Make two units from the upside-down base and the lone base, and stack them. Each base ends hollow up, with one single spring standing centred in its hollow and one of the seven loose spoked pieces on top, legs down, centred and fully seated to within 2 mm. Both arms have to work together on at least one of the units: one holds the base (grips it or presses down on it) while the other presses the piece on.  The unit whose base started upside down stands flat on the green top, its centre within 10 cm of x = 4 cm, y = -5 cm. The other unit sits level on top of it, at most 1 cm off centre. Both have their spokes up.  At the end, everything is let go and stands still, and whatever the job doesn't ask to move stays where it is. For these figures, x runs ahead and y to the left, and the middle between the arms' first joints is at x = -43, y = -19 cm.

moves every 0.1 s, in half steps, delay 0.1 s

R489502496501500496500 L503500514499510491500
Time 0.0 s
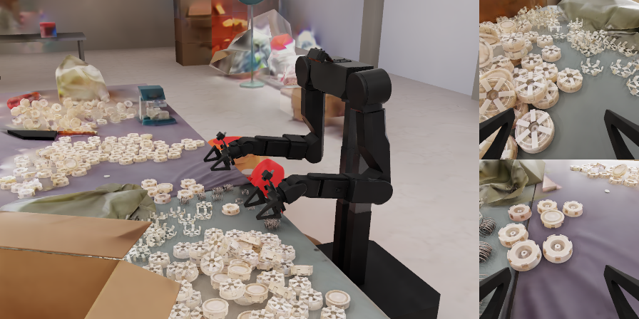C520 R466678734413538470466497594099e575673784 L508677621414538465463501593100e624673654

R478504490502498494500 L512502526496520482500
R454502479503498492500 L516490538492534476489
R441502476504496489500 L519486547489542471489
R433506469505494485500 L518486549488544470488
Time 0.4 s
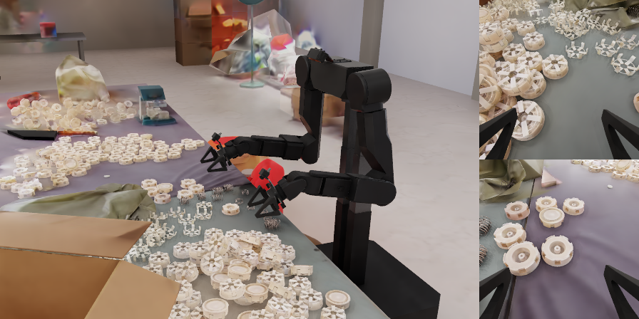C520 R461679732415544471466497594099e570673782 L510679628417552480481507598091e625671649

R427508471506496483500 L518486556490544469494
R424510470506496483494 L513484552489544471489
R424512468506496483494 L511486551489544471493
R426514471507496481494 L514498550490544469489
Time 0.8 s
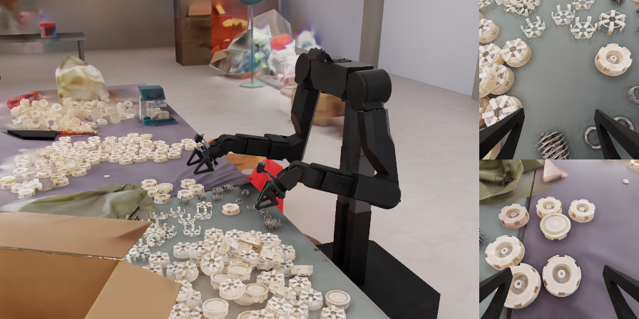C520 R448680726422554470463498593095e553671777 L515680641431572503516512598075e623667635

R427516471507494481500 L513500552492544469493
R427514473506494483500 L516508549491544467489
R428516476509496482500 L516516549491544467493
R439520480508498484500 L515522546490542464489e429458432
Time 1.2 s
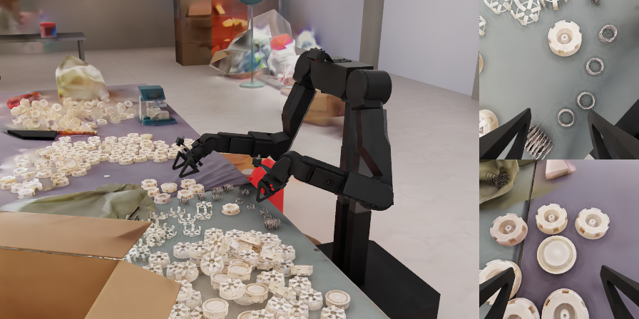C520 R434682720430565469459500591091e536666771 L519680653454587519550508586060e613663625

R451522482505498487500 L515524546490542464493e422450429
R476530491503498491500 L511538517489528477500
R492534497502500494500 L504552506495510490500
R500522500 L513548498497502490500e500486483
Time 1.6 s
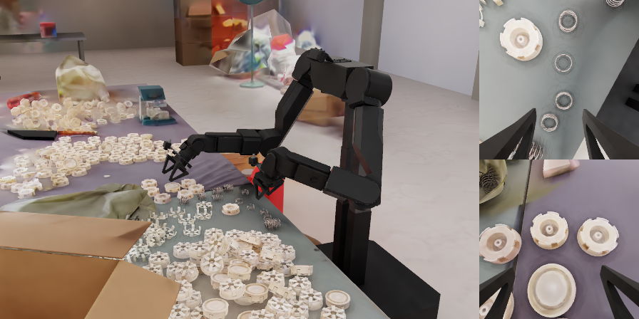C520 R426686717435570470459500591091e526661768 L520684661475594522571503571051e601657615

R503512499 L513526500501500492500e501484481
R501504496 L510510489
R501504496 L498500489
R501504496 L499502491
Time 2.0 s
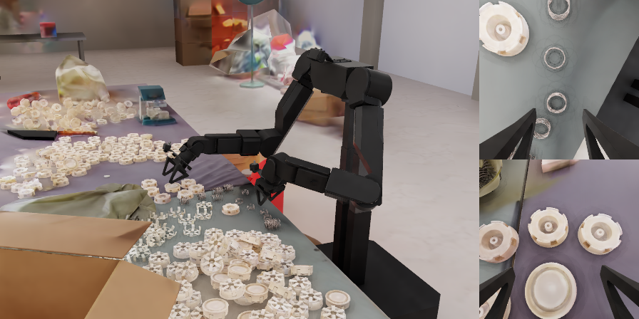C520 R426687717435570471459500591091e526661768 L522688663478595523572500570051e601656614

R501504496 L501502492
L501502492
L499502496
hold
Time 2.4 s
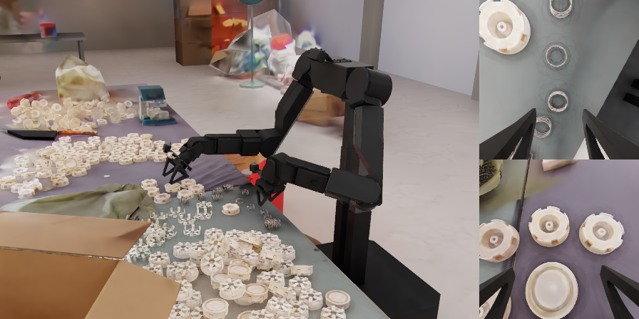C520 R426688717436571471458500591091e526661768 L522688662479595523571499570051e601656613

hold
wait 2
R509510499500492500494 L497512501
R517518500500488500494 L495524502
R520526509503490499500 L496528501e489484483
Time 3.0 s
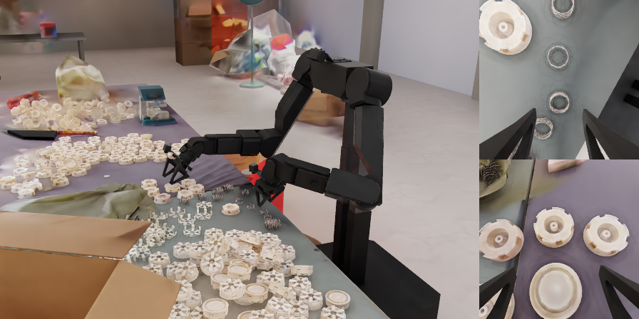C520 R427687715436570467454500589085e526661768 L521690661478595522571500571051e600655613

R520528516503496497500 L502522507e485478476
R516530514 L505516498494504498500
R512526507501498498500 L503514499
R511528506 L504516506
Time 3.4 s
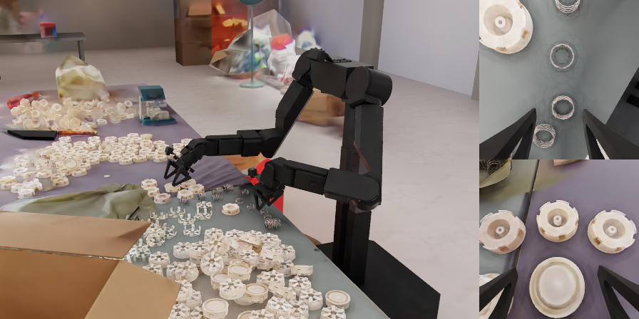C520 R428690715437570465452500587085e527661770 L521693661478595522571500571051e598652610

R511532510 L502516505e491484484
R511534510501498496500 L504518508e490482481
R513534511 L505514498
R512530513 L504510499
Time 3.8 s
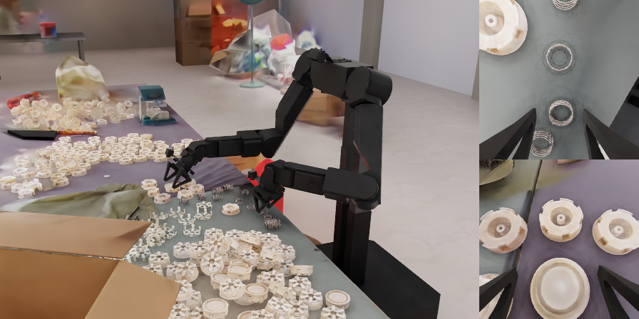C520 R428692715437569464450500587085e527661770 L520695662478595522571500570051e597651608

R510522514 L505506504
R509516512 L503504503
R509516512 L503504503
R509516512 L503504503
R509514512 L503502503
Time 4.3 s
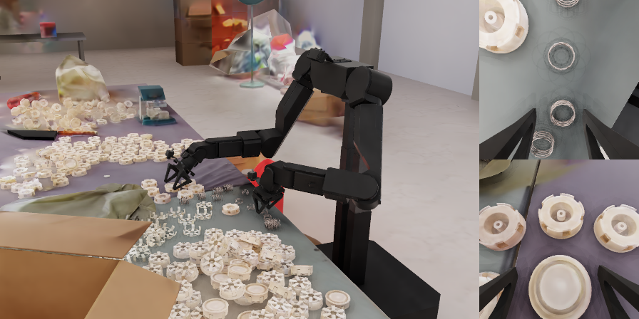C520 R429694715438570464450500587085e527661770 L521696662478595522571500571051e597650608

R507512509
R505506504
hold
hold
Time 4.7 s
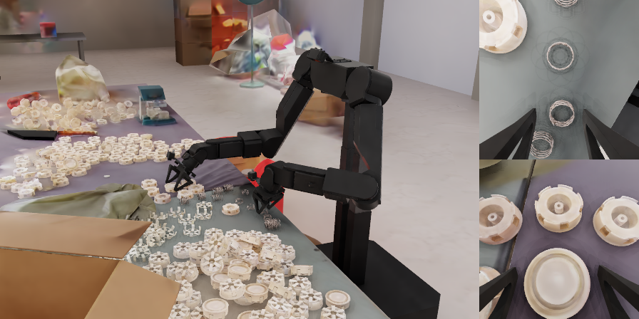C520 R430695716439571465451500587085e528662771 L521696662478595522571500570051e597650608

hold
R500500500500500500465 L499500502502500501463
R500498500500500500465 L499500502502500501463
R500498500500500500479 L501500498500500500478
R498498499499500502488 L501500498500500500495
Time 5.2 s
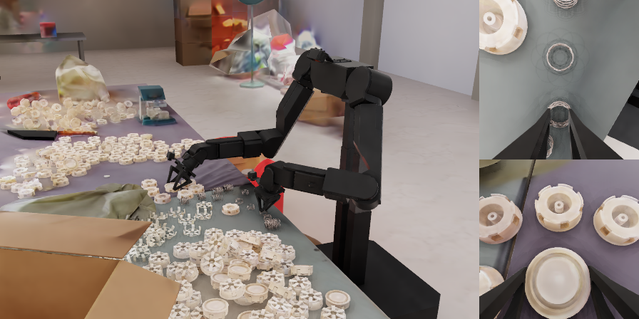C520 R430696716439571465451500587062e528662771 L521696662478595522571500570019e597650608

R497498501500500500488 L500500500500500500495
R499500502500500500488 L500500500500500500495
R498464499 L498490499500500500505
R496434499 L500482500
R502400490510494519490 L500470500
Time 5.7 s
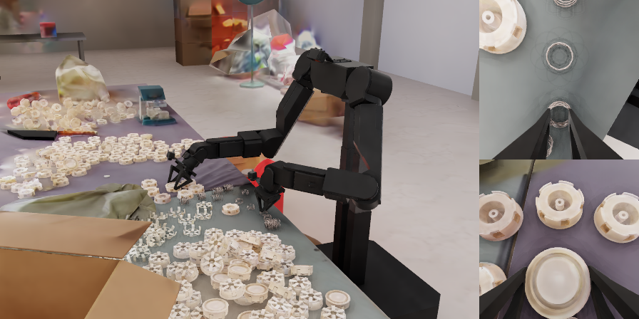C520 R431693716441573466450500586062e528662772 L521696662480595522571499570020e597650607

R507382488522490534490 L497458501e487474476
R526406480530482545490 L492444499e481466470
R541442476534480546490 L495438496496502505500
R552468479537480543490 L497436509
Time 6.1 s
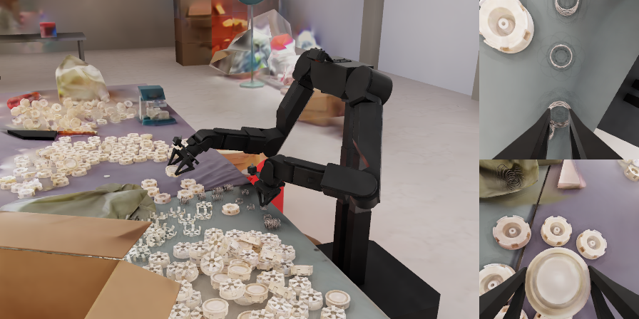C520 R434676715426562475447468578062e530662775 L521687661479596521570499572019e594645604

R549464475537478543490 L495434515e472466477
R546454474537478545490 L484432513502498507500e463458474
R543452475536480547490 L486432508496500505500
R548460475536478543490 L495440519499500502500
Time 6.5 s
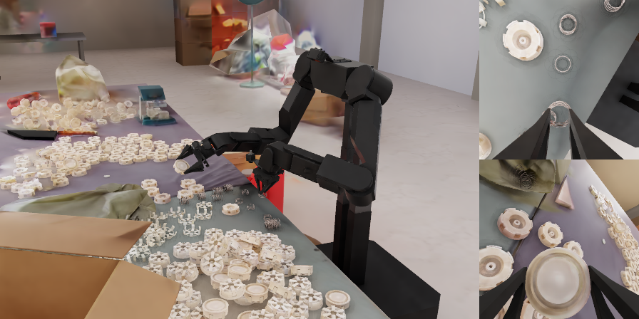C520 R442671712413545480452435559062e533663781 L519677662478595521568500573019e590641601

R550464474536478541490 L491440524501498503500
R549462477537480543490 L485434531504498506500e451462489
R549462475537480545490 L480430531504498508500e444450484
R550468474535482545490 L489434519496502505500
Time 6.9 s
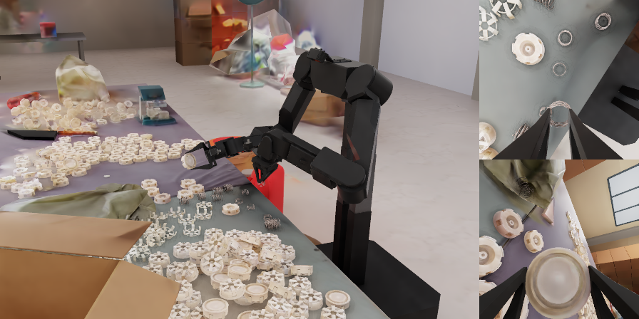C520 R450664709405522478472409530062e534662788 L517666666478595521565498576019e583636600

R551474476536486543490 L494442517499500502500
R551476476535488545490 L494444523501500503500e447434483
R551476476534490546490 L489436519498498506500e442424483
R551482478534492546490 L491436514
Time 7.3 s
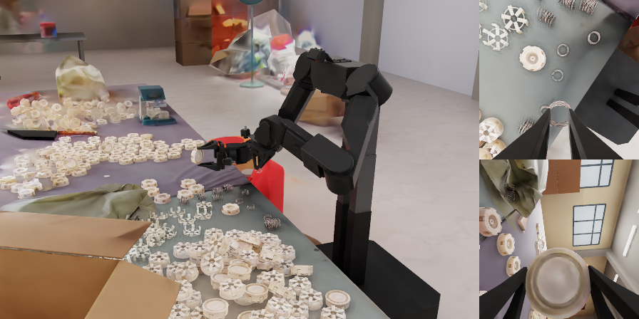C520 R460658705404495472505400501062e533660792 L515655669477595520562498578019e573625597

R549488477532494546490 L496444518497500501500
R545494480532498548490 L491446524499498502500e449430500
R540500483532500548490 L486442531499500504500e445426505
R538504482532502548490 L482446538
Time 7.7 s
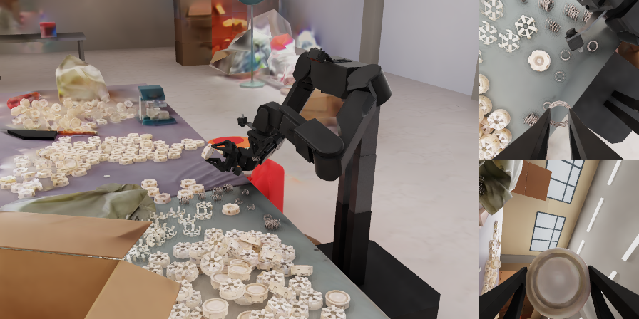C520 R471653701412467465541411479062e532658793 L513645670476596517558500582019e564612596

R537500481530502551490 L480456544501502503500
R535496479530502551490 L474468548e442454532
R530490481530504553490 L466474545e441448534
R530486481529502555490 L459484543
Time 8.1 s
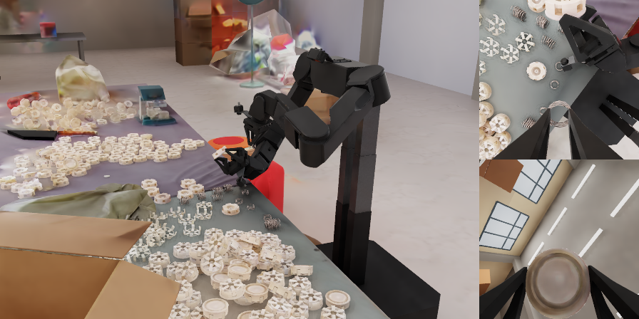C520 R483653697431442456573444460062e529657793 L508636679475595518558500582019e552602601

R531488479530502553490 L461494548
R530488481528504553490e443464492 L461500550e448466545
R531488479528502553490e436456489 L459498547e450454544
R525484477526496546490 L459494536
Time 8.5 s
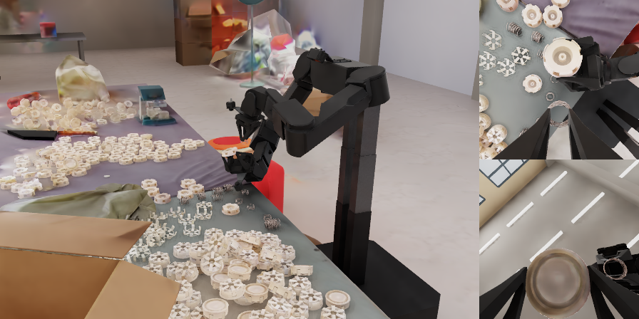C520 R492651693455431443586485451062e523653792 L501635688475595518558500581019e543597608

R513490488514500531490 L464500540
R508492490508498518490 L476512532e471472534
R497490490504498508490 L484518522e478466524
R492488497e464470483 L489512502493498502500
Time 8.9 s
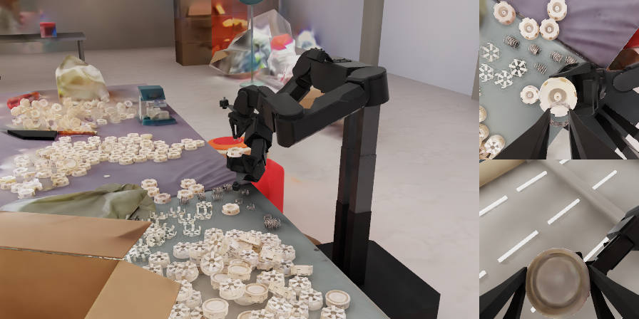C520 R495651692463430439587499450062e515647790 L496637694475595519558500581019e538592614

R492490497e456464480 L494512504
R498482489501494509490 L501510509
R496482492 L500504506e496484505
R496490499 L498502506e497482503
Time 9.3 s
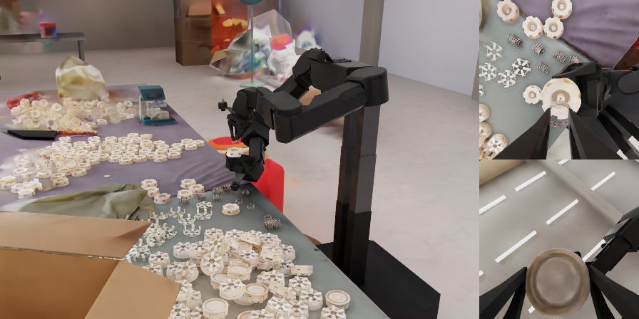C520 R494651692464430438587501450062e512644789 L495639694475595518557499582019e537590615

R498494499 L497498501
R499494497 L497496503
R499494497 L499496504
R501496498 L499498504
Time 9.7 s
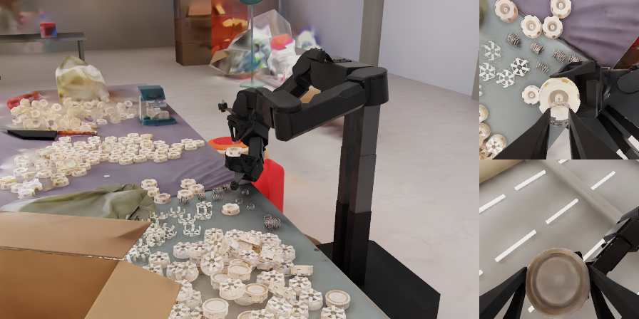C520 R494650692465430438587501450062e511644788 L495639694475595517557500582019e537589615

L499498504
hold
hold
hold
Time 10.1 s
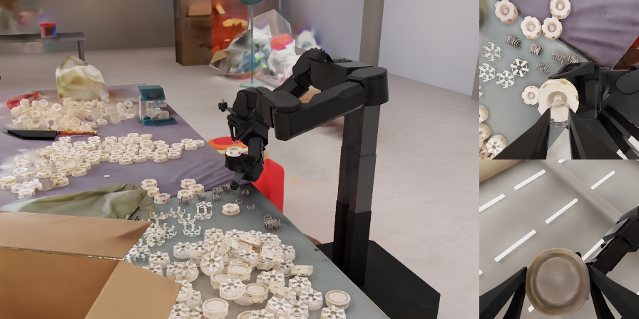C520 R494650692465430438587501450062e511643788 L495639694475595517558500582019e536588615

hold
L498506499
L496512499
L496518499
L499520497e500488500
L500520500e497484501
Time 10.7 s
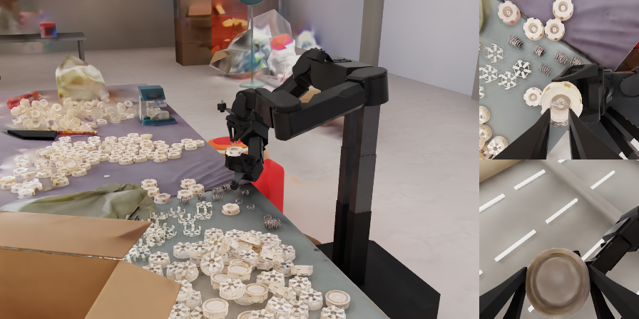C520 R494650692465430438587501450062e511643788 L494641694474595518557500582019e536588616

L502518494
L499508497
L503506499
L502504501
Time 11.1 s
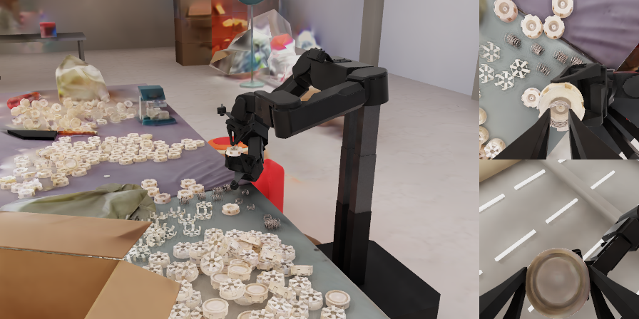C520 R494650692465430438587501450062e511643788 L494643694475595517557501582019e536587616

L502504501
L502504501
L502504501
hold
L500506500
L500510500
L502514501503500499500
L504518501
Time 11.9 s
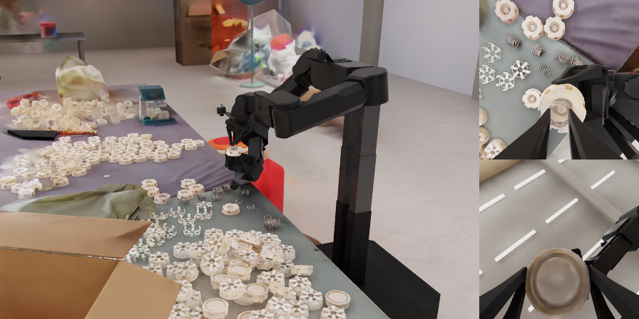C520 R494650692465430438587501450062e511643788 L493643694474595517558501582019e536587616

L503514499
L501508496e500494500
L501504496e500492500
L504504495
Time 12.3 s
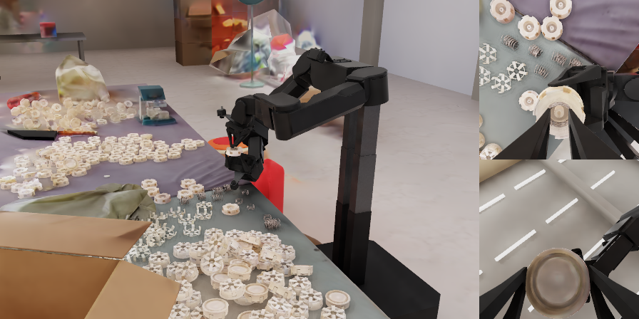C520 R494650692465430438587501450062e511643788 L494646694475595518558500582019e536588616

L499496497
L499496497
L499496497
hold
hold
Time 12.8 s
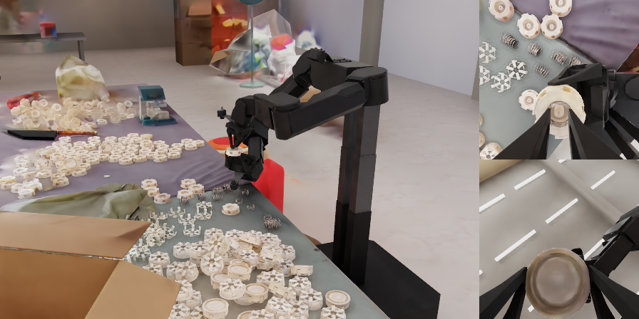C520 R494650692465430438587501450062e511643788 L494646694475595518558500582019e536588616

hold
L500498500
L501496498
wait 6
L500500500497500501521
L500502500497500501521
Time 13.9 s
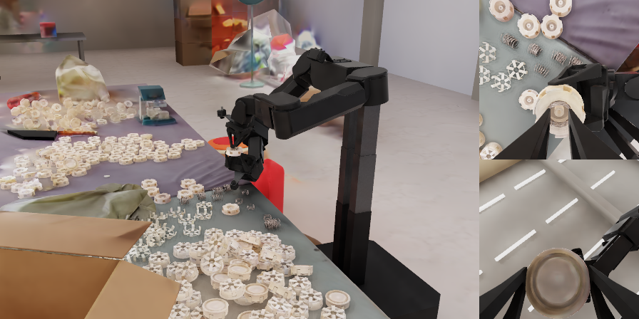C520 R494650692465430438587501450062e511643788 L494646694475595518558500582026e536588616

L500500500499500502514
hold
L504502501
L504502501
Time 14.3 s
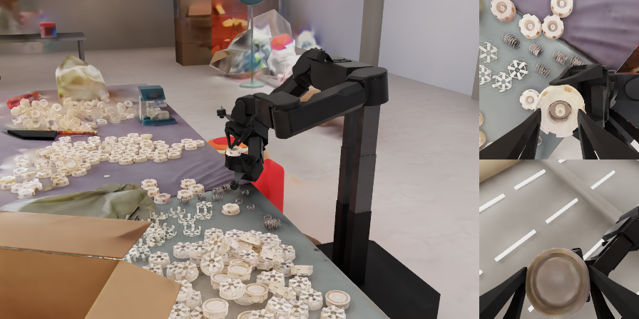C520 R494650692465430438587501450062e511643788 L494645694475595518557500582040e536587616

hold
L498476499500502500500
L494448498
L453452470502522501500
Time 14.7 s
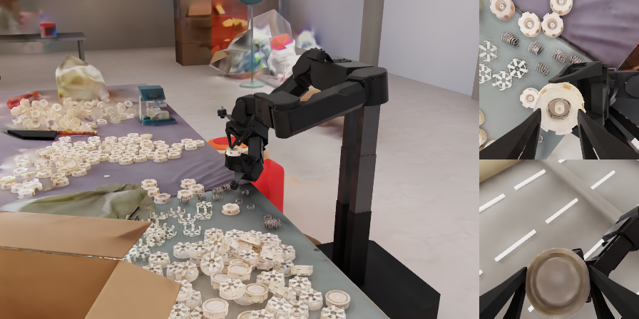C520 R494650692465430438587501450062e511643788 L494643693476596516558500581040e536586615

L414472443503542503500
L387530406500520500510
L393566408500510500510
L422598433498508499518
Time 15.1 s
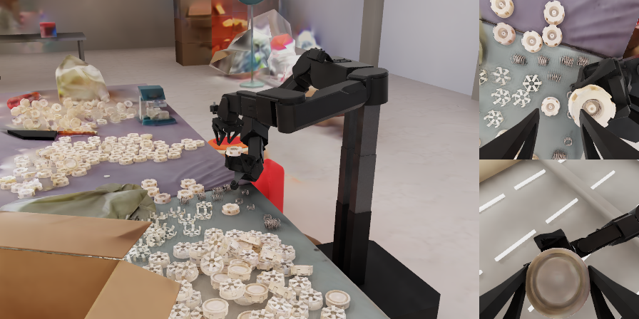C520 R494650692465430438587501450062e511643788 L479643684480595525582502558049e538584613

L443624445499504496513
L454630462500508494520
L450622463498506495514
L454618462497500497513e479570546
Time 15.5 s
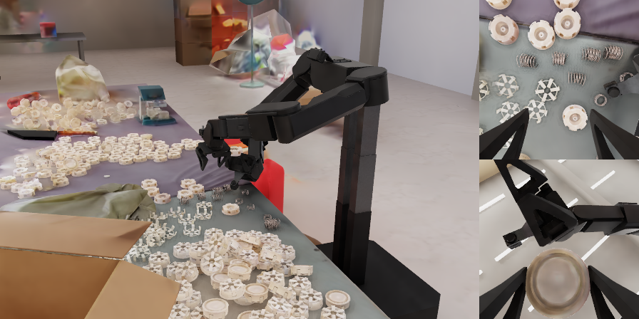C520 R494650692465430438587501450062e511643788 L470666677484595528587501549073e535594618

L464620465499498497507e483574547
L482598485503494497500
L487568489499492497500
L492528497
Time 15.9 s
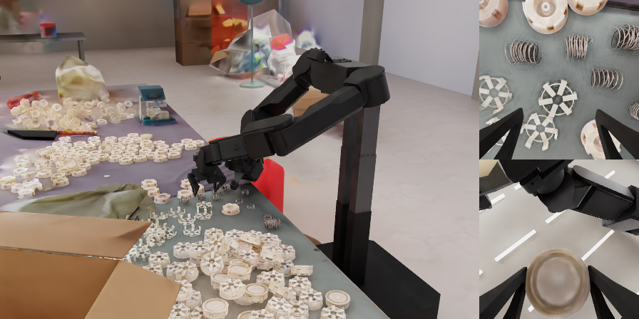C520 R494650692465430438587501450062e511643788 L467685674485595527587500549080e533604625

L493510495
L497502497
hold
hold
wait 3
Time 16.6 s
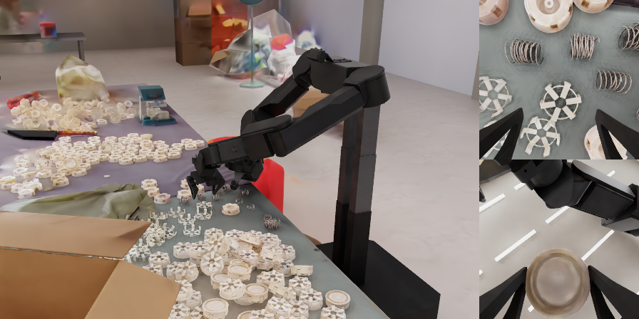C520 R494650692465430438587501450062e511643788 L466686673485595527587500550080e532605626

hold
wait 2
L501516503
L501528503
L505536504
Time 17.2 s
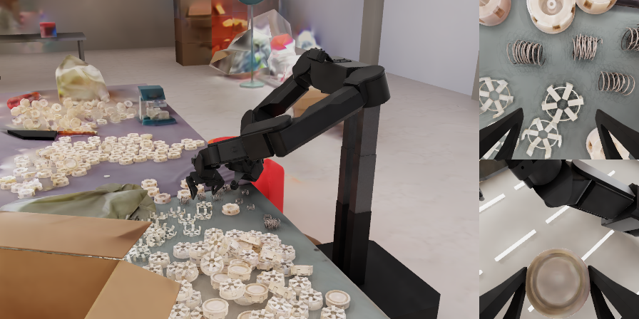C520 R494650692465430438587501450062e511643788 L465688673484595527587500550080e532606627

L506530502
L503520499
L501516496
L503518497
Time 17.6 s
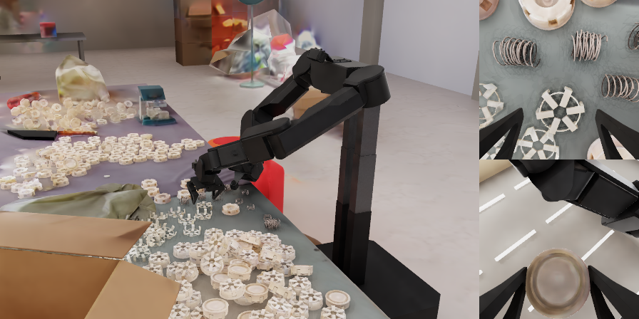C520 R494650692465430438587501450062e511643788 L465692674484595527587500550080e531608629

L504522499
L504522499
L503516499
L503510497
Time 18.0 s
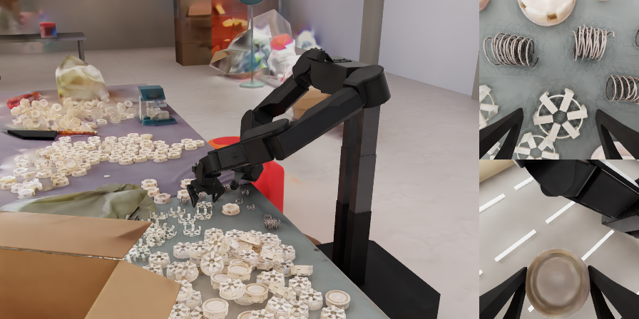C520 R494650692465430438587501450062e511643788 L466696674484595527587500550080e531609631

L501504496
L503504499
L503504499
L503504499
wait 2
L500500500500500500469
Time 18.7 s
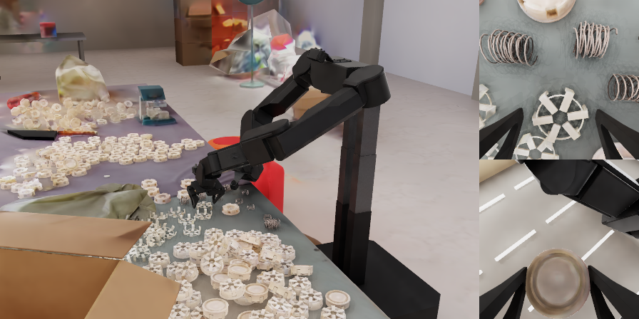C520 R494650692465430438587501450062e511643788 L466696674484595527587500550080e531610631

L500500500500500500469
L500500500500500500482
L500500500500500500490
L500500500500500500490
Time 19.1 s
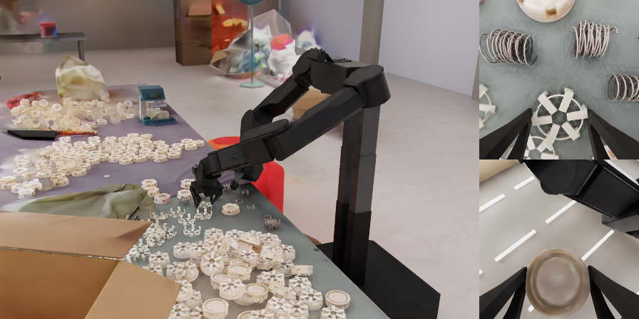C520 R494650692465430438587501450062e511643788 L466696674484595527587500550059e531609630

L500500500500500500490
L500470500
L500440500
L500392506503498503490
L489352496502490505490
L487338500504488508490
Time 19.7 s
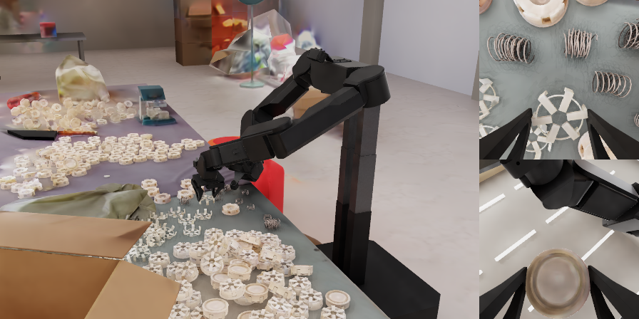C520 R494650692465430438587501450062e511643788 L468686674487596524585498553059e532606626

L494344511504486508490e525454448
L505352515505486504490e525464456
L503348516509484505490
L517354519504482508490
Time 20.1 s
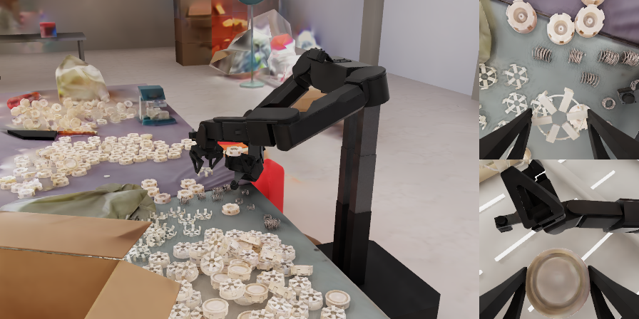C520 R494650692465430438587501450062e511643788 L467656674483596522575499566059e536595616

L533354531503480510490
L577402562504484506490
L603444584502486505490
L621476595501492503490e495484507
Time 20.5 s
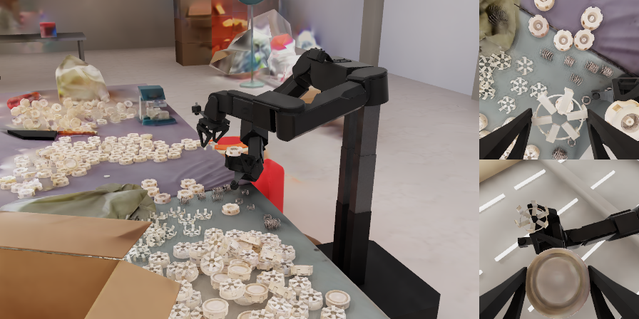C520 R494650692465430438587501450062e511643788 L477636681475595517558501581059e538588613

L623494596501496503490e484484522
L589520564498504499490
L548528543501510503490
L514522507
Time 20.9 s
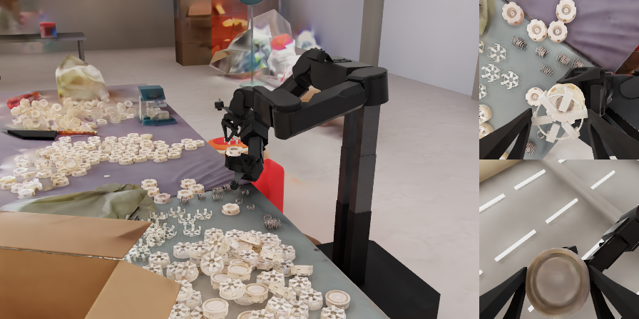C520 R494650692465430438587501450062e511643788 L492638693473595517555501583059e536588616

L513514500e500492500
L504496499e501482498
L504492495
L501490496
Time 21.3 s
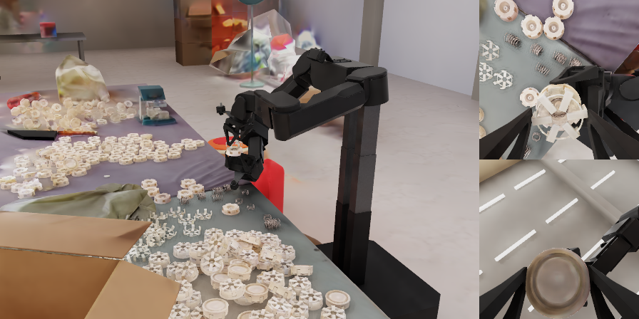C520 R494650692465430438587501450062e511643788 L494642694475595517555499584059e536589617

L503490499
L501490498
L499494497
L499498496
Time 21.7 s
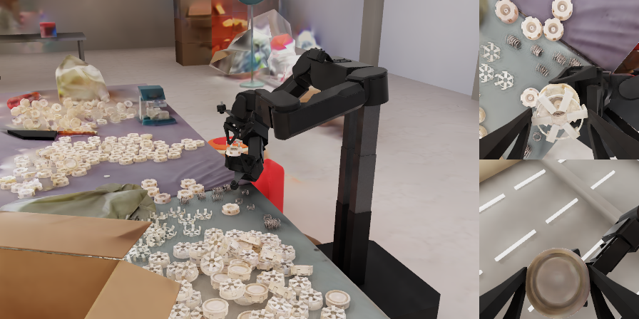C520 R494650692465430438587501450062e511643788 L494641695474595517556500583059e536588616

hold
hold
hold
hold
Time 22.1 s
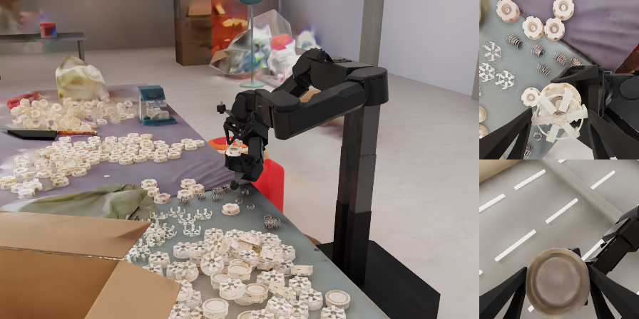C520 R494650692465430438587501450062e511643788 L494641694474595517555500583059e536588616

L501508498
L503516497498502499490
L503520497
L503522499e497494503
L501518498e497490503
L502518494
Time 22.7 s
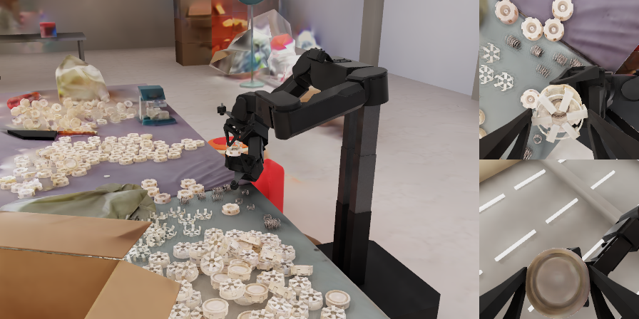C520 R494650692465430438587501450062e511643788 L494643694474595517556500583059e536588616

L497508497
L499508497
L499508497
L499508497
L499506497
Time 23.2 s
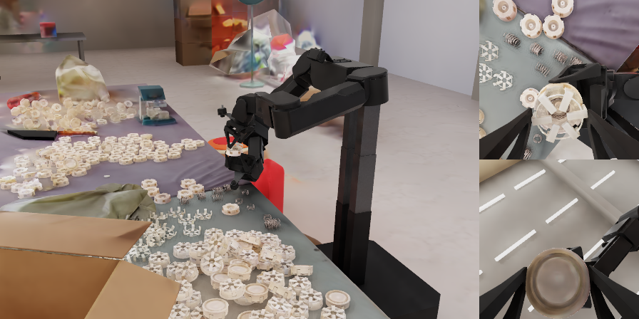C520 R494650692465430438587501450062e511643788 L494644694474595517557501582059e536587616

L498504499
hold
hold
hold
L501504504
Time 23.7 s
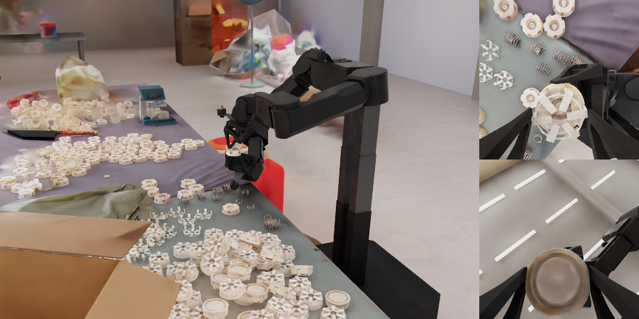C520 R494650692465430438587501450062e511643788 L494645694474595517556501583059e536587616

L501506509
L502506507
L502510505
L504512506
L507514505
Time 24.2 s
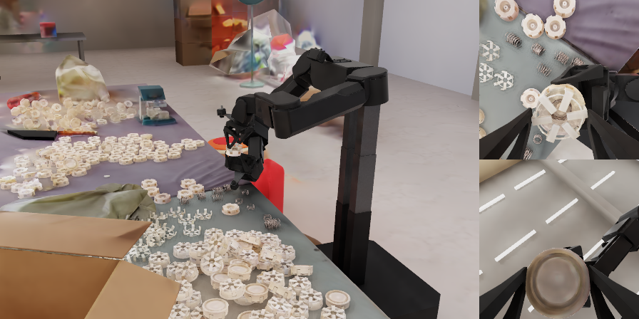C520 R494650692465430438587501450062e511643788 L494645694473595517556501583059e536587616

L509518503
L513522500
L518530496
L524538494
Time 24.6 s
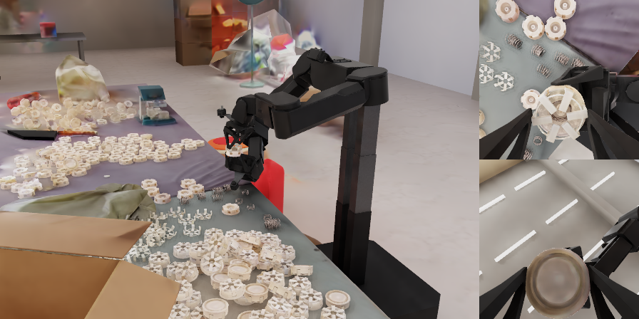C520 R494651692465430438586501450062e511643788 L493645694472594517556502583059e536588616

R500494500 L527544491
R500492500 L528550487498500493490
R498490499 L528552487496500492490
R497488501 L527554484497500490490
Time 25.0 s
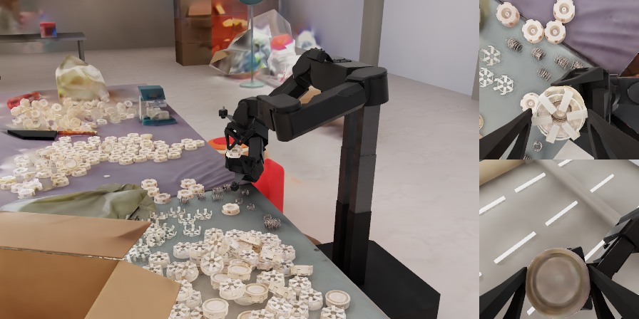C520 R494652692464431437586501450062e511644788 L494646694468593519557503582059e536589616

R496486499 L524550481496498488490
R496486499 L520548480494496487490
R496486499 L516534487495496485490
R496486499 L512520491495496485490
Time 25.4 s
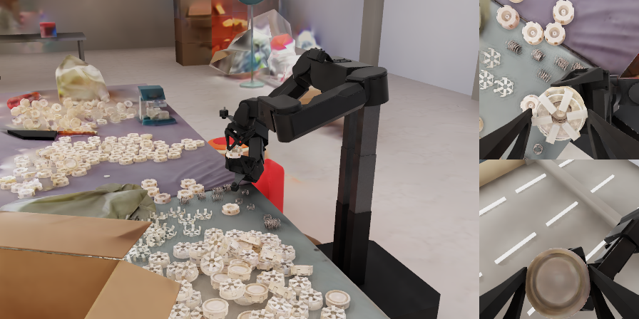C520 R494652692464431437587501450062e511644788 L494647694468593519557503582059e536590615

R496488499 L501510496497496490490
R496498501 L494498500498498495490
R496498501 L496498501
L496500499
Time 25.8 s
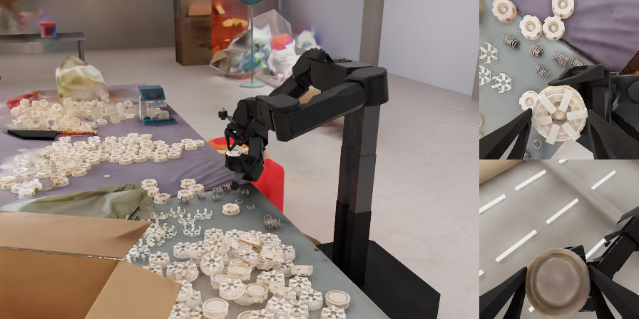C520 R494650692464430438587500450062e511644788 L494647694472594517557502582059e536589616

R502504501
R503506499 L501504498
R503506499 L501504498
R503504499 L501504498
R502506501 L501504498
R503504499 L500504500
R503504499 L500504500
L499504497
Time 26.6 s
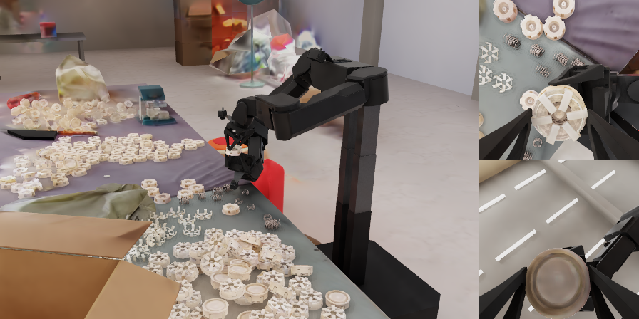C520 R493650692465430438587500450062e511643788 L494647694472595517557502582059e536589617

L499504497
hold
R502502501500500500528
R502502501500500500528
R500504500501500498520
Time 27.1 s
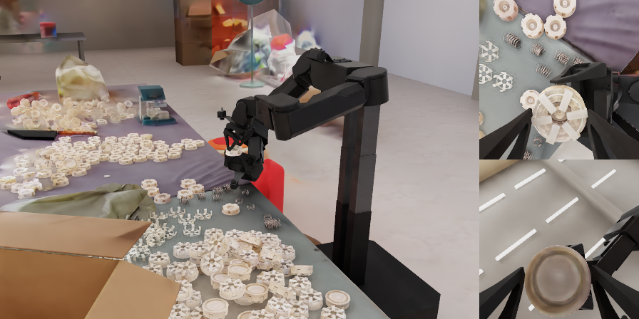C520 R494649692465429439587500450086e511643788 L493647693473595516555502583059e535589617

R498508499 L504498506
R500508500 L504498506
R499508502 L503498503
R499508502
R499506502 L503484503
R499506502 L503468503
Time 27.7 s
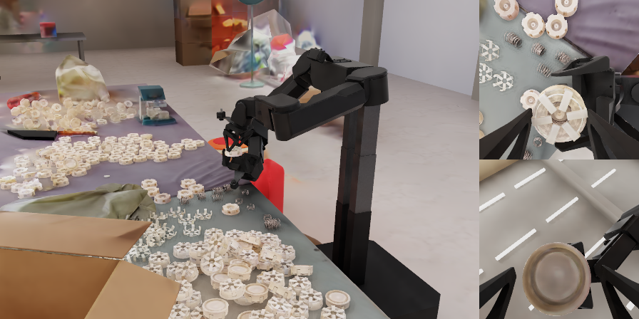C520 R494649692465429439587500450089e510643788 L494648693474595516555501583059e536588616

R500504500e481482489 L499458491501500503490
R500504500e476478485 L490448479501496504490
R497494525502496505500 L489466455501492504490
R482490562 L486484440501490504490
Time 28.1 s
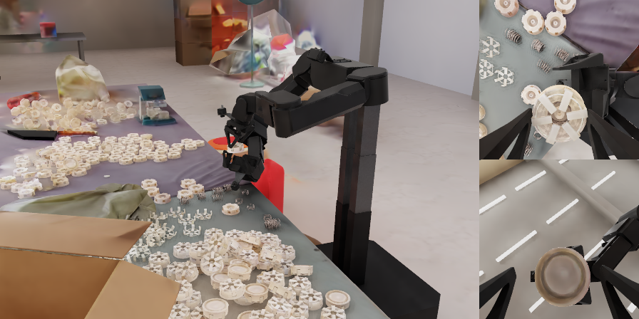C520 R494650692465429438587500451089e509640789 L494642690475596515554501584059e538586614

R460496579491504484500 L489498432501490503490
R445498574481504465500 L489498436501490503490
R448500543473504456500 L487498436501488503490e535488464
R453512523472504449500 L485498435501490503490e535488464
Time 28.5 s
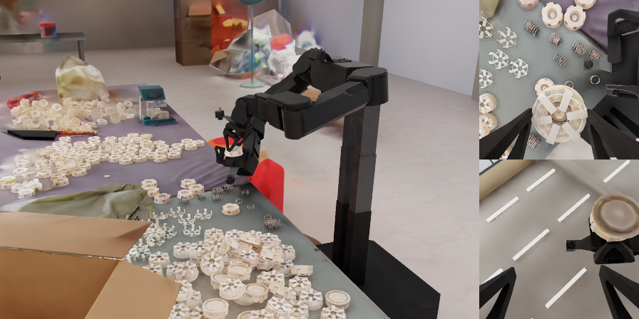C520 R483649705451431446585477452089e509638796 L493643679473595515549500587059e544585606

R454514515470504449500 L485506431499490502490
R451514512470504449500e531534503 L482508427499486502490
R452516508470504449500e535538502 L485518431497486501490
R451524516467510445500 L487524436497488501490
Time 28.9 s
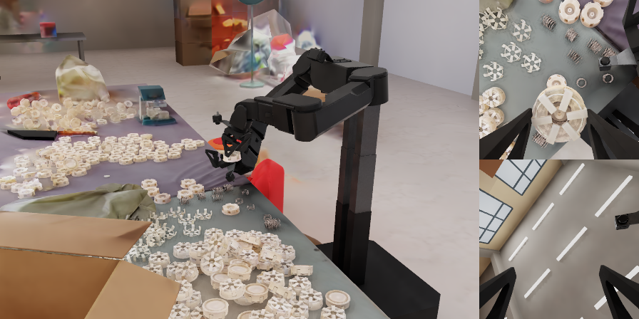C520 R472650709427444461568438461089e513640798 L491644667471595513544501590059e550585600

R454518511470506449500 L492536440500490500490
R452512508468504448500 L490542439500492500490
R457514508465504449500 L491546442498492499490
R460516505465504451500 L489550447498490499490
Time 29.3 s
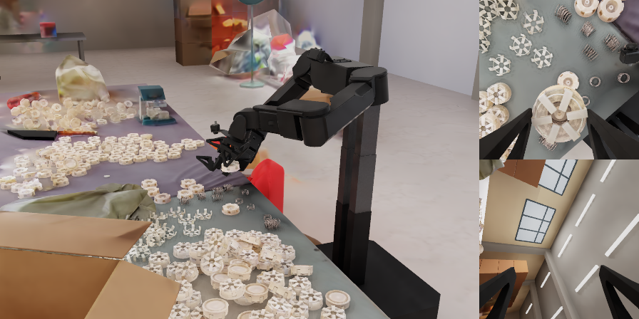C520 R459653712409467474539411477089e515643798 L490652658471595513541500591059e555588597

R460522505465506451500 L492554457498494499490
R459524506465506451500 L494558459496494499490
R459528506462508452500 L494560464498494499490e512540496
R459528506461512454500e511522481 L495560468e511544498
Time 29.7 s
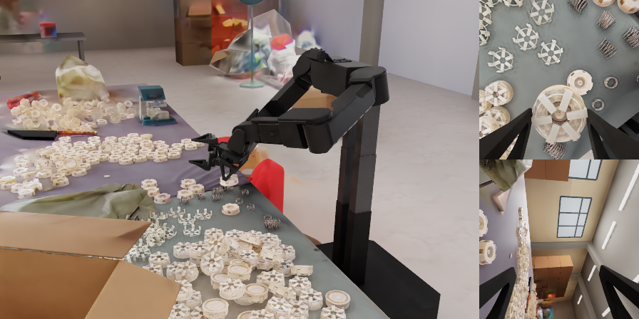C520 R448656715402493484507400503089e516645797 L489663652471595512540501592059e557593596

R457536506461514456500e511524474 L496562469
R456546510461516456500 L489552466
R452554515463518455496 L490554464
R450552516463520457500 L493560468
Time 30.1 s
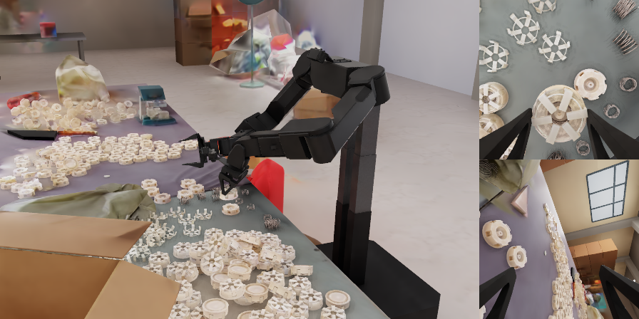C520 R438661718402518492480408534088e518648793 L488674649470595513539499592059e558600596

R450546509461522460500 L498566470
R449544507461522460500 L496564471
R445536505459522462500 L494558475
R444532507458522463500 L494552481e500534511
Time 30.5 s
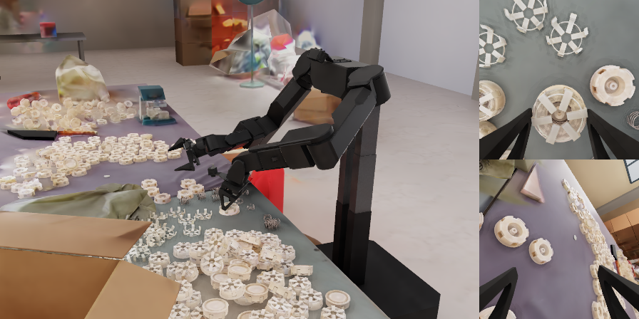C520 R428670722409541497467431564085e518651786 L489686644471595512537499593059e559606597

R447538506459520462495 L493536489e501528509
R447540504459520460495 L494524494
R447536504459520460495 L487508495
R448534502459520462500 L486504497
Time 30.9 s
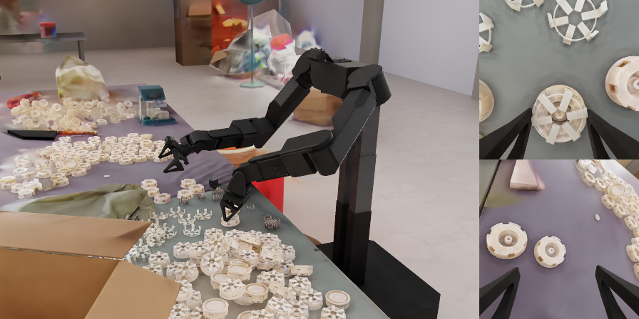C520 R418677726421562495466464587080e514650779 L490693642473595512537500593059e559610598

R448536502459520462500 L485504499
R451538501459518460500 L489506500
R468542495472510471500 L491508501
R484546490485504484500 L494510500
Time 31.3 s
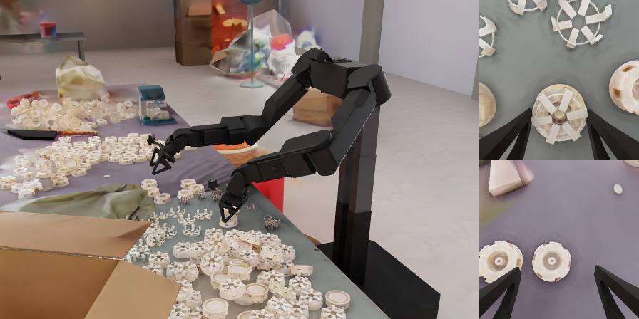C520 R408682730433573488474493596078e509646774 L489694642472595512537500593059e559610598

R505542481492498486500 L494508500
R511524476496496488500 L496508499
R503496474496494494500 L498508499
R501490473497494497500 L498508499
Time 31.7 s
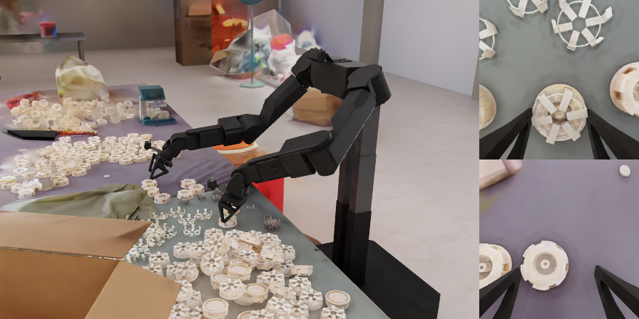C520 R407688731436576487477497597078e507644771 L488694642471595512538500593059e558610599

R501490473497496497500 L498508499
R501492473497494497500 L498508499
R502494477496494499500 L498506499
R502500490 L500506500
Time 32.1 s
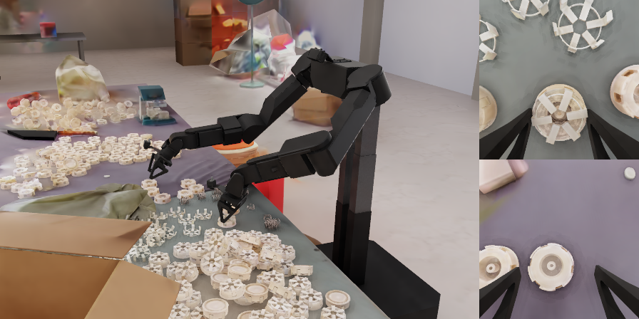C520 R407687729437576485476499597078e507644771 L488694642471595512537500593059e558611599

R503504497 L503504499
R503502497 L503504499
L503504499
L503504499
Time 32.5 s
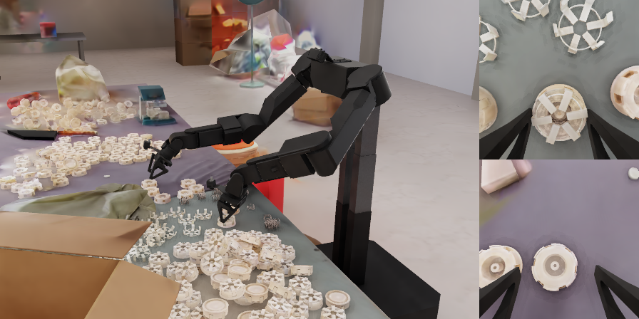C520 R407687728438576484475500597078e506643771 L487694642470595512537500593059e558611599

L503504499
L503504499498500499522
L503504499498500499522
L502502501500500500515
L496494501
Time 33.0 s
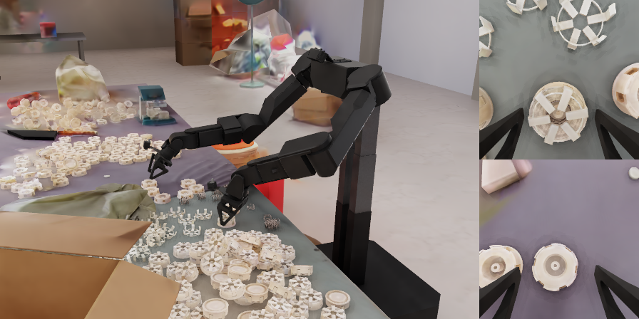C520 R407687728438576484475500597078e506643771 L489696642471595511537500593080e558611599

L494492500
L496492501
L497496501
L499466502
L499438502
L537424516501484504492
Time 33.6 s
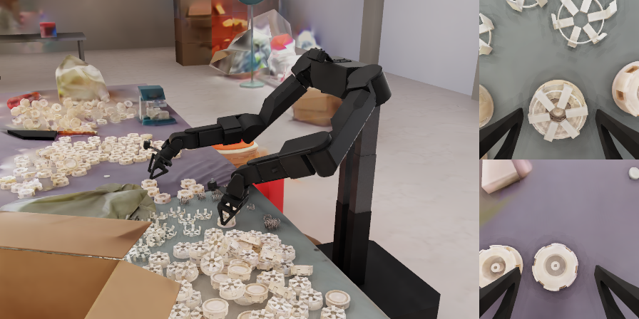C520 R407687728438576484475500597078e506643771 L489694643472596511537501593080e559611598

L582434515501464503492
L628462540508462501485
L643486556509460499490e565560485
L644496561509462499485e556574499
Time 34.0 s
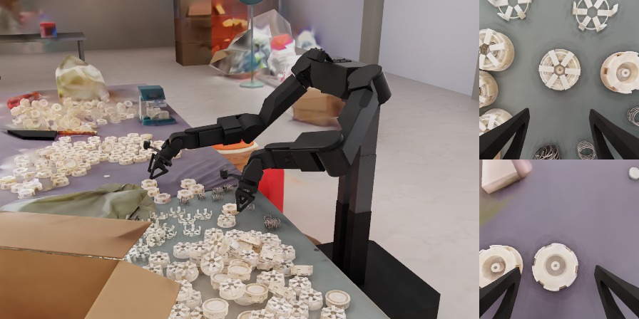C520 R407687728438576484475500597078e506643771 L507683643469595496503505600060e568612594

L634496557511460500491
L581514536508478501495
L532536529508498501500
L507528498
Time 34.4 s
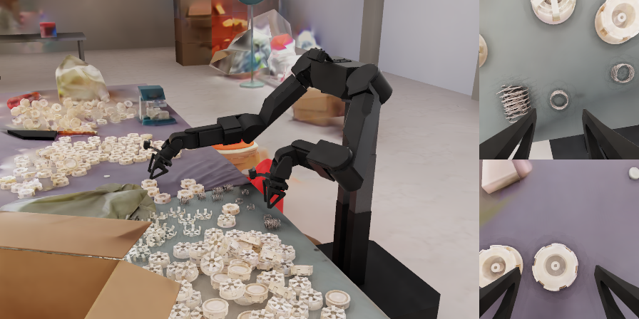C520 R407687728438576484475500597078e506643771 L525686651469595495485500599050e574623595

L500512494
L494498498
L494498498
L496498499
L494498498
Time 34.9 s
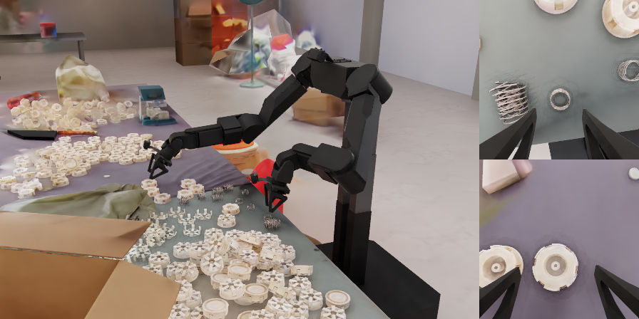C520 R407687728438576484475500597078e506643771 L525688650470595495483500599050e576625595

hold
hold
hold
hold
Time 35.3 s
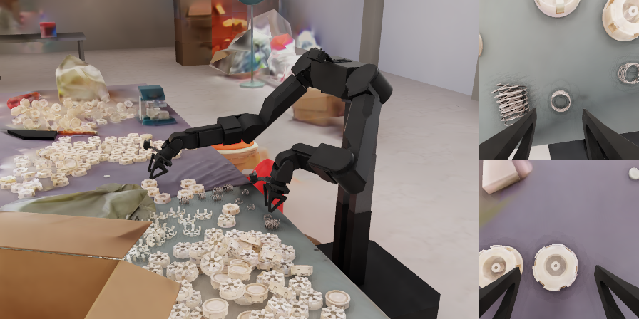C520 R407687728438576484475500597078e506643770 L525688650470595495483500598050e576625595

R492512497 L497512501
R488522493 L496522501
R489532496 L500528500
R490526498 L502524501
R492522504 L502518501
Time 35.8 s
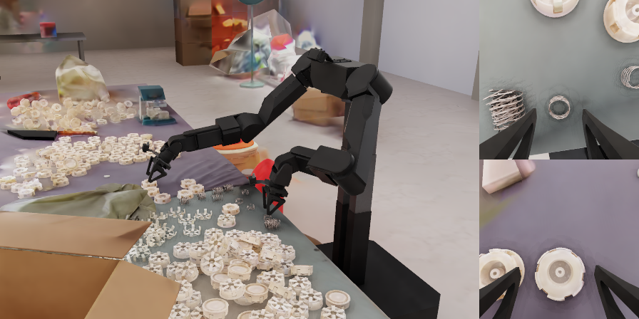C520 R405691726437576483474500597078e505642768 L524692650469595495483500599050e576627596

R496522505 L504516501
R499522504 L506516500
R497520503 L506518502
R497518503 L506516502
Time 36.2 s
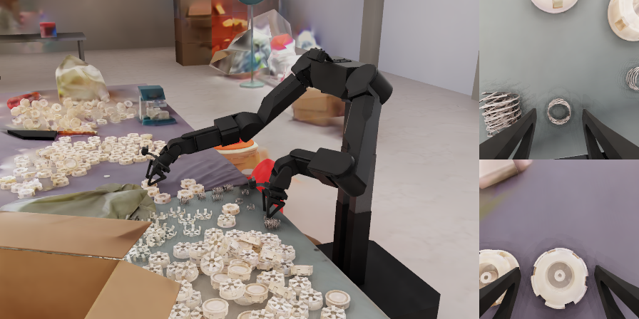C520 R405694726437576483474500597078e504640767 L523694650469595495483500599050e577629597

R497512503 L506514502
R499508504 L504508501
R497504503 L502504501
R497502503
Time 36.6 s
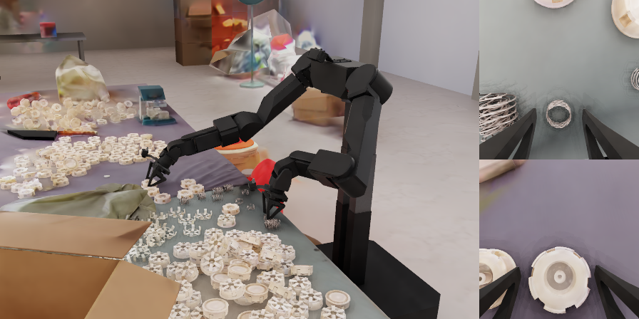C520 R405696726438576483474500597078e503640766 L524696650469595495483500599050e577630597

L504502501
L504502501
hold
hold
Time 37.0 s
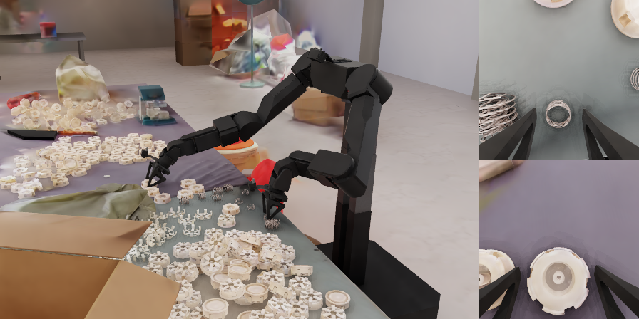C520 R405696726438577484475500597078e503639766 L524696651469595495483500598050e577630598

hold
hold
hold
hold
R501498498502500501463 L502500501500502500464
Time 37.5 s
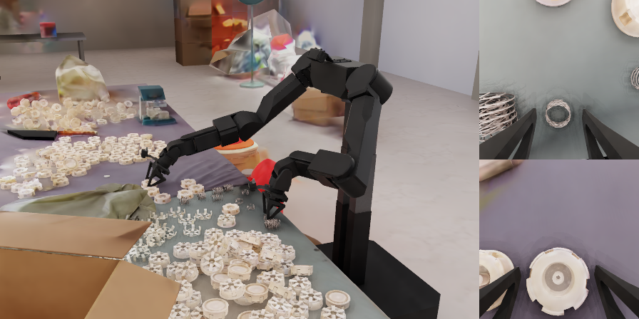C520 R405696726438577484475500597078e503639766 L524696651469595495483500598050e577630598

R501498498502500501463 L500500500500500500464
R499498497500500500477 L501500498498500499479
R498498499500500500489
R499498502500500500489
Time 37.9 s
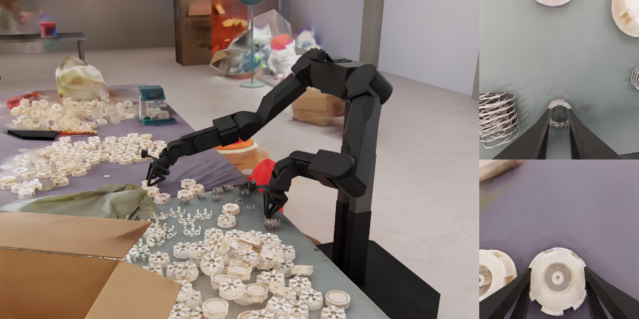C520 R405696726438577484475500597052e503639766 L524696651469595495483500598020e577630598

R499500502500500500489
R499470502 L500470500500500500506
R501438503 L500442500
R517406476498498506490 L497414480501512504500
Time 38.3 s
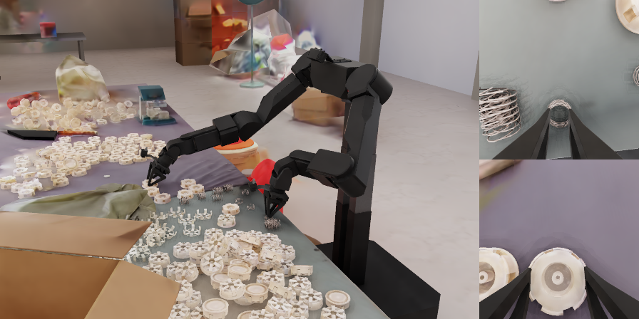C520 R406693725440579484474500597052e503640766 L525694651472596495481500598020e577628596

R539404468500496506490 L499406457500520506500
R572448437497492508490 L511438412497520503500
R591482414497490508490 L513468405497524501500
R611508394497488501490 L514482392496520501500
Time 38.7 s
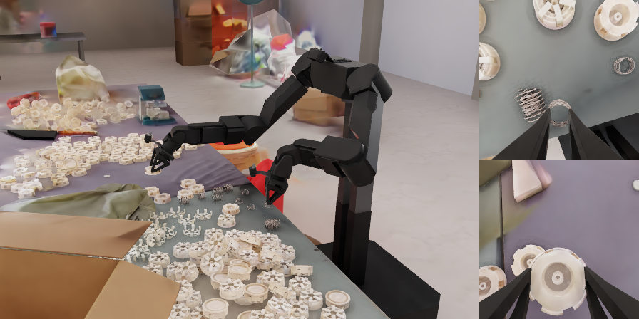C520 R415678716438577485474499597052e509647765 L526680642470595503503498600020e585612587

R618508381497486501490 L508484386496518501500e592438463
R610500391497488501490 L499478380495518502500e585442471
R605498400497490501490 L501482381495518502500
R607502399497490501490 L507486381493516502500
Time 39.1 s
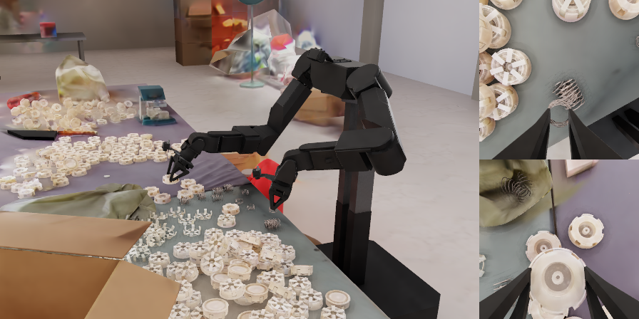C520 R433679697439577481469498595052e518655758 L528678627471595510523497597020e599602581

R612506396498488499490 L502480377494516504500
R614508397496488499490 L500482394495514502500
R610506402496490499490 L500486402494506500500
R612508402499490497490 L496488441
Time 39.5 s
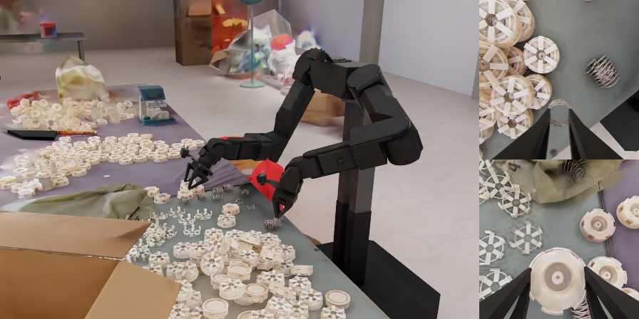C520 R455679675440577478463498593052e528660746 L530676609473595514540497592020e607594579

R613508401499490497490 L496490464495496502500
R613508401499490497490e531502450 L497492484
R612512402499490497490e524496451 L497492486
R567514444503490499490 L497492486
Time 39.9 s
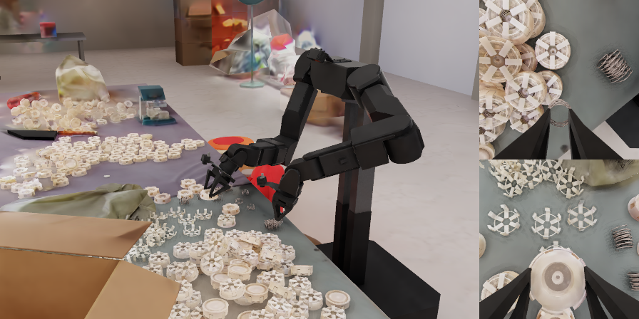C520 R473678657440576474459499591052e534661736 L530676606473595513539498592020e608593579

R528516482501494496490 L497492486
R505518510 L498492489
R498520516 L499494491
R501520515 L499498496
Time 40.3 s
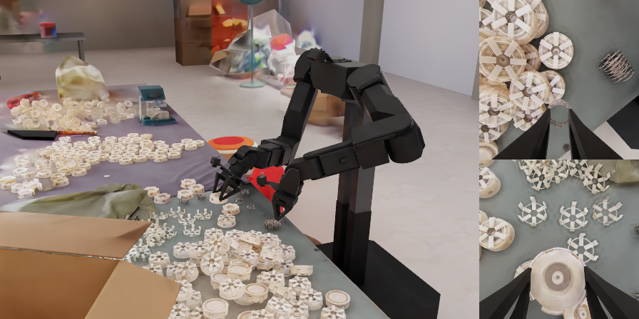C520 R480677650442576471456500590052e535660732 L529675605472595512539499592020e608593579

R501520515
R502518513
R502512507
R499504504
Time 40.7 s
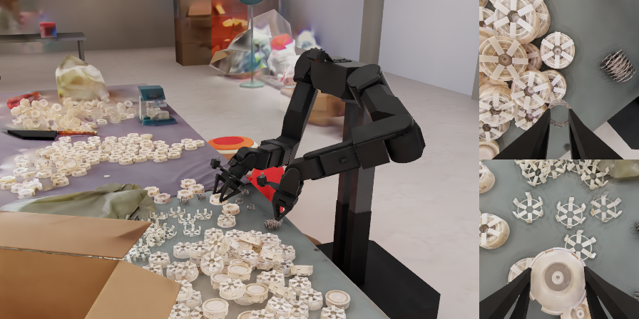C520 R480679652442577472456499590052e535660734 L529675605472595512538499592020e609593579

hold
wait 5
R511502521500470500490
R523502542502438501490
R537492562502440507490
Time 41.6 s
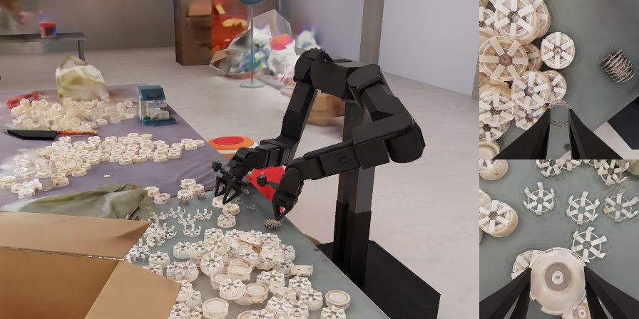C520 R482682653451579463441501581052e534661739 L529675605472595512538500592020e609593579

R561480537497446508490
R605476474492456504490
R617484453494472504490e524512494
R610506438495484502490e531514467
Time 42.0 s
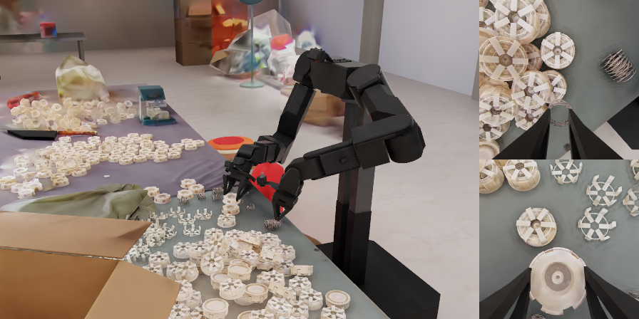C520 R494684660463579451419499558052e532664756 L529675605472595512538500592020e609593579

R599514427495492502490
R565534443496494499490
R536560466
R506556494
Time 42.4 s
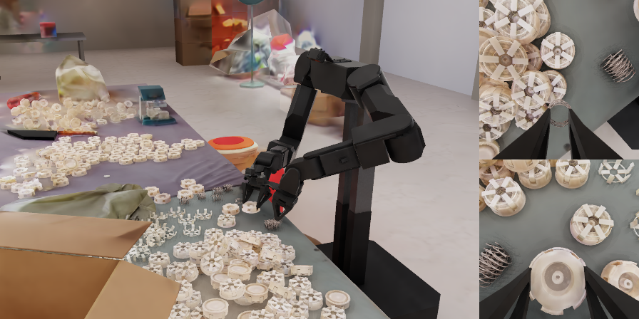C520 R509689649465576445416499554052e539667750 L529675605472595512538500592020e609593579

R506540500
R506518496
R506516496e488494498
R506512496e486494497
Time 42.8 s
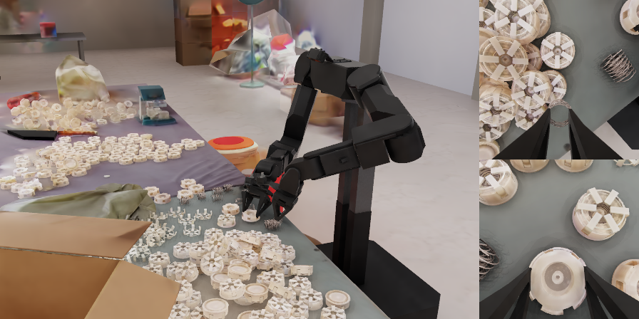C520 R510695649466577446416501555052e540667751 L529675605472595512538500592020e609593579

R501504498
R494500498
R494500498
R494500498
R494500498
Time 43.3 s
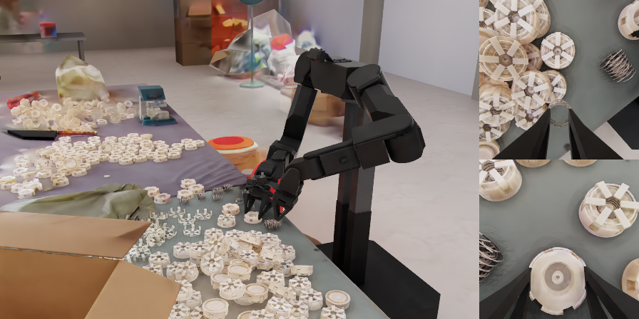C520 R511696649466577446416501554052e539667751 L529675605472595512538500592019e609593579

R494500500
R496498501
hold
hold
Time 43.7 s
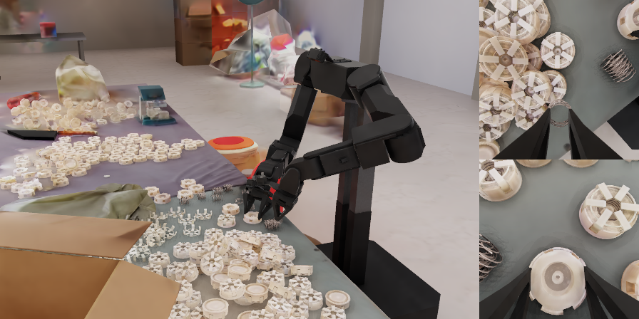C520 R510696649466577446415500553052e539667750 L529675605472595512538500592019e609593579

hold
R498500499500500500514
R498500499500500500514
R500498500500500500511
R501494496
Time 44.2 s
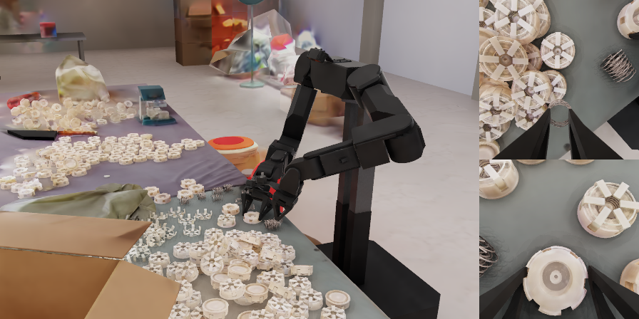C520 R510697649466578447416499554064e538667751 L529675605472595512538500592019e609593579

R501494496
R501494496
R501494496
R501488496497500501509
R501484496497500501509
R503480497498500499513
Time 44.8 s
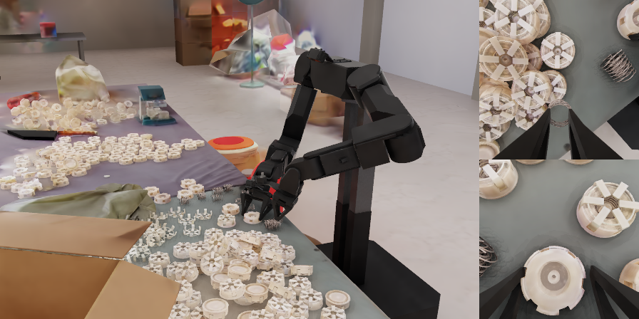C520 R510697649466578448416499554072e538666751 L529675605472595512538500592019e609593579

R502476494497500501509
R500456494497500501508
R500436494e475486493
R452428497492502504500e453476500
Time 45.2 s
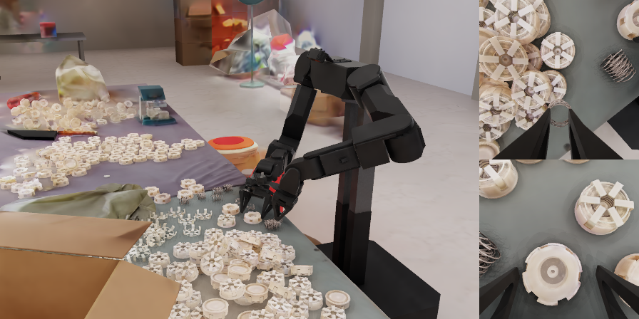C520 R510692650466580450417499555083e535665751 L529675605472595512538500592019e609593579

R406436508492506505500
R362466533499514504500
R355488537499516502500
R352504538502518501500
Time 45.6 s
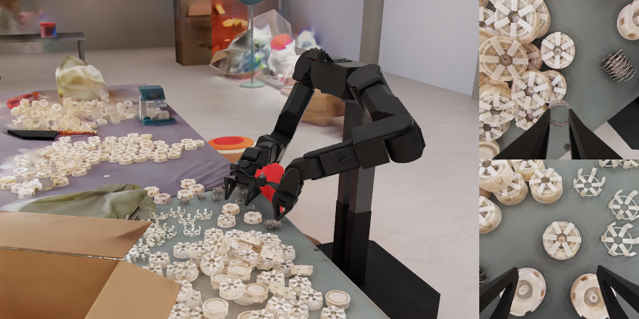C520 R489682652462576447419500559083e525659751 L529675605472595512538500592019e609593579

R357510537503516499500
R398528529503512499500
R443548522504510499500
R487548512504504495500
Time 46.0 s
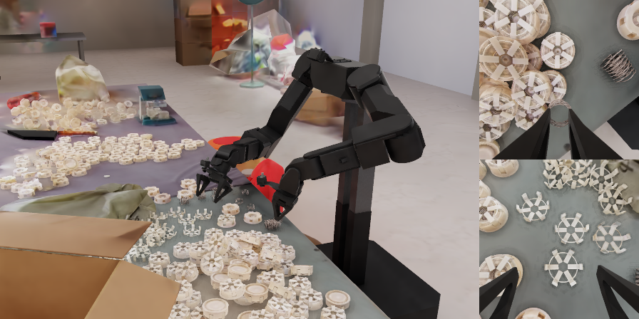C520 R467683657456575450424498565083e518654752 L529675605472595512538500592019e609593579

R504532508504502495500
R508516501
R509512499
R511514500
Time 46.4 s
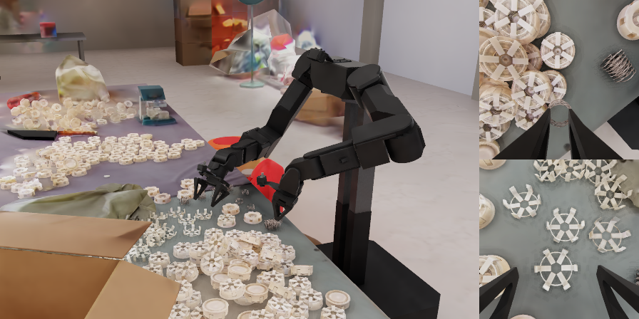C520 R467686657457576451424498565083e517654752 L529675605472595512538500592019e609593579

R510514502
R508514503
R506512502
R504508501
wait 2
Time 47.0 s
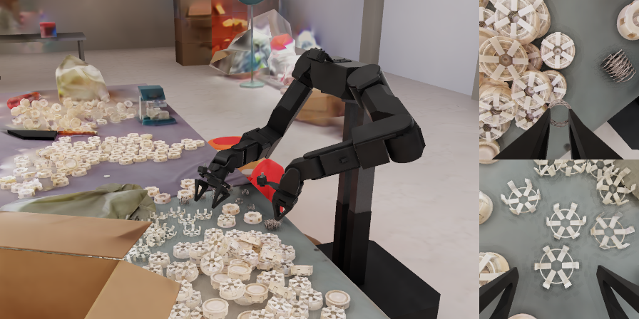C520 R468688658458577452424499565083e518654753 L529675605472595512538500592019e609593579

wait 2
R499514496
R496524492
R500532494
R503522492
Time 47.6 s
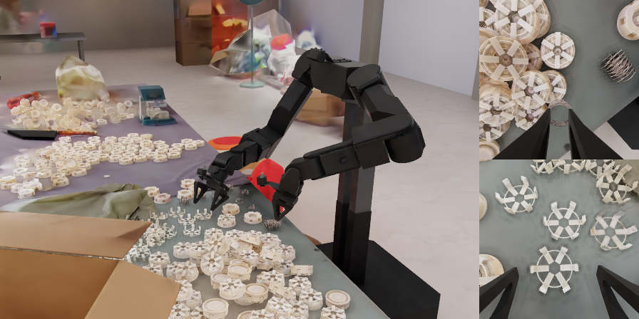C520 R466691658457576452425498566083e518654752 L529675605472595512538500592019e609593579

R503518492
R503516492
R505516493
R505516493
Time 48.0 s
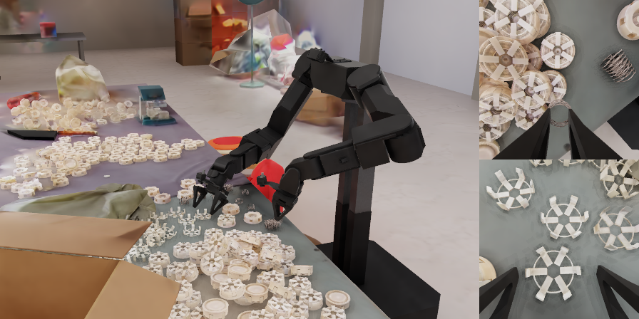C520 R466694657457576452425498566083e519655751 L529675605472595512538500592019e609593579

R505516493
R506514494
R506506494
R509502493e494494500
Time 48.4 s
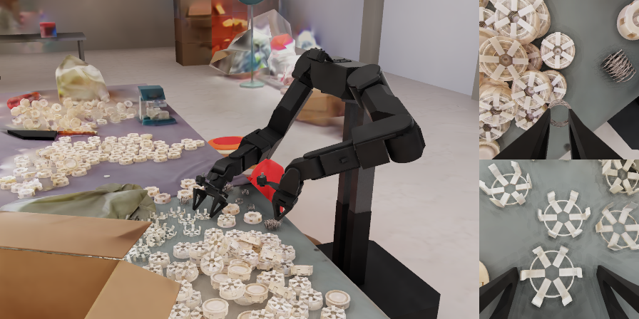C520 R466697657457577453425498566083e519655751 L529675605472595512538500592019e609593579

R507500492
R499494496
R492490497
R494492500
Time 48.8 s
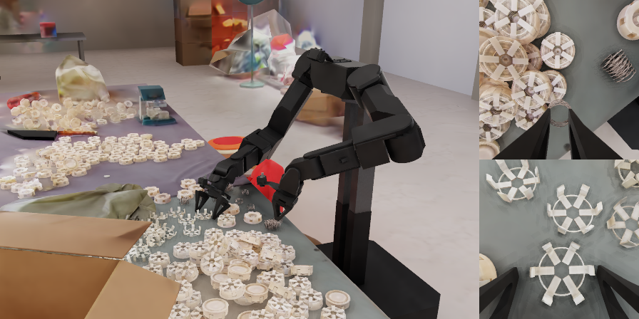C520 R468698656458577452424500565083e519654750 L529675605472595512538500592019e609593579

R494492500
R494492498
R495492496
R496494499
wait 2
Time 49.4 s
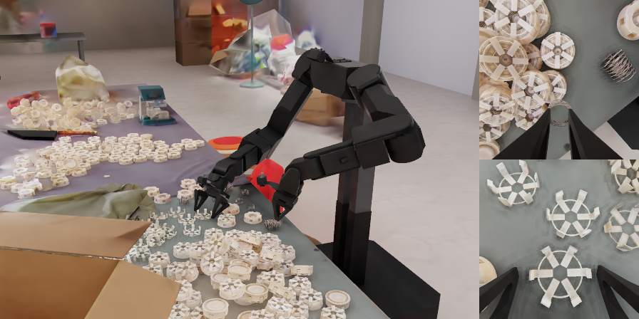C520 R467697656458577452424499565083e518654750 L529675605472595512538500592019e609593579

hold
hold
R500500500500500500465
R500500500500500500465
R500500500500500500478
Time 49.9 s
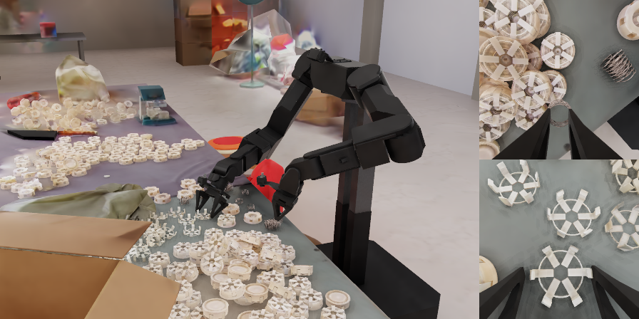C520 R467697656458577452424499565059e518654750 L529675605472595512538500592019e609593579

R500498500500500500490
R500500500500500500490
R500500500500500500490
R498468499 L497500508
R496434499 L495500515
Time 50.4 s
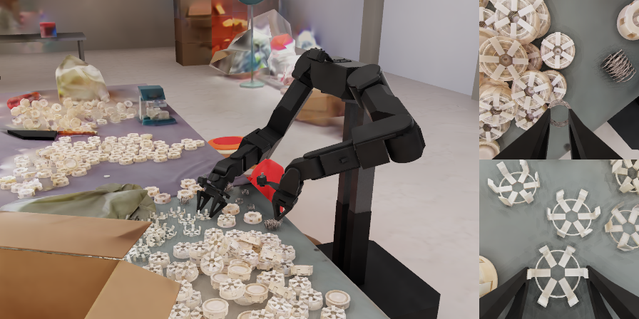C520 R468696656459578453424499565059e517653751 L529675605472595512538500593019e608593579

R496400501504494518490 L490502528
R498384506508488537490 L488504540
R510412512515482548490 L483506553
R518446519519480552490 L483506558504506501500
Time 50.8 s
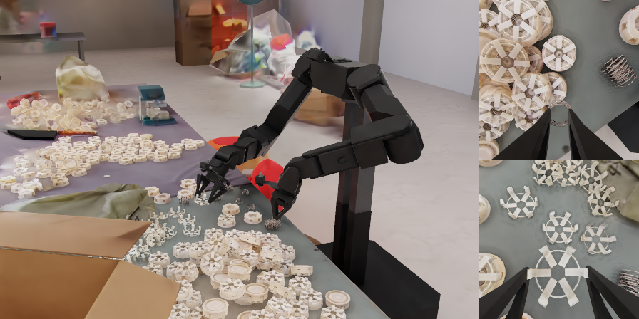C520 R466678659445571457423477560059e514651754 L527675607471595510536501593019e607594579

R523466523524480551490 L484506556504506501500
R520466526523482553490 L485508552
R519462524523482553490 L486510555
R520462522524482551490 L490510556
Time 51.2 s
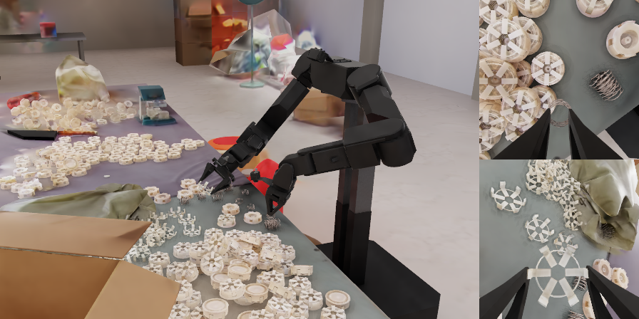C520 R469672665425554462434438543059e510648761 L523675614470595510536501593019e602596579

R520462522524482551490 L491510554
R519464524524482551490 L491512554
R518466526524482551490e490486535 L490512556
R518466528524484551490e490486535 L492512557503504497500
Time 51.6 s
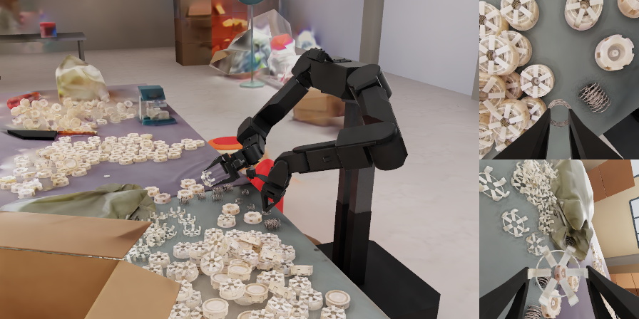C520 R471665670413528460462410521059e507644767 L520675621469595510536502593019e597600581

R519472528523488549490 L492512557e472534511
R520476526524488551490 L490512556503506499500e474536512
R516474527523492553490 L490510558504504499500
R515478529525494554490 L487506553
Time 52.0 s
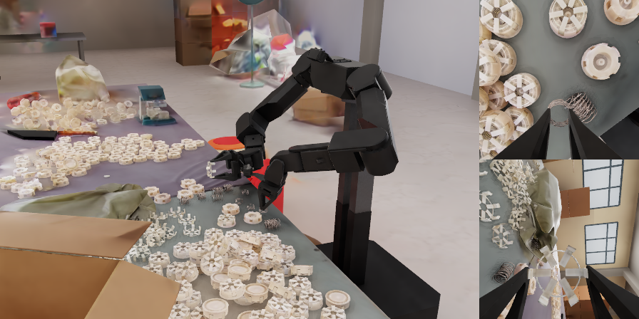C520 R474660675410504456494400505059e505641772 L518677628471595510536501593019e593604582

R518482528526496552490 L487506553
R515484529524498551490 L489508553
R515486529523500553490 L491510554
R510490531523502555490e506502525 L493510555503504499500
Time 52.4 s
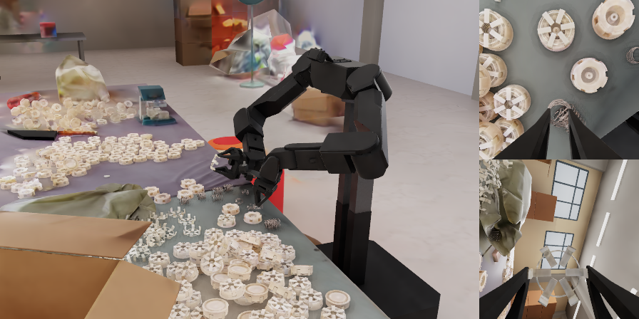C520 R479654681417472452539409486059e503638776 L514677636470595510536501593019e586608585

R507498532523504555490e511508528 L493512555503506499500
R502510541522512551490 L493512555503506497500
R509518539524510551490 L495514554503504497500
R515514535526508552490 L493514553
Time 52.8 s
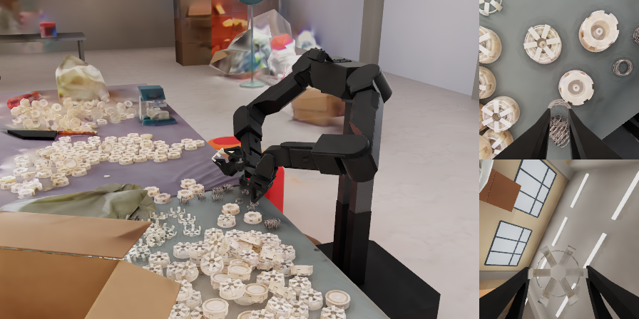C520 R482651687433447448572436473059e503636780 L511677643469595511536501593019e581611587

R509506533525508554490e512506532 L497520550
R505496532522506557490e514506537 L497528548
R498506540518514549490 L503536533e487536519
R509516539523510549490 L505542517e497532514
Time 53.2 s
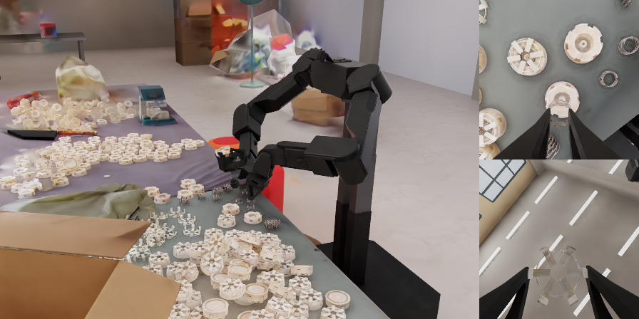C520 R484648692456431442589476461059e503635785 L509680650469594512538501592019e577615590

R511512529520506539490 L507538505
R501506522513504528490 L499524504
R497496508505502517490e501496509 L501516509
R495500502502502507490 L504514512
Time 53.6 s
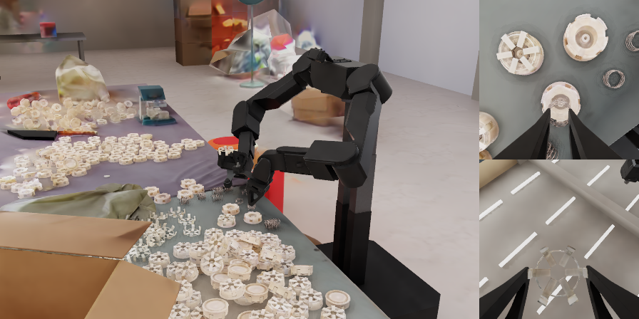C520 R487650696469430436591498458059e503633788 L510684650470595511537500593019e577618591

R494504504 L505510510
R497508503 L503510510
R499508504 L503510510
R499508504 L502508507
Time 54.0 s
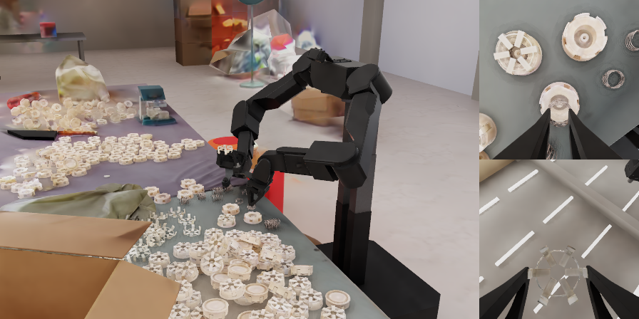C520 R486649696471429436591500458059e502633788 L510685651471595512537500593019e576618592

R501508503 L501504503
R502508501
R504504501
hold
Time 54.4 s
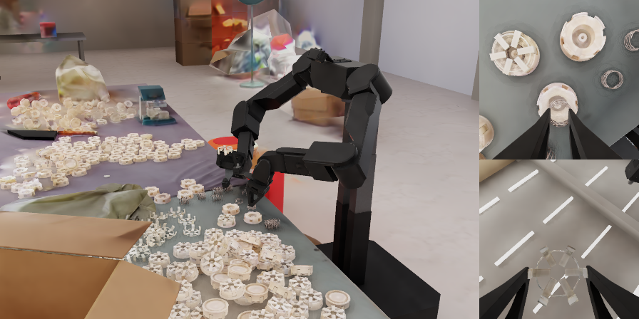C520 R486650697470429436590501457059e503633788 L510685651471595512537500593019e576619592

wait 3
L501508498
L501516496
L505518493
L505518493
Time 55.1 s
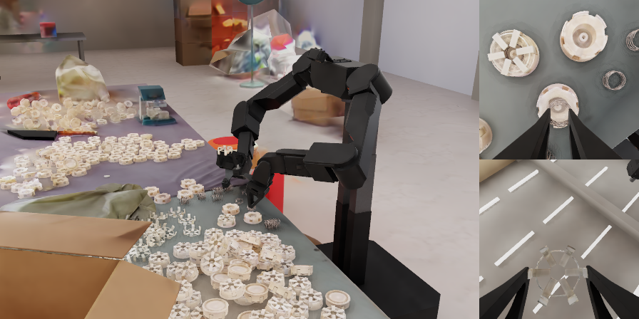C520 R486650697470429436590501457059e503633788 L510687651470595512538500593019e576619592

L504514495
L504516495
L503516497
L504514499
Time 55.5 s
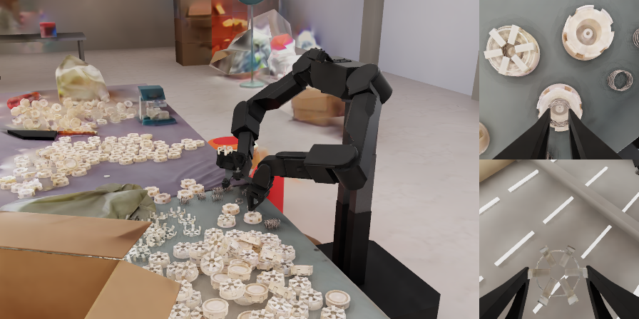C520 R486650697470429436590501457059e503633788 L510689650470595512537500593019e577620592

L504510499
L504504501
hold
hold
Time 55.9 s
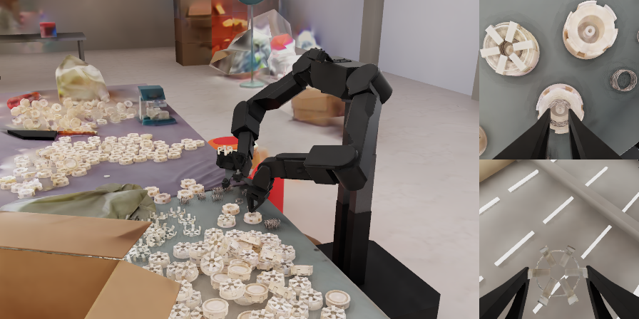C520 R486650697470429436590501457059e503633788 L510691650471595512538500593019e577621593

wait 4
L500504500
L500508500
L501514498
L501516498
L501512498
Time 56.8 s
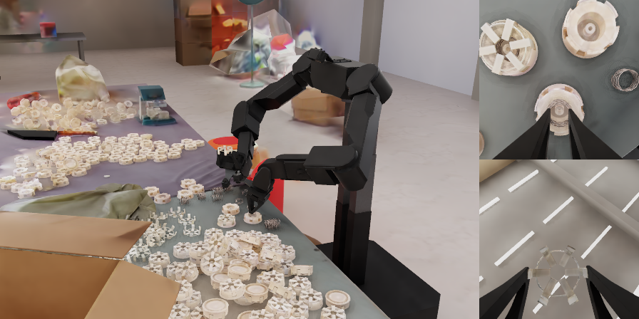C520 R486650697470429436590501457059e503633788 L510692650471595512538500593019e577621593

L501504498
L499502497
hold
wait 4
L500500500500500500521
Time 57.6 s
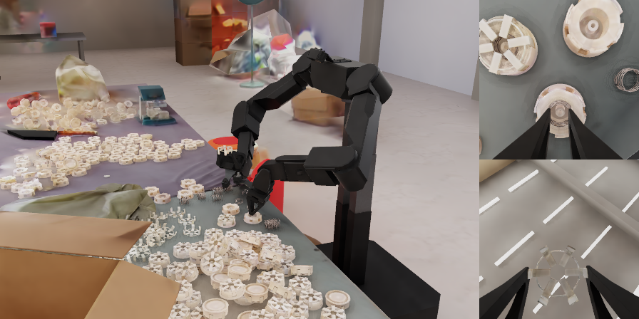C520 R486650697470429436590501457059e503633788 L510693649471595512537500593019e577621593

L500500500500500500522
L500500500500500500514
hold
hold
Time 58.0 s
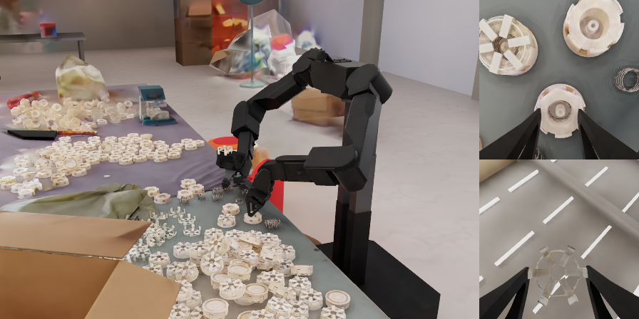C520 R486650697470429436590501457059e503633788 L510693649471595512537500593040e577621593

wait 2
L499470502
L499440502
L491394518503512503505
L477358523506522506505
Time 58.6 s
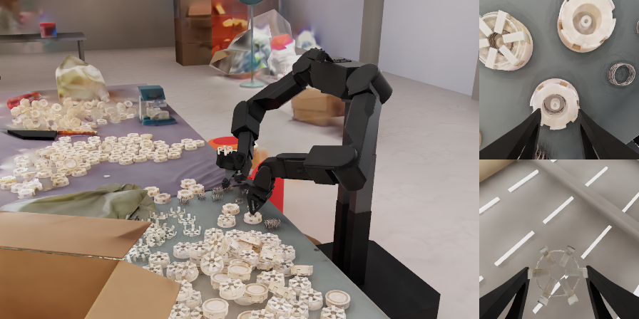C520 R486650697470429436590501457059e503633788 L512686652476596513541498591042e576618592

L468346524505526508510
L471354526504526506507e481444489
L470362542504530506511e466450500
L463368555506530506508
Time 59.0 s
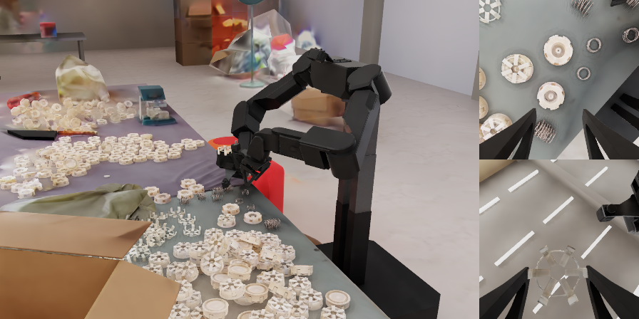C520 R486650697470429436590501457059e503633788 L508660657479596520557495582054e569608591

L449382581505532508513
L441400591504528506509
L435432602504524501512e396444562
L428450606505522504508e397440571
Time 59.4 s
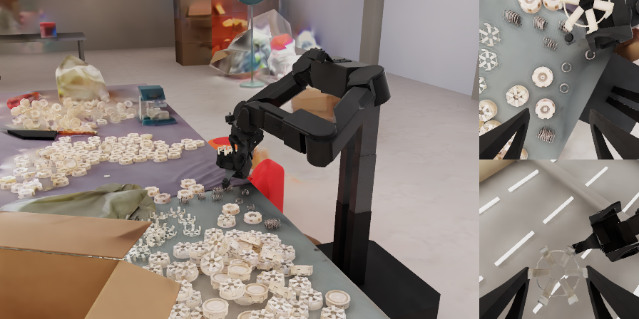C520 R486650697470429436590501457059e503633788 L498641677483594530574492567069e554600600

L430466598499520502512
L434474599501516498508
L456504567501510498506
L472526530e471478532
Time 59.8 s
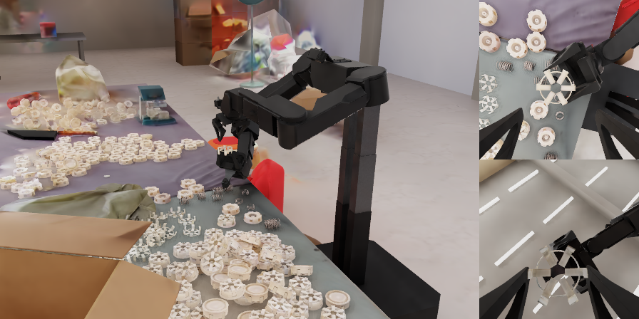C520 R486650697470429436590501457059e503633788 L487637698487593534583492555081e539594613

L488522493e494476504
L492504482
L495488492
L495490492
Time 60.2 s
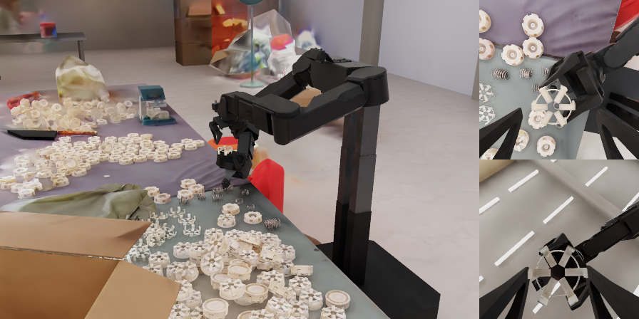C520 R486650697470429436590501457059e503633788 L486641699487594533583492555082e536592617

L495490492
L495490492
L496492492
L498496493
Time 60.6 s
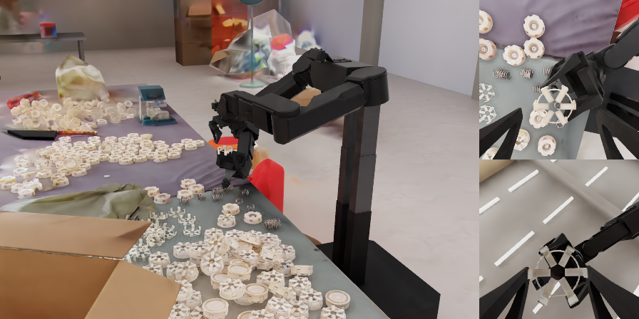C520 R486650697470429436590501457059e503633788 L486640698487594532583493555082e536592617

L499498496
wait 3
L498514499
L496524499
L497532497502498501500
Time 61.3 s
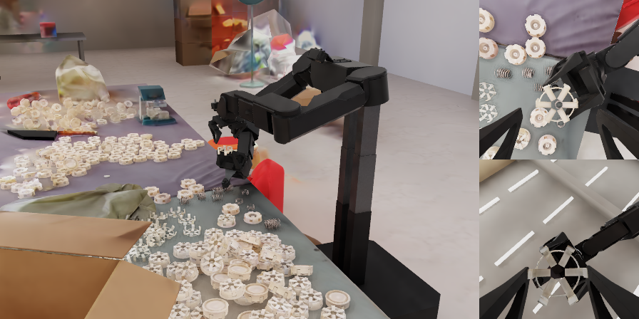C520 R486650697470429436590501457059e503633788 L485640697486594533583493556082e536591616

L499532496
L505534498e499500502
L503528499e497494503
L503526497
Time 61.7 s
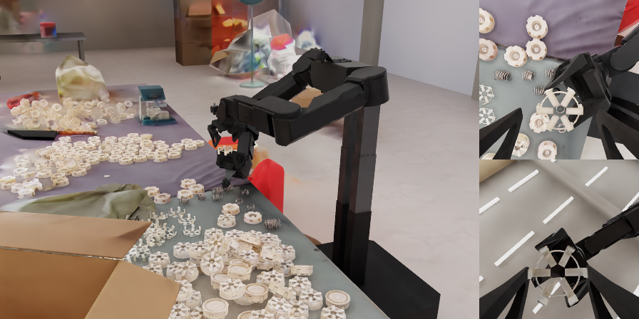C520 R486650697470429436590501457059e503633788 L485645697485593534582492556082e536593616

L500518500
L502522501
L502518501
L502514501
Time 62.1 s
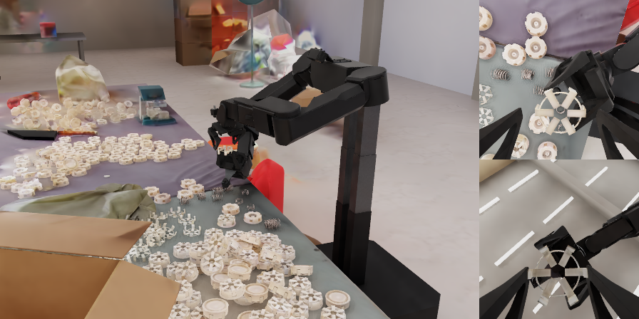C520 R486650697470429436590501457059e503633788 L485646697485593534582493557082e536592616

L502512501
L502512501
L503510503
L503506503
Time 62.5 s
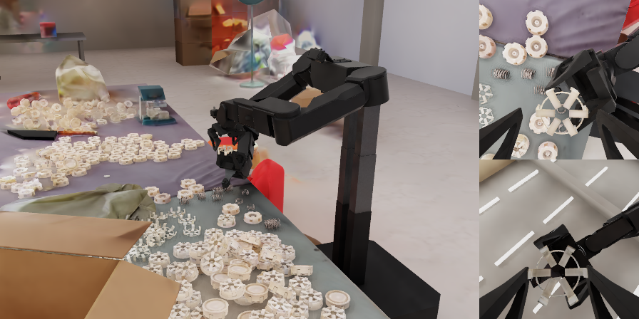C520 R486650697470429436590501457059e503633788 L485647697485593533582493557082e536593616

hold
hold
hold
L501502503499500502500
L501504503
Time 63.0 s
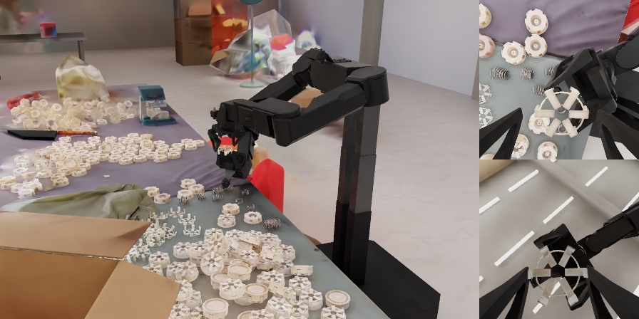C520 R486650697470429436590501457059e503633788 L485648697485593533582494557082e536593616

L505504504
L503502503
L503500503
hold
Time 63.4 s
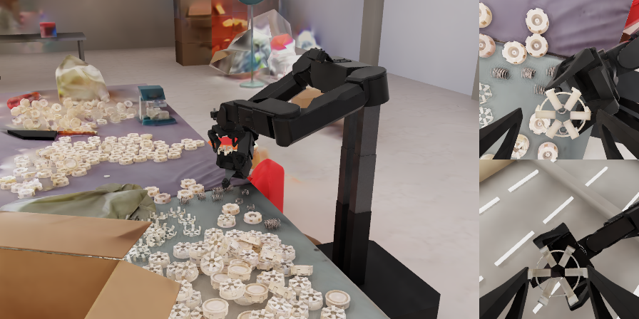C520 R486650697470429436590501457059e503633788 L485648697485593533582494557082e536593616

hold
L503498503
hold
L502500501500500500467
L500500500500500500467
L500500500500500500480
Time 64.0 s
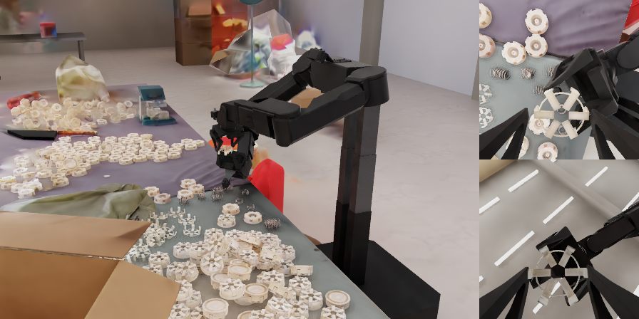C520 R486650697470430436590501457059e503633788 L485648697485593533582494557059e536593616

L499500497500500500490
L499500497500500500490
L498500499500500500490
R500500500500500500526
R500500500500500500526
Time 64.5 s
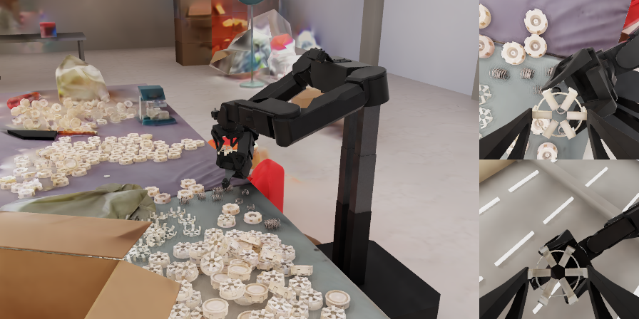C520 R486650697470429436590501457063e503633788 L485648697485593533582494557059e536593616

R498502499501500498519
hold
hold
hold
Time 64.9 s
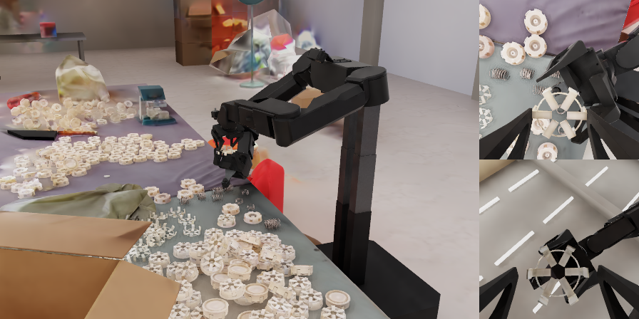C520 R486650697470429436590501457084e503633788 L485648697485593533582494556059e536593616

hold
L498466493500498500490
L500434487
L524446445499476504490
L549472401497456508490
R503498516 L581518378495454502490
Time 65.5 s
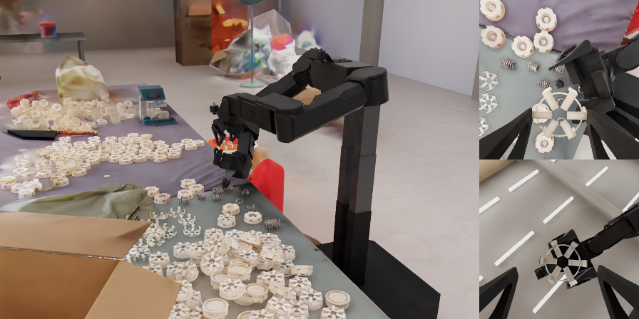C520 R486650697470429436590501457084e503633790 L488641686478594527569496572059e542591609

R505498534 L588540392496456499490
R504498548 L585566412497464497490
R503498550 L578582420499466497490
R506496543 L567608427499470496490
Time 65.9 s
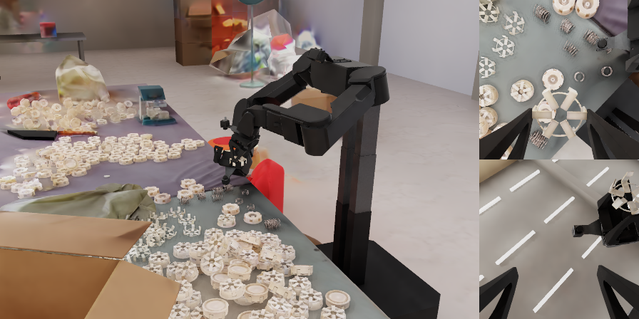C520 R485649705469430436590500456084e504631795 L501653663470594516542498591059e558597595

R510498538 L556620440498476495490
R510500521 L546628449498478495490
R507504505 L537630450497478497490e550580497
R505500498 L527608456498482495490e540568502
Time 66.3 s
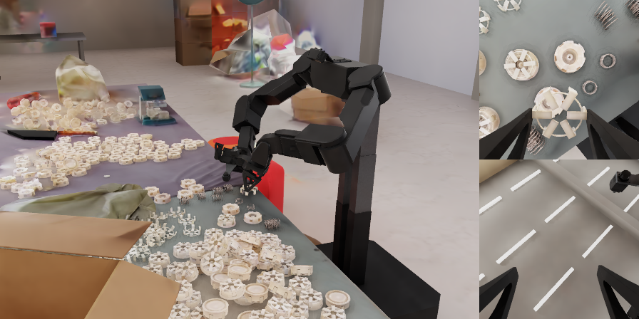C520 R486649710469430436590500456084e505629799 L509678653468594509528500596059e568608592

R506500496 L515584478502488494490
R505500498 L491530488
R506500496 L492506493
R505500498 L495494502
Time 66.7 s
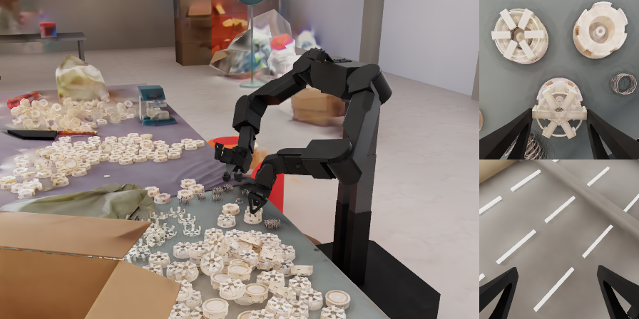C520 R486649710469430436590500456084e505629799 L512689649470595507522499597059e572616592

L494494504
L494494504
L494494504
L495494502
L497496503
L497496503
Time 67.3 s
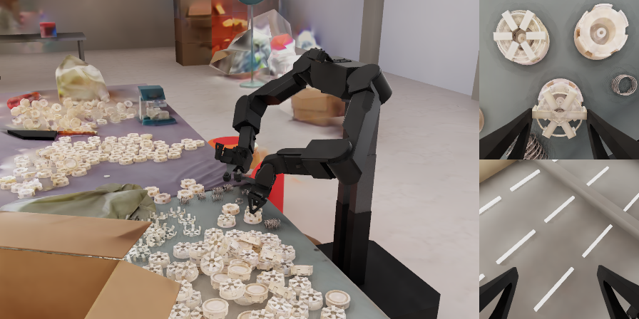C520 R486649710469430436590500457084e505629799 L511689649470595507522499598059e572616592

L499498504
hold
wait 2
L498502499500502500490
L497504501
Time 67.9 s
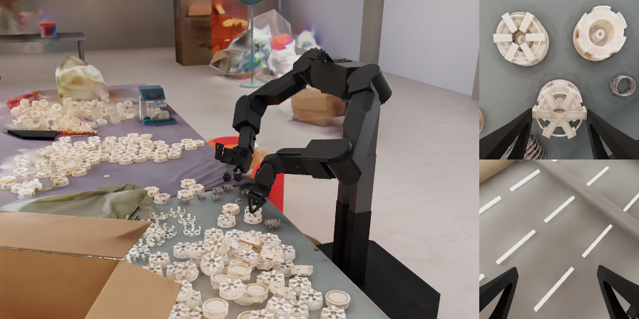C520 R486649710469430436590500457084e505629799 L511688650470595508523499597059e572616593

L498510499
L499516497
L499516496
L505518498
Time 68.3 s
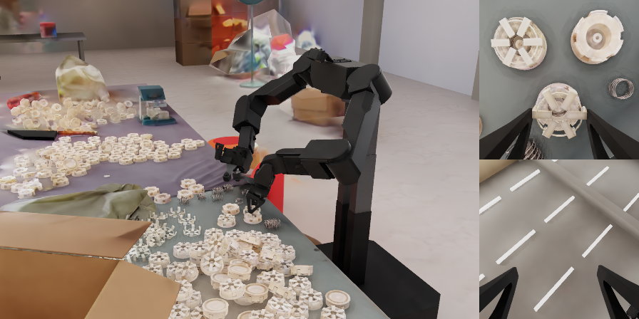C520 R486649710469430436590500457084e505629799 L510689650469595508523499597059e572616593

L507516498
L507514498
L505512498
L505510498
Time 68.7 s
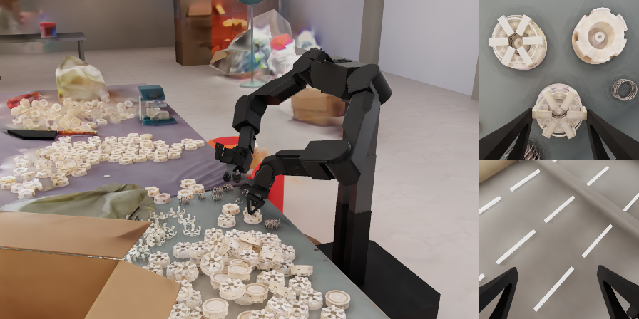C520 R486649710469430436590500457084e505629799 L510690650469595508523499597059e572616593

L505510498
L504508499
L505508498
L504506499
L503504499
hold
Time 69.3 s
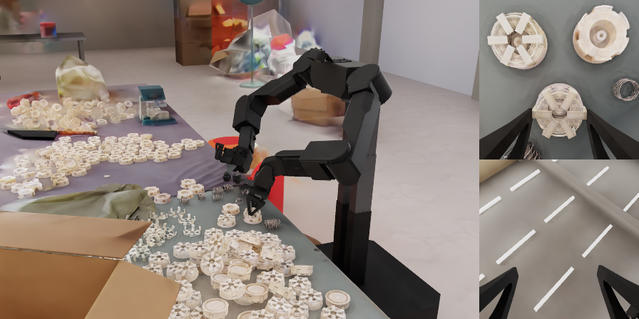C520 R486649710469430436590500457084e505629799 L510691650469595508523499597059e572617593

hold
L505504498498502499490
L510506497
L510510495
L513512494
L515516493
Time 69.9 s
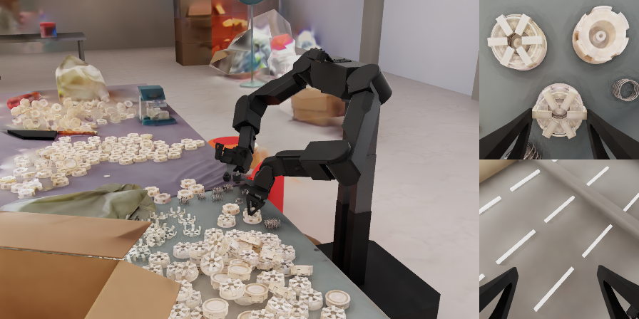C520 R486649710469430436590500457084e505629799 L510691650468594508524499597059e572617593

L518520492
L521526490
L524532487
L524538485498498495490
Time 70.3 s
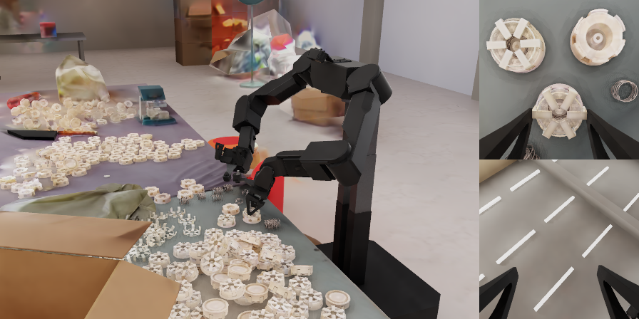C520 R486649710469430436590500457084e505629799 L509691650467594509525499597059e572617593

L528542482498498493490
L530542483497496490490
L528540482496496488490
L524532487496496488490
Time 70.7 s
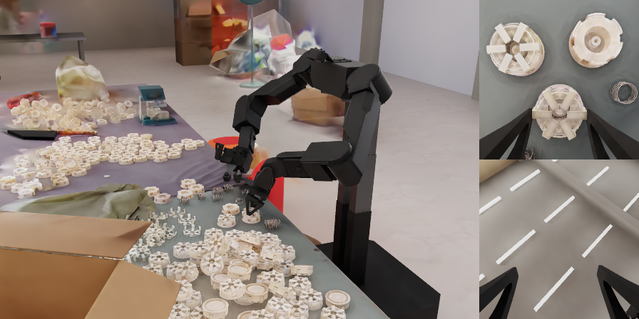C520 R486649710469430436590500457084e505629799 L509691650464593510526499596059e573617593

L519524490496496488490
L516520491497496490490
L501502503
L501500504
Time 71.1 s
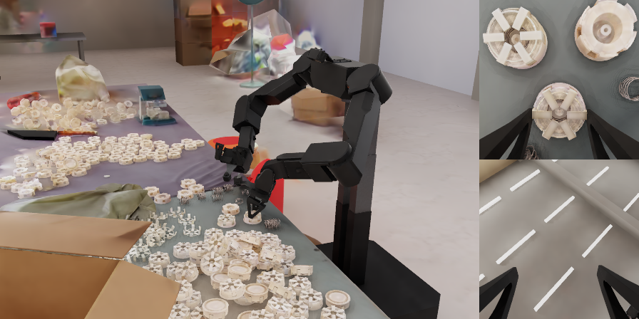C520 R486649710469430436590500457084e505629799 L510693649468594508525500597059e572618593

L501498504
L501498504
L501498504
L501498504
L501498504
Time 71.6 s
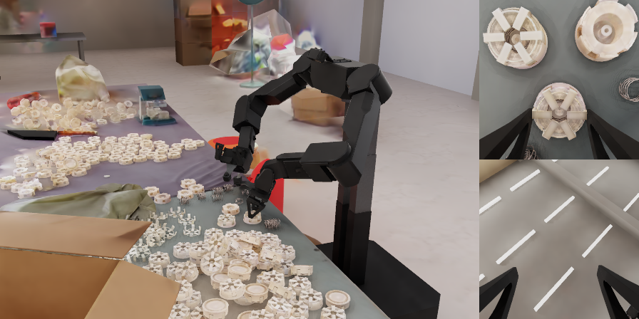C520 R486649710469430436590500457084e505629799 L510693649468595508524500597059e572618593

hold
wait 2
L502478501
L502456501
L487432495
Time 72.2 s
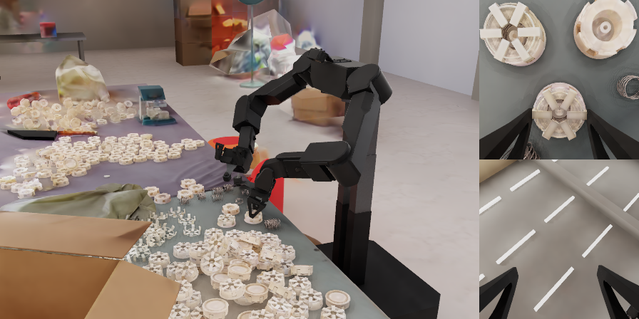C520 R486649710469430436590500457084e505629799 L512691650471596508524499597059e571616593

L470418489
L431440462499498508490
L401466449499498508490
L417502442496492505490
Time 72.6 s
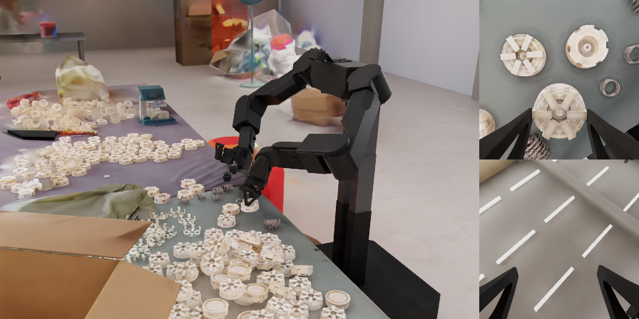C520 R486649710469430436590500457084e505629799 L503682647472595510527498596059e569611592

L442516462496492505490e490516511
L478512484e500518506
L492506493
L496498494
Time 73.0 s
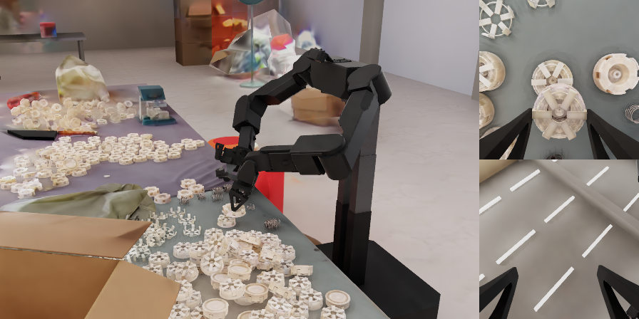C520 R486649710469430436590500457084e505629799 L496684643470595508525500597059e567612594

L496496494
L496496494
L496496494
L498498495
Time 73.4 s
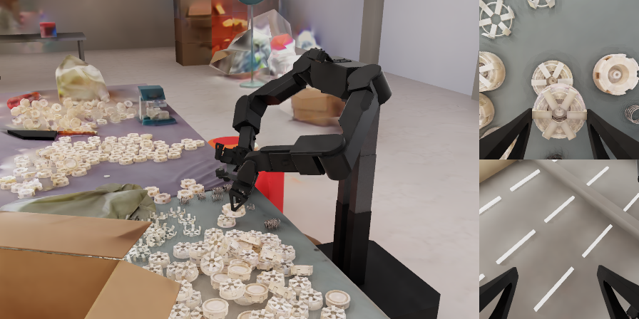C520 R486649710469430436590500457084e505629799 L496683643469595508525500597059e567612594

hold
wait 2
L477500498
L455500496
L451502495
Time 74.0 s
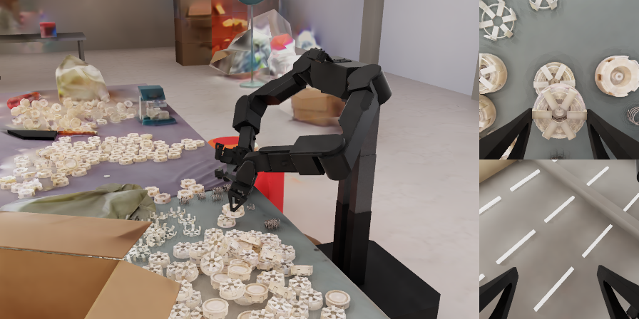C520 R486649710469430436590500457084e505629799 L494684642470595508525500597059e566612594

L461502501
L477502498
L488502498
L492502504
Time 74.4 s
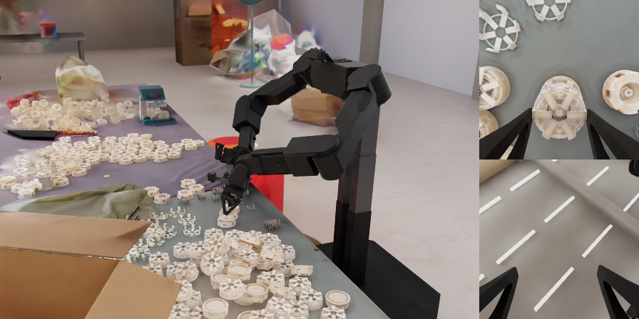C520 R486649710469430436590500457084e505629799 L489686641470595507524500597059e563613597

L496502505
L495500507
L496500505
L496498505
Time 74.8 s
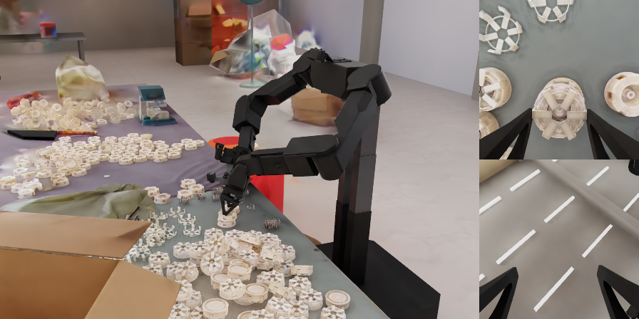C520 R486649710469430436590500457084e505629799 L488687641469595507524500597059e563613597

L496498505
L496498505
L498498506
L498498506
L501500504
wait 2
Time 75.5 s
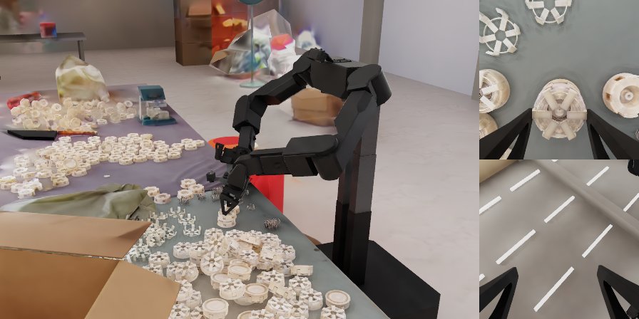C520 R486649710469430436590500457084e505629799 L488687642469595507524500597059e562613597

hold
L499498502500500500514
L499498502500500500514
L499498502500500500511
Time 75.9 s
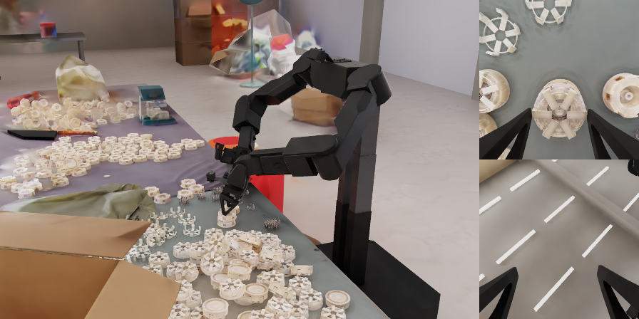C520 R486649710469430436590500457084e505629799 L488687642469595508524500597071e562613597

hold
hold
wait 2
L500478500500500500506
L501454498500500500506
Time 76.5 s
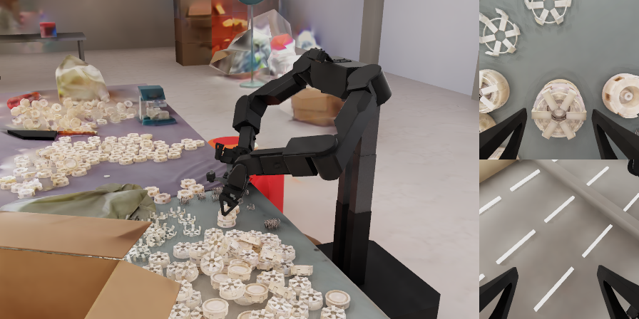C520 R486649710469430436590500457084e505629799 L488686642470595507523500597074e563612596

L521428495501502503506
L541414487
L548430479
L536448488
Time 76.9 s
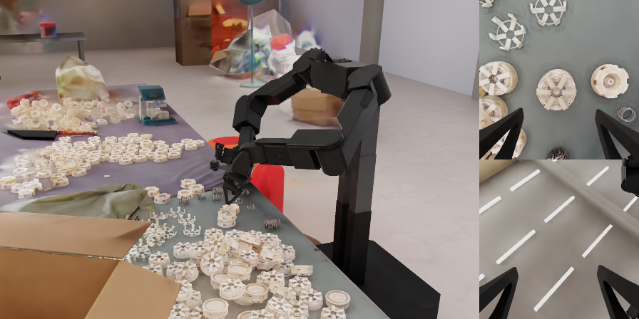C520 R486649710469430436590500457084e505629799 L494673640470595507524500597079e566607593

L522474497
L509486499
L503494492
L503496491e510506497
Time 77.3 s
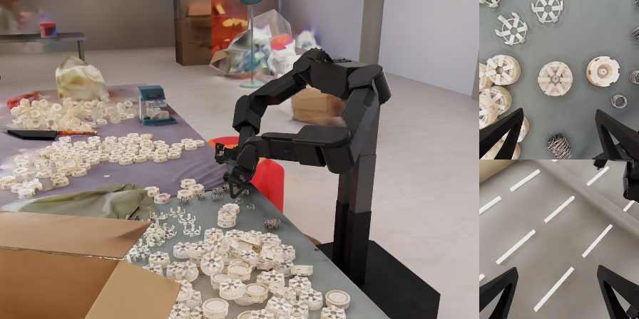C520 R486649710469430436590500457084e505629799 L496670642470595509525499597079e569605590

L502496490
L503498492
L507506498
L506506500
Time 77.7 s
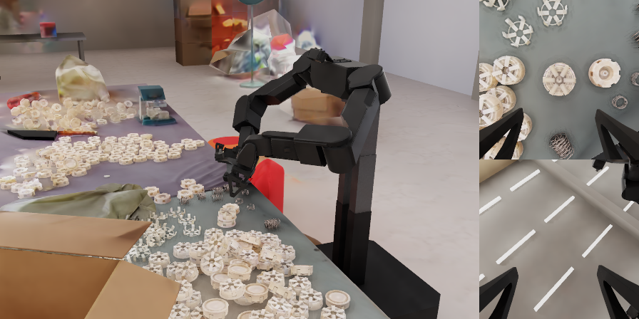C520 R486649710469430436590500457084e505629799 L496668640468595508524500597079e570605590

L504506501
hold
hold
hold
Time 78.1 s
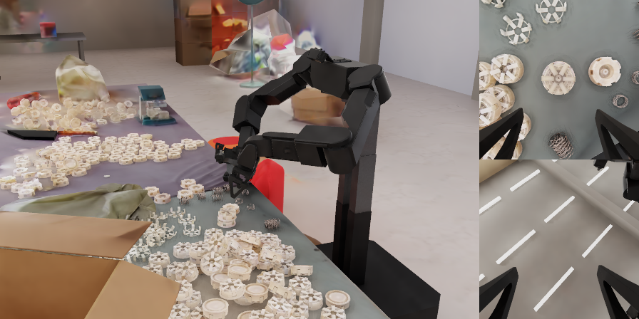C520 R486649710469430436590500457084e505629799 L496669640469595508524500597079e570605590

hold
hold
hold
hold
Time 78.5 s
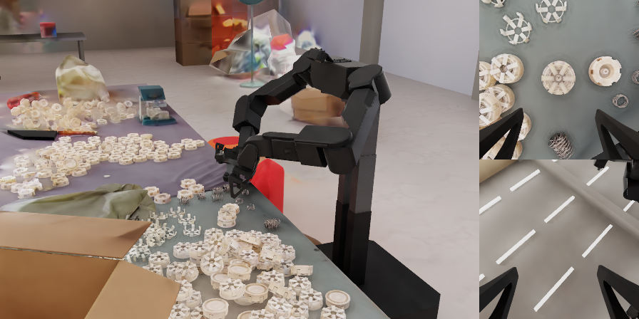C520 R486649710469430436590500457084e505629799 L496669640469595508524500597079e570605590

hold
hold
hold
hold
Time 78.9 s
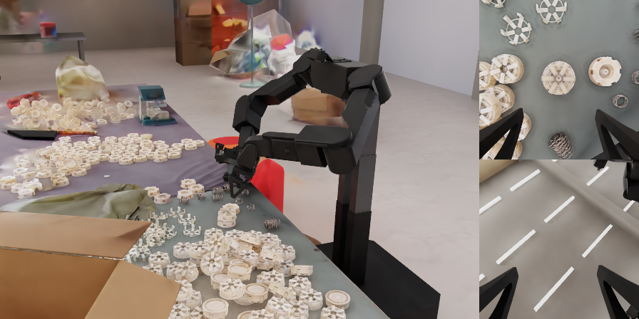C520 R486649710469430436590500457084e505629799 L496669640469595508524500597079e570605590

hold
hold
hold
hold
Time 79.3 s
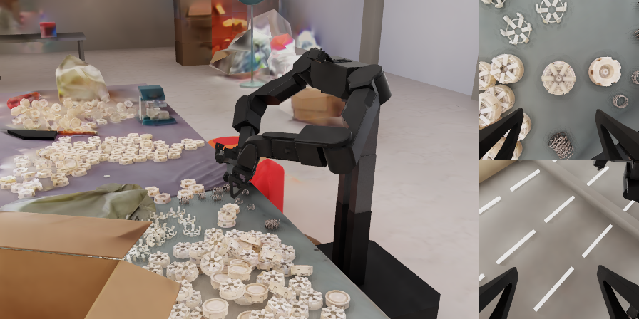C520 R486649710469430436590500457084e505629799 L496669640469595508524500597079e570605590

done
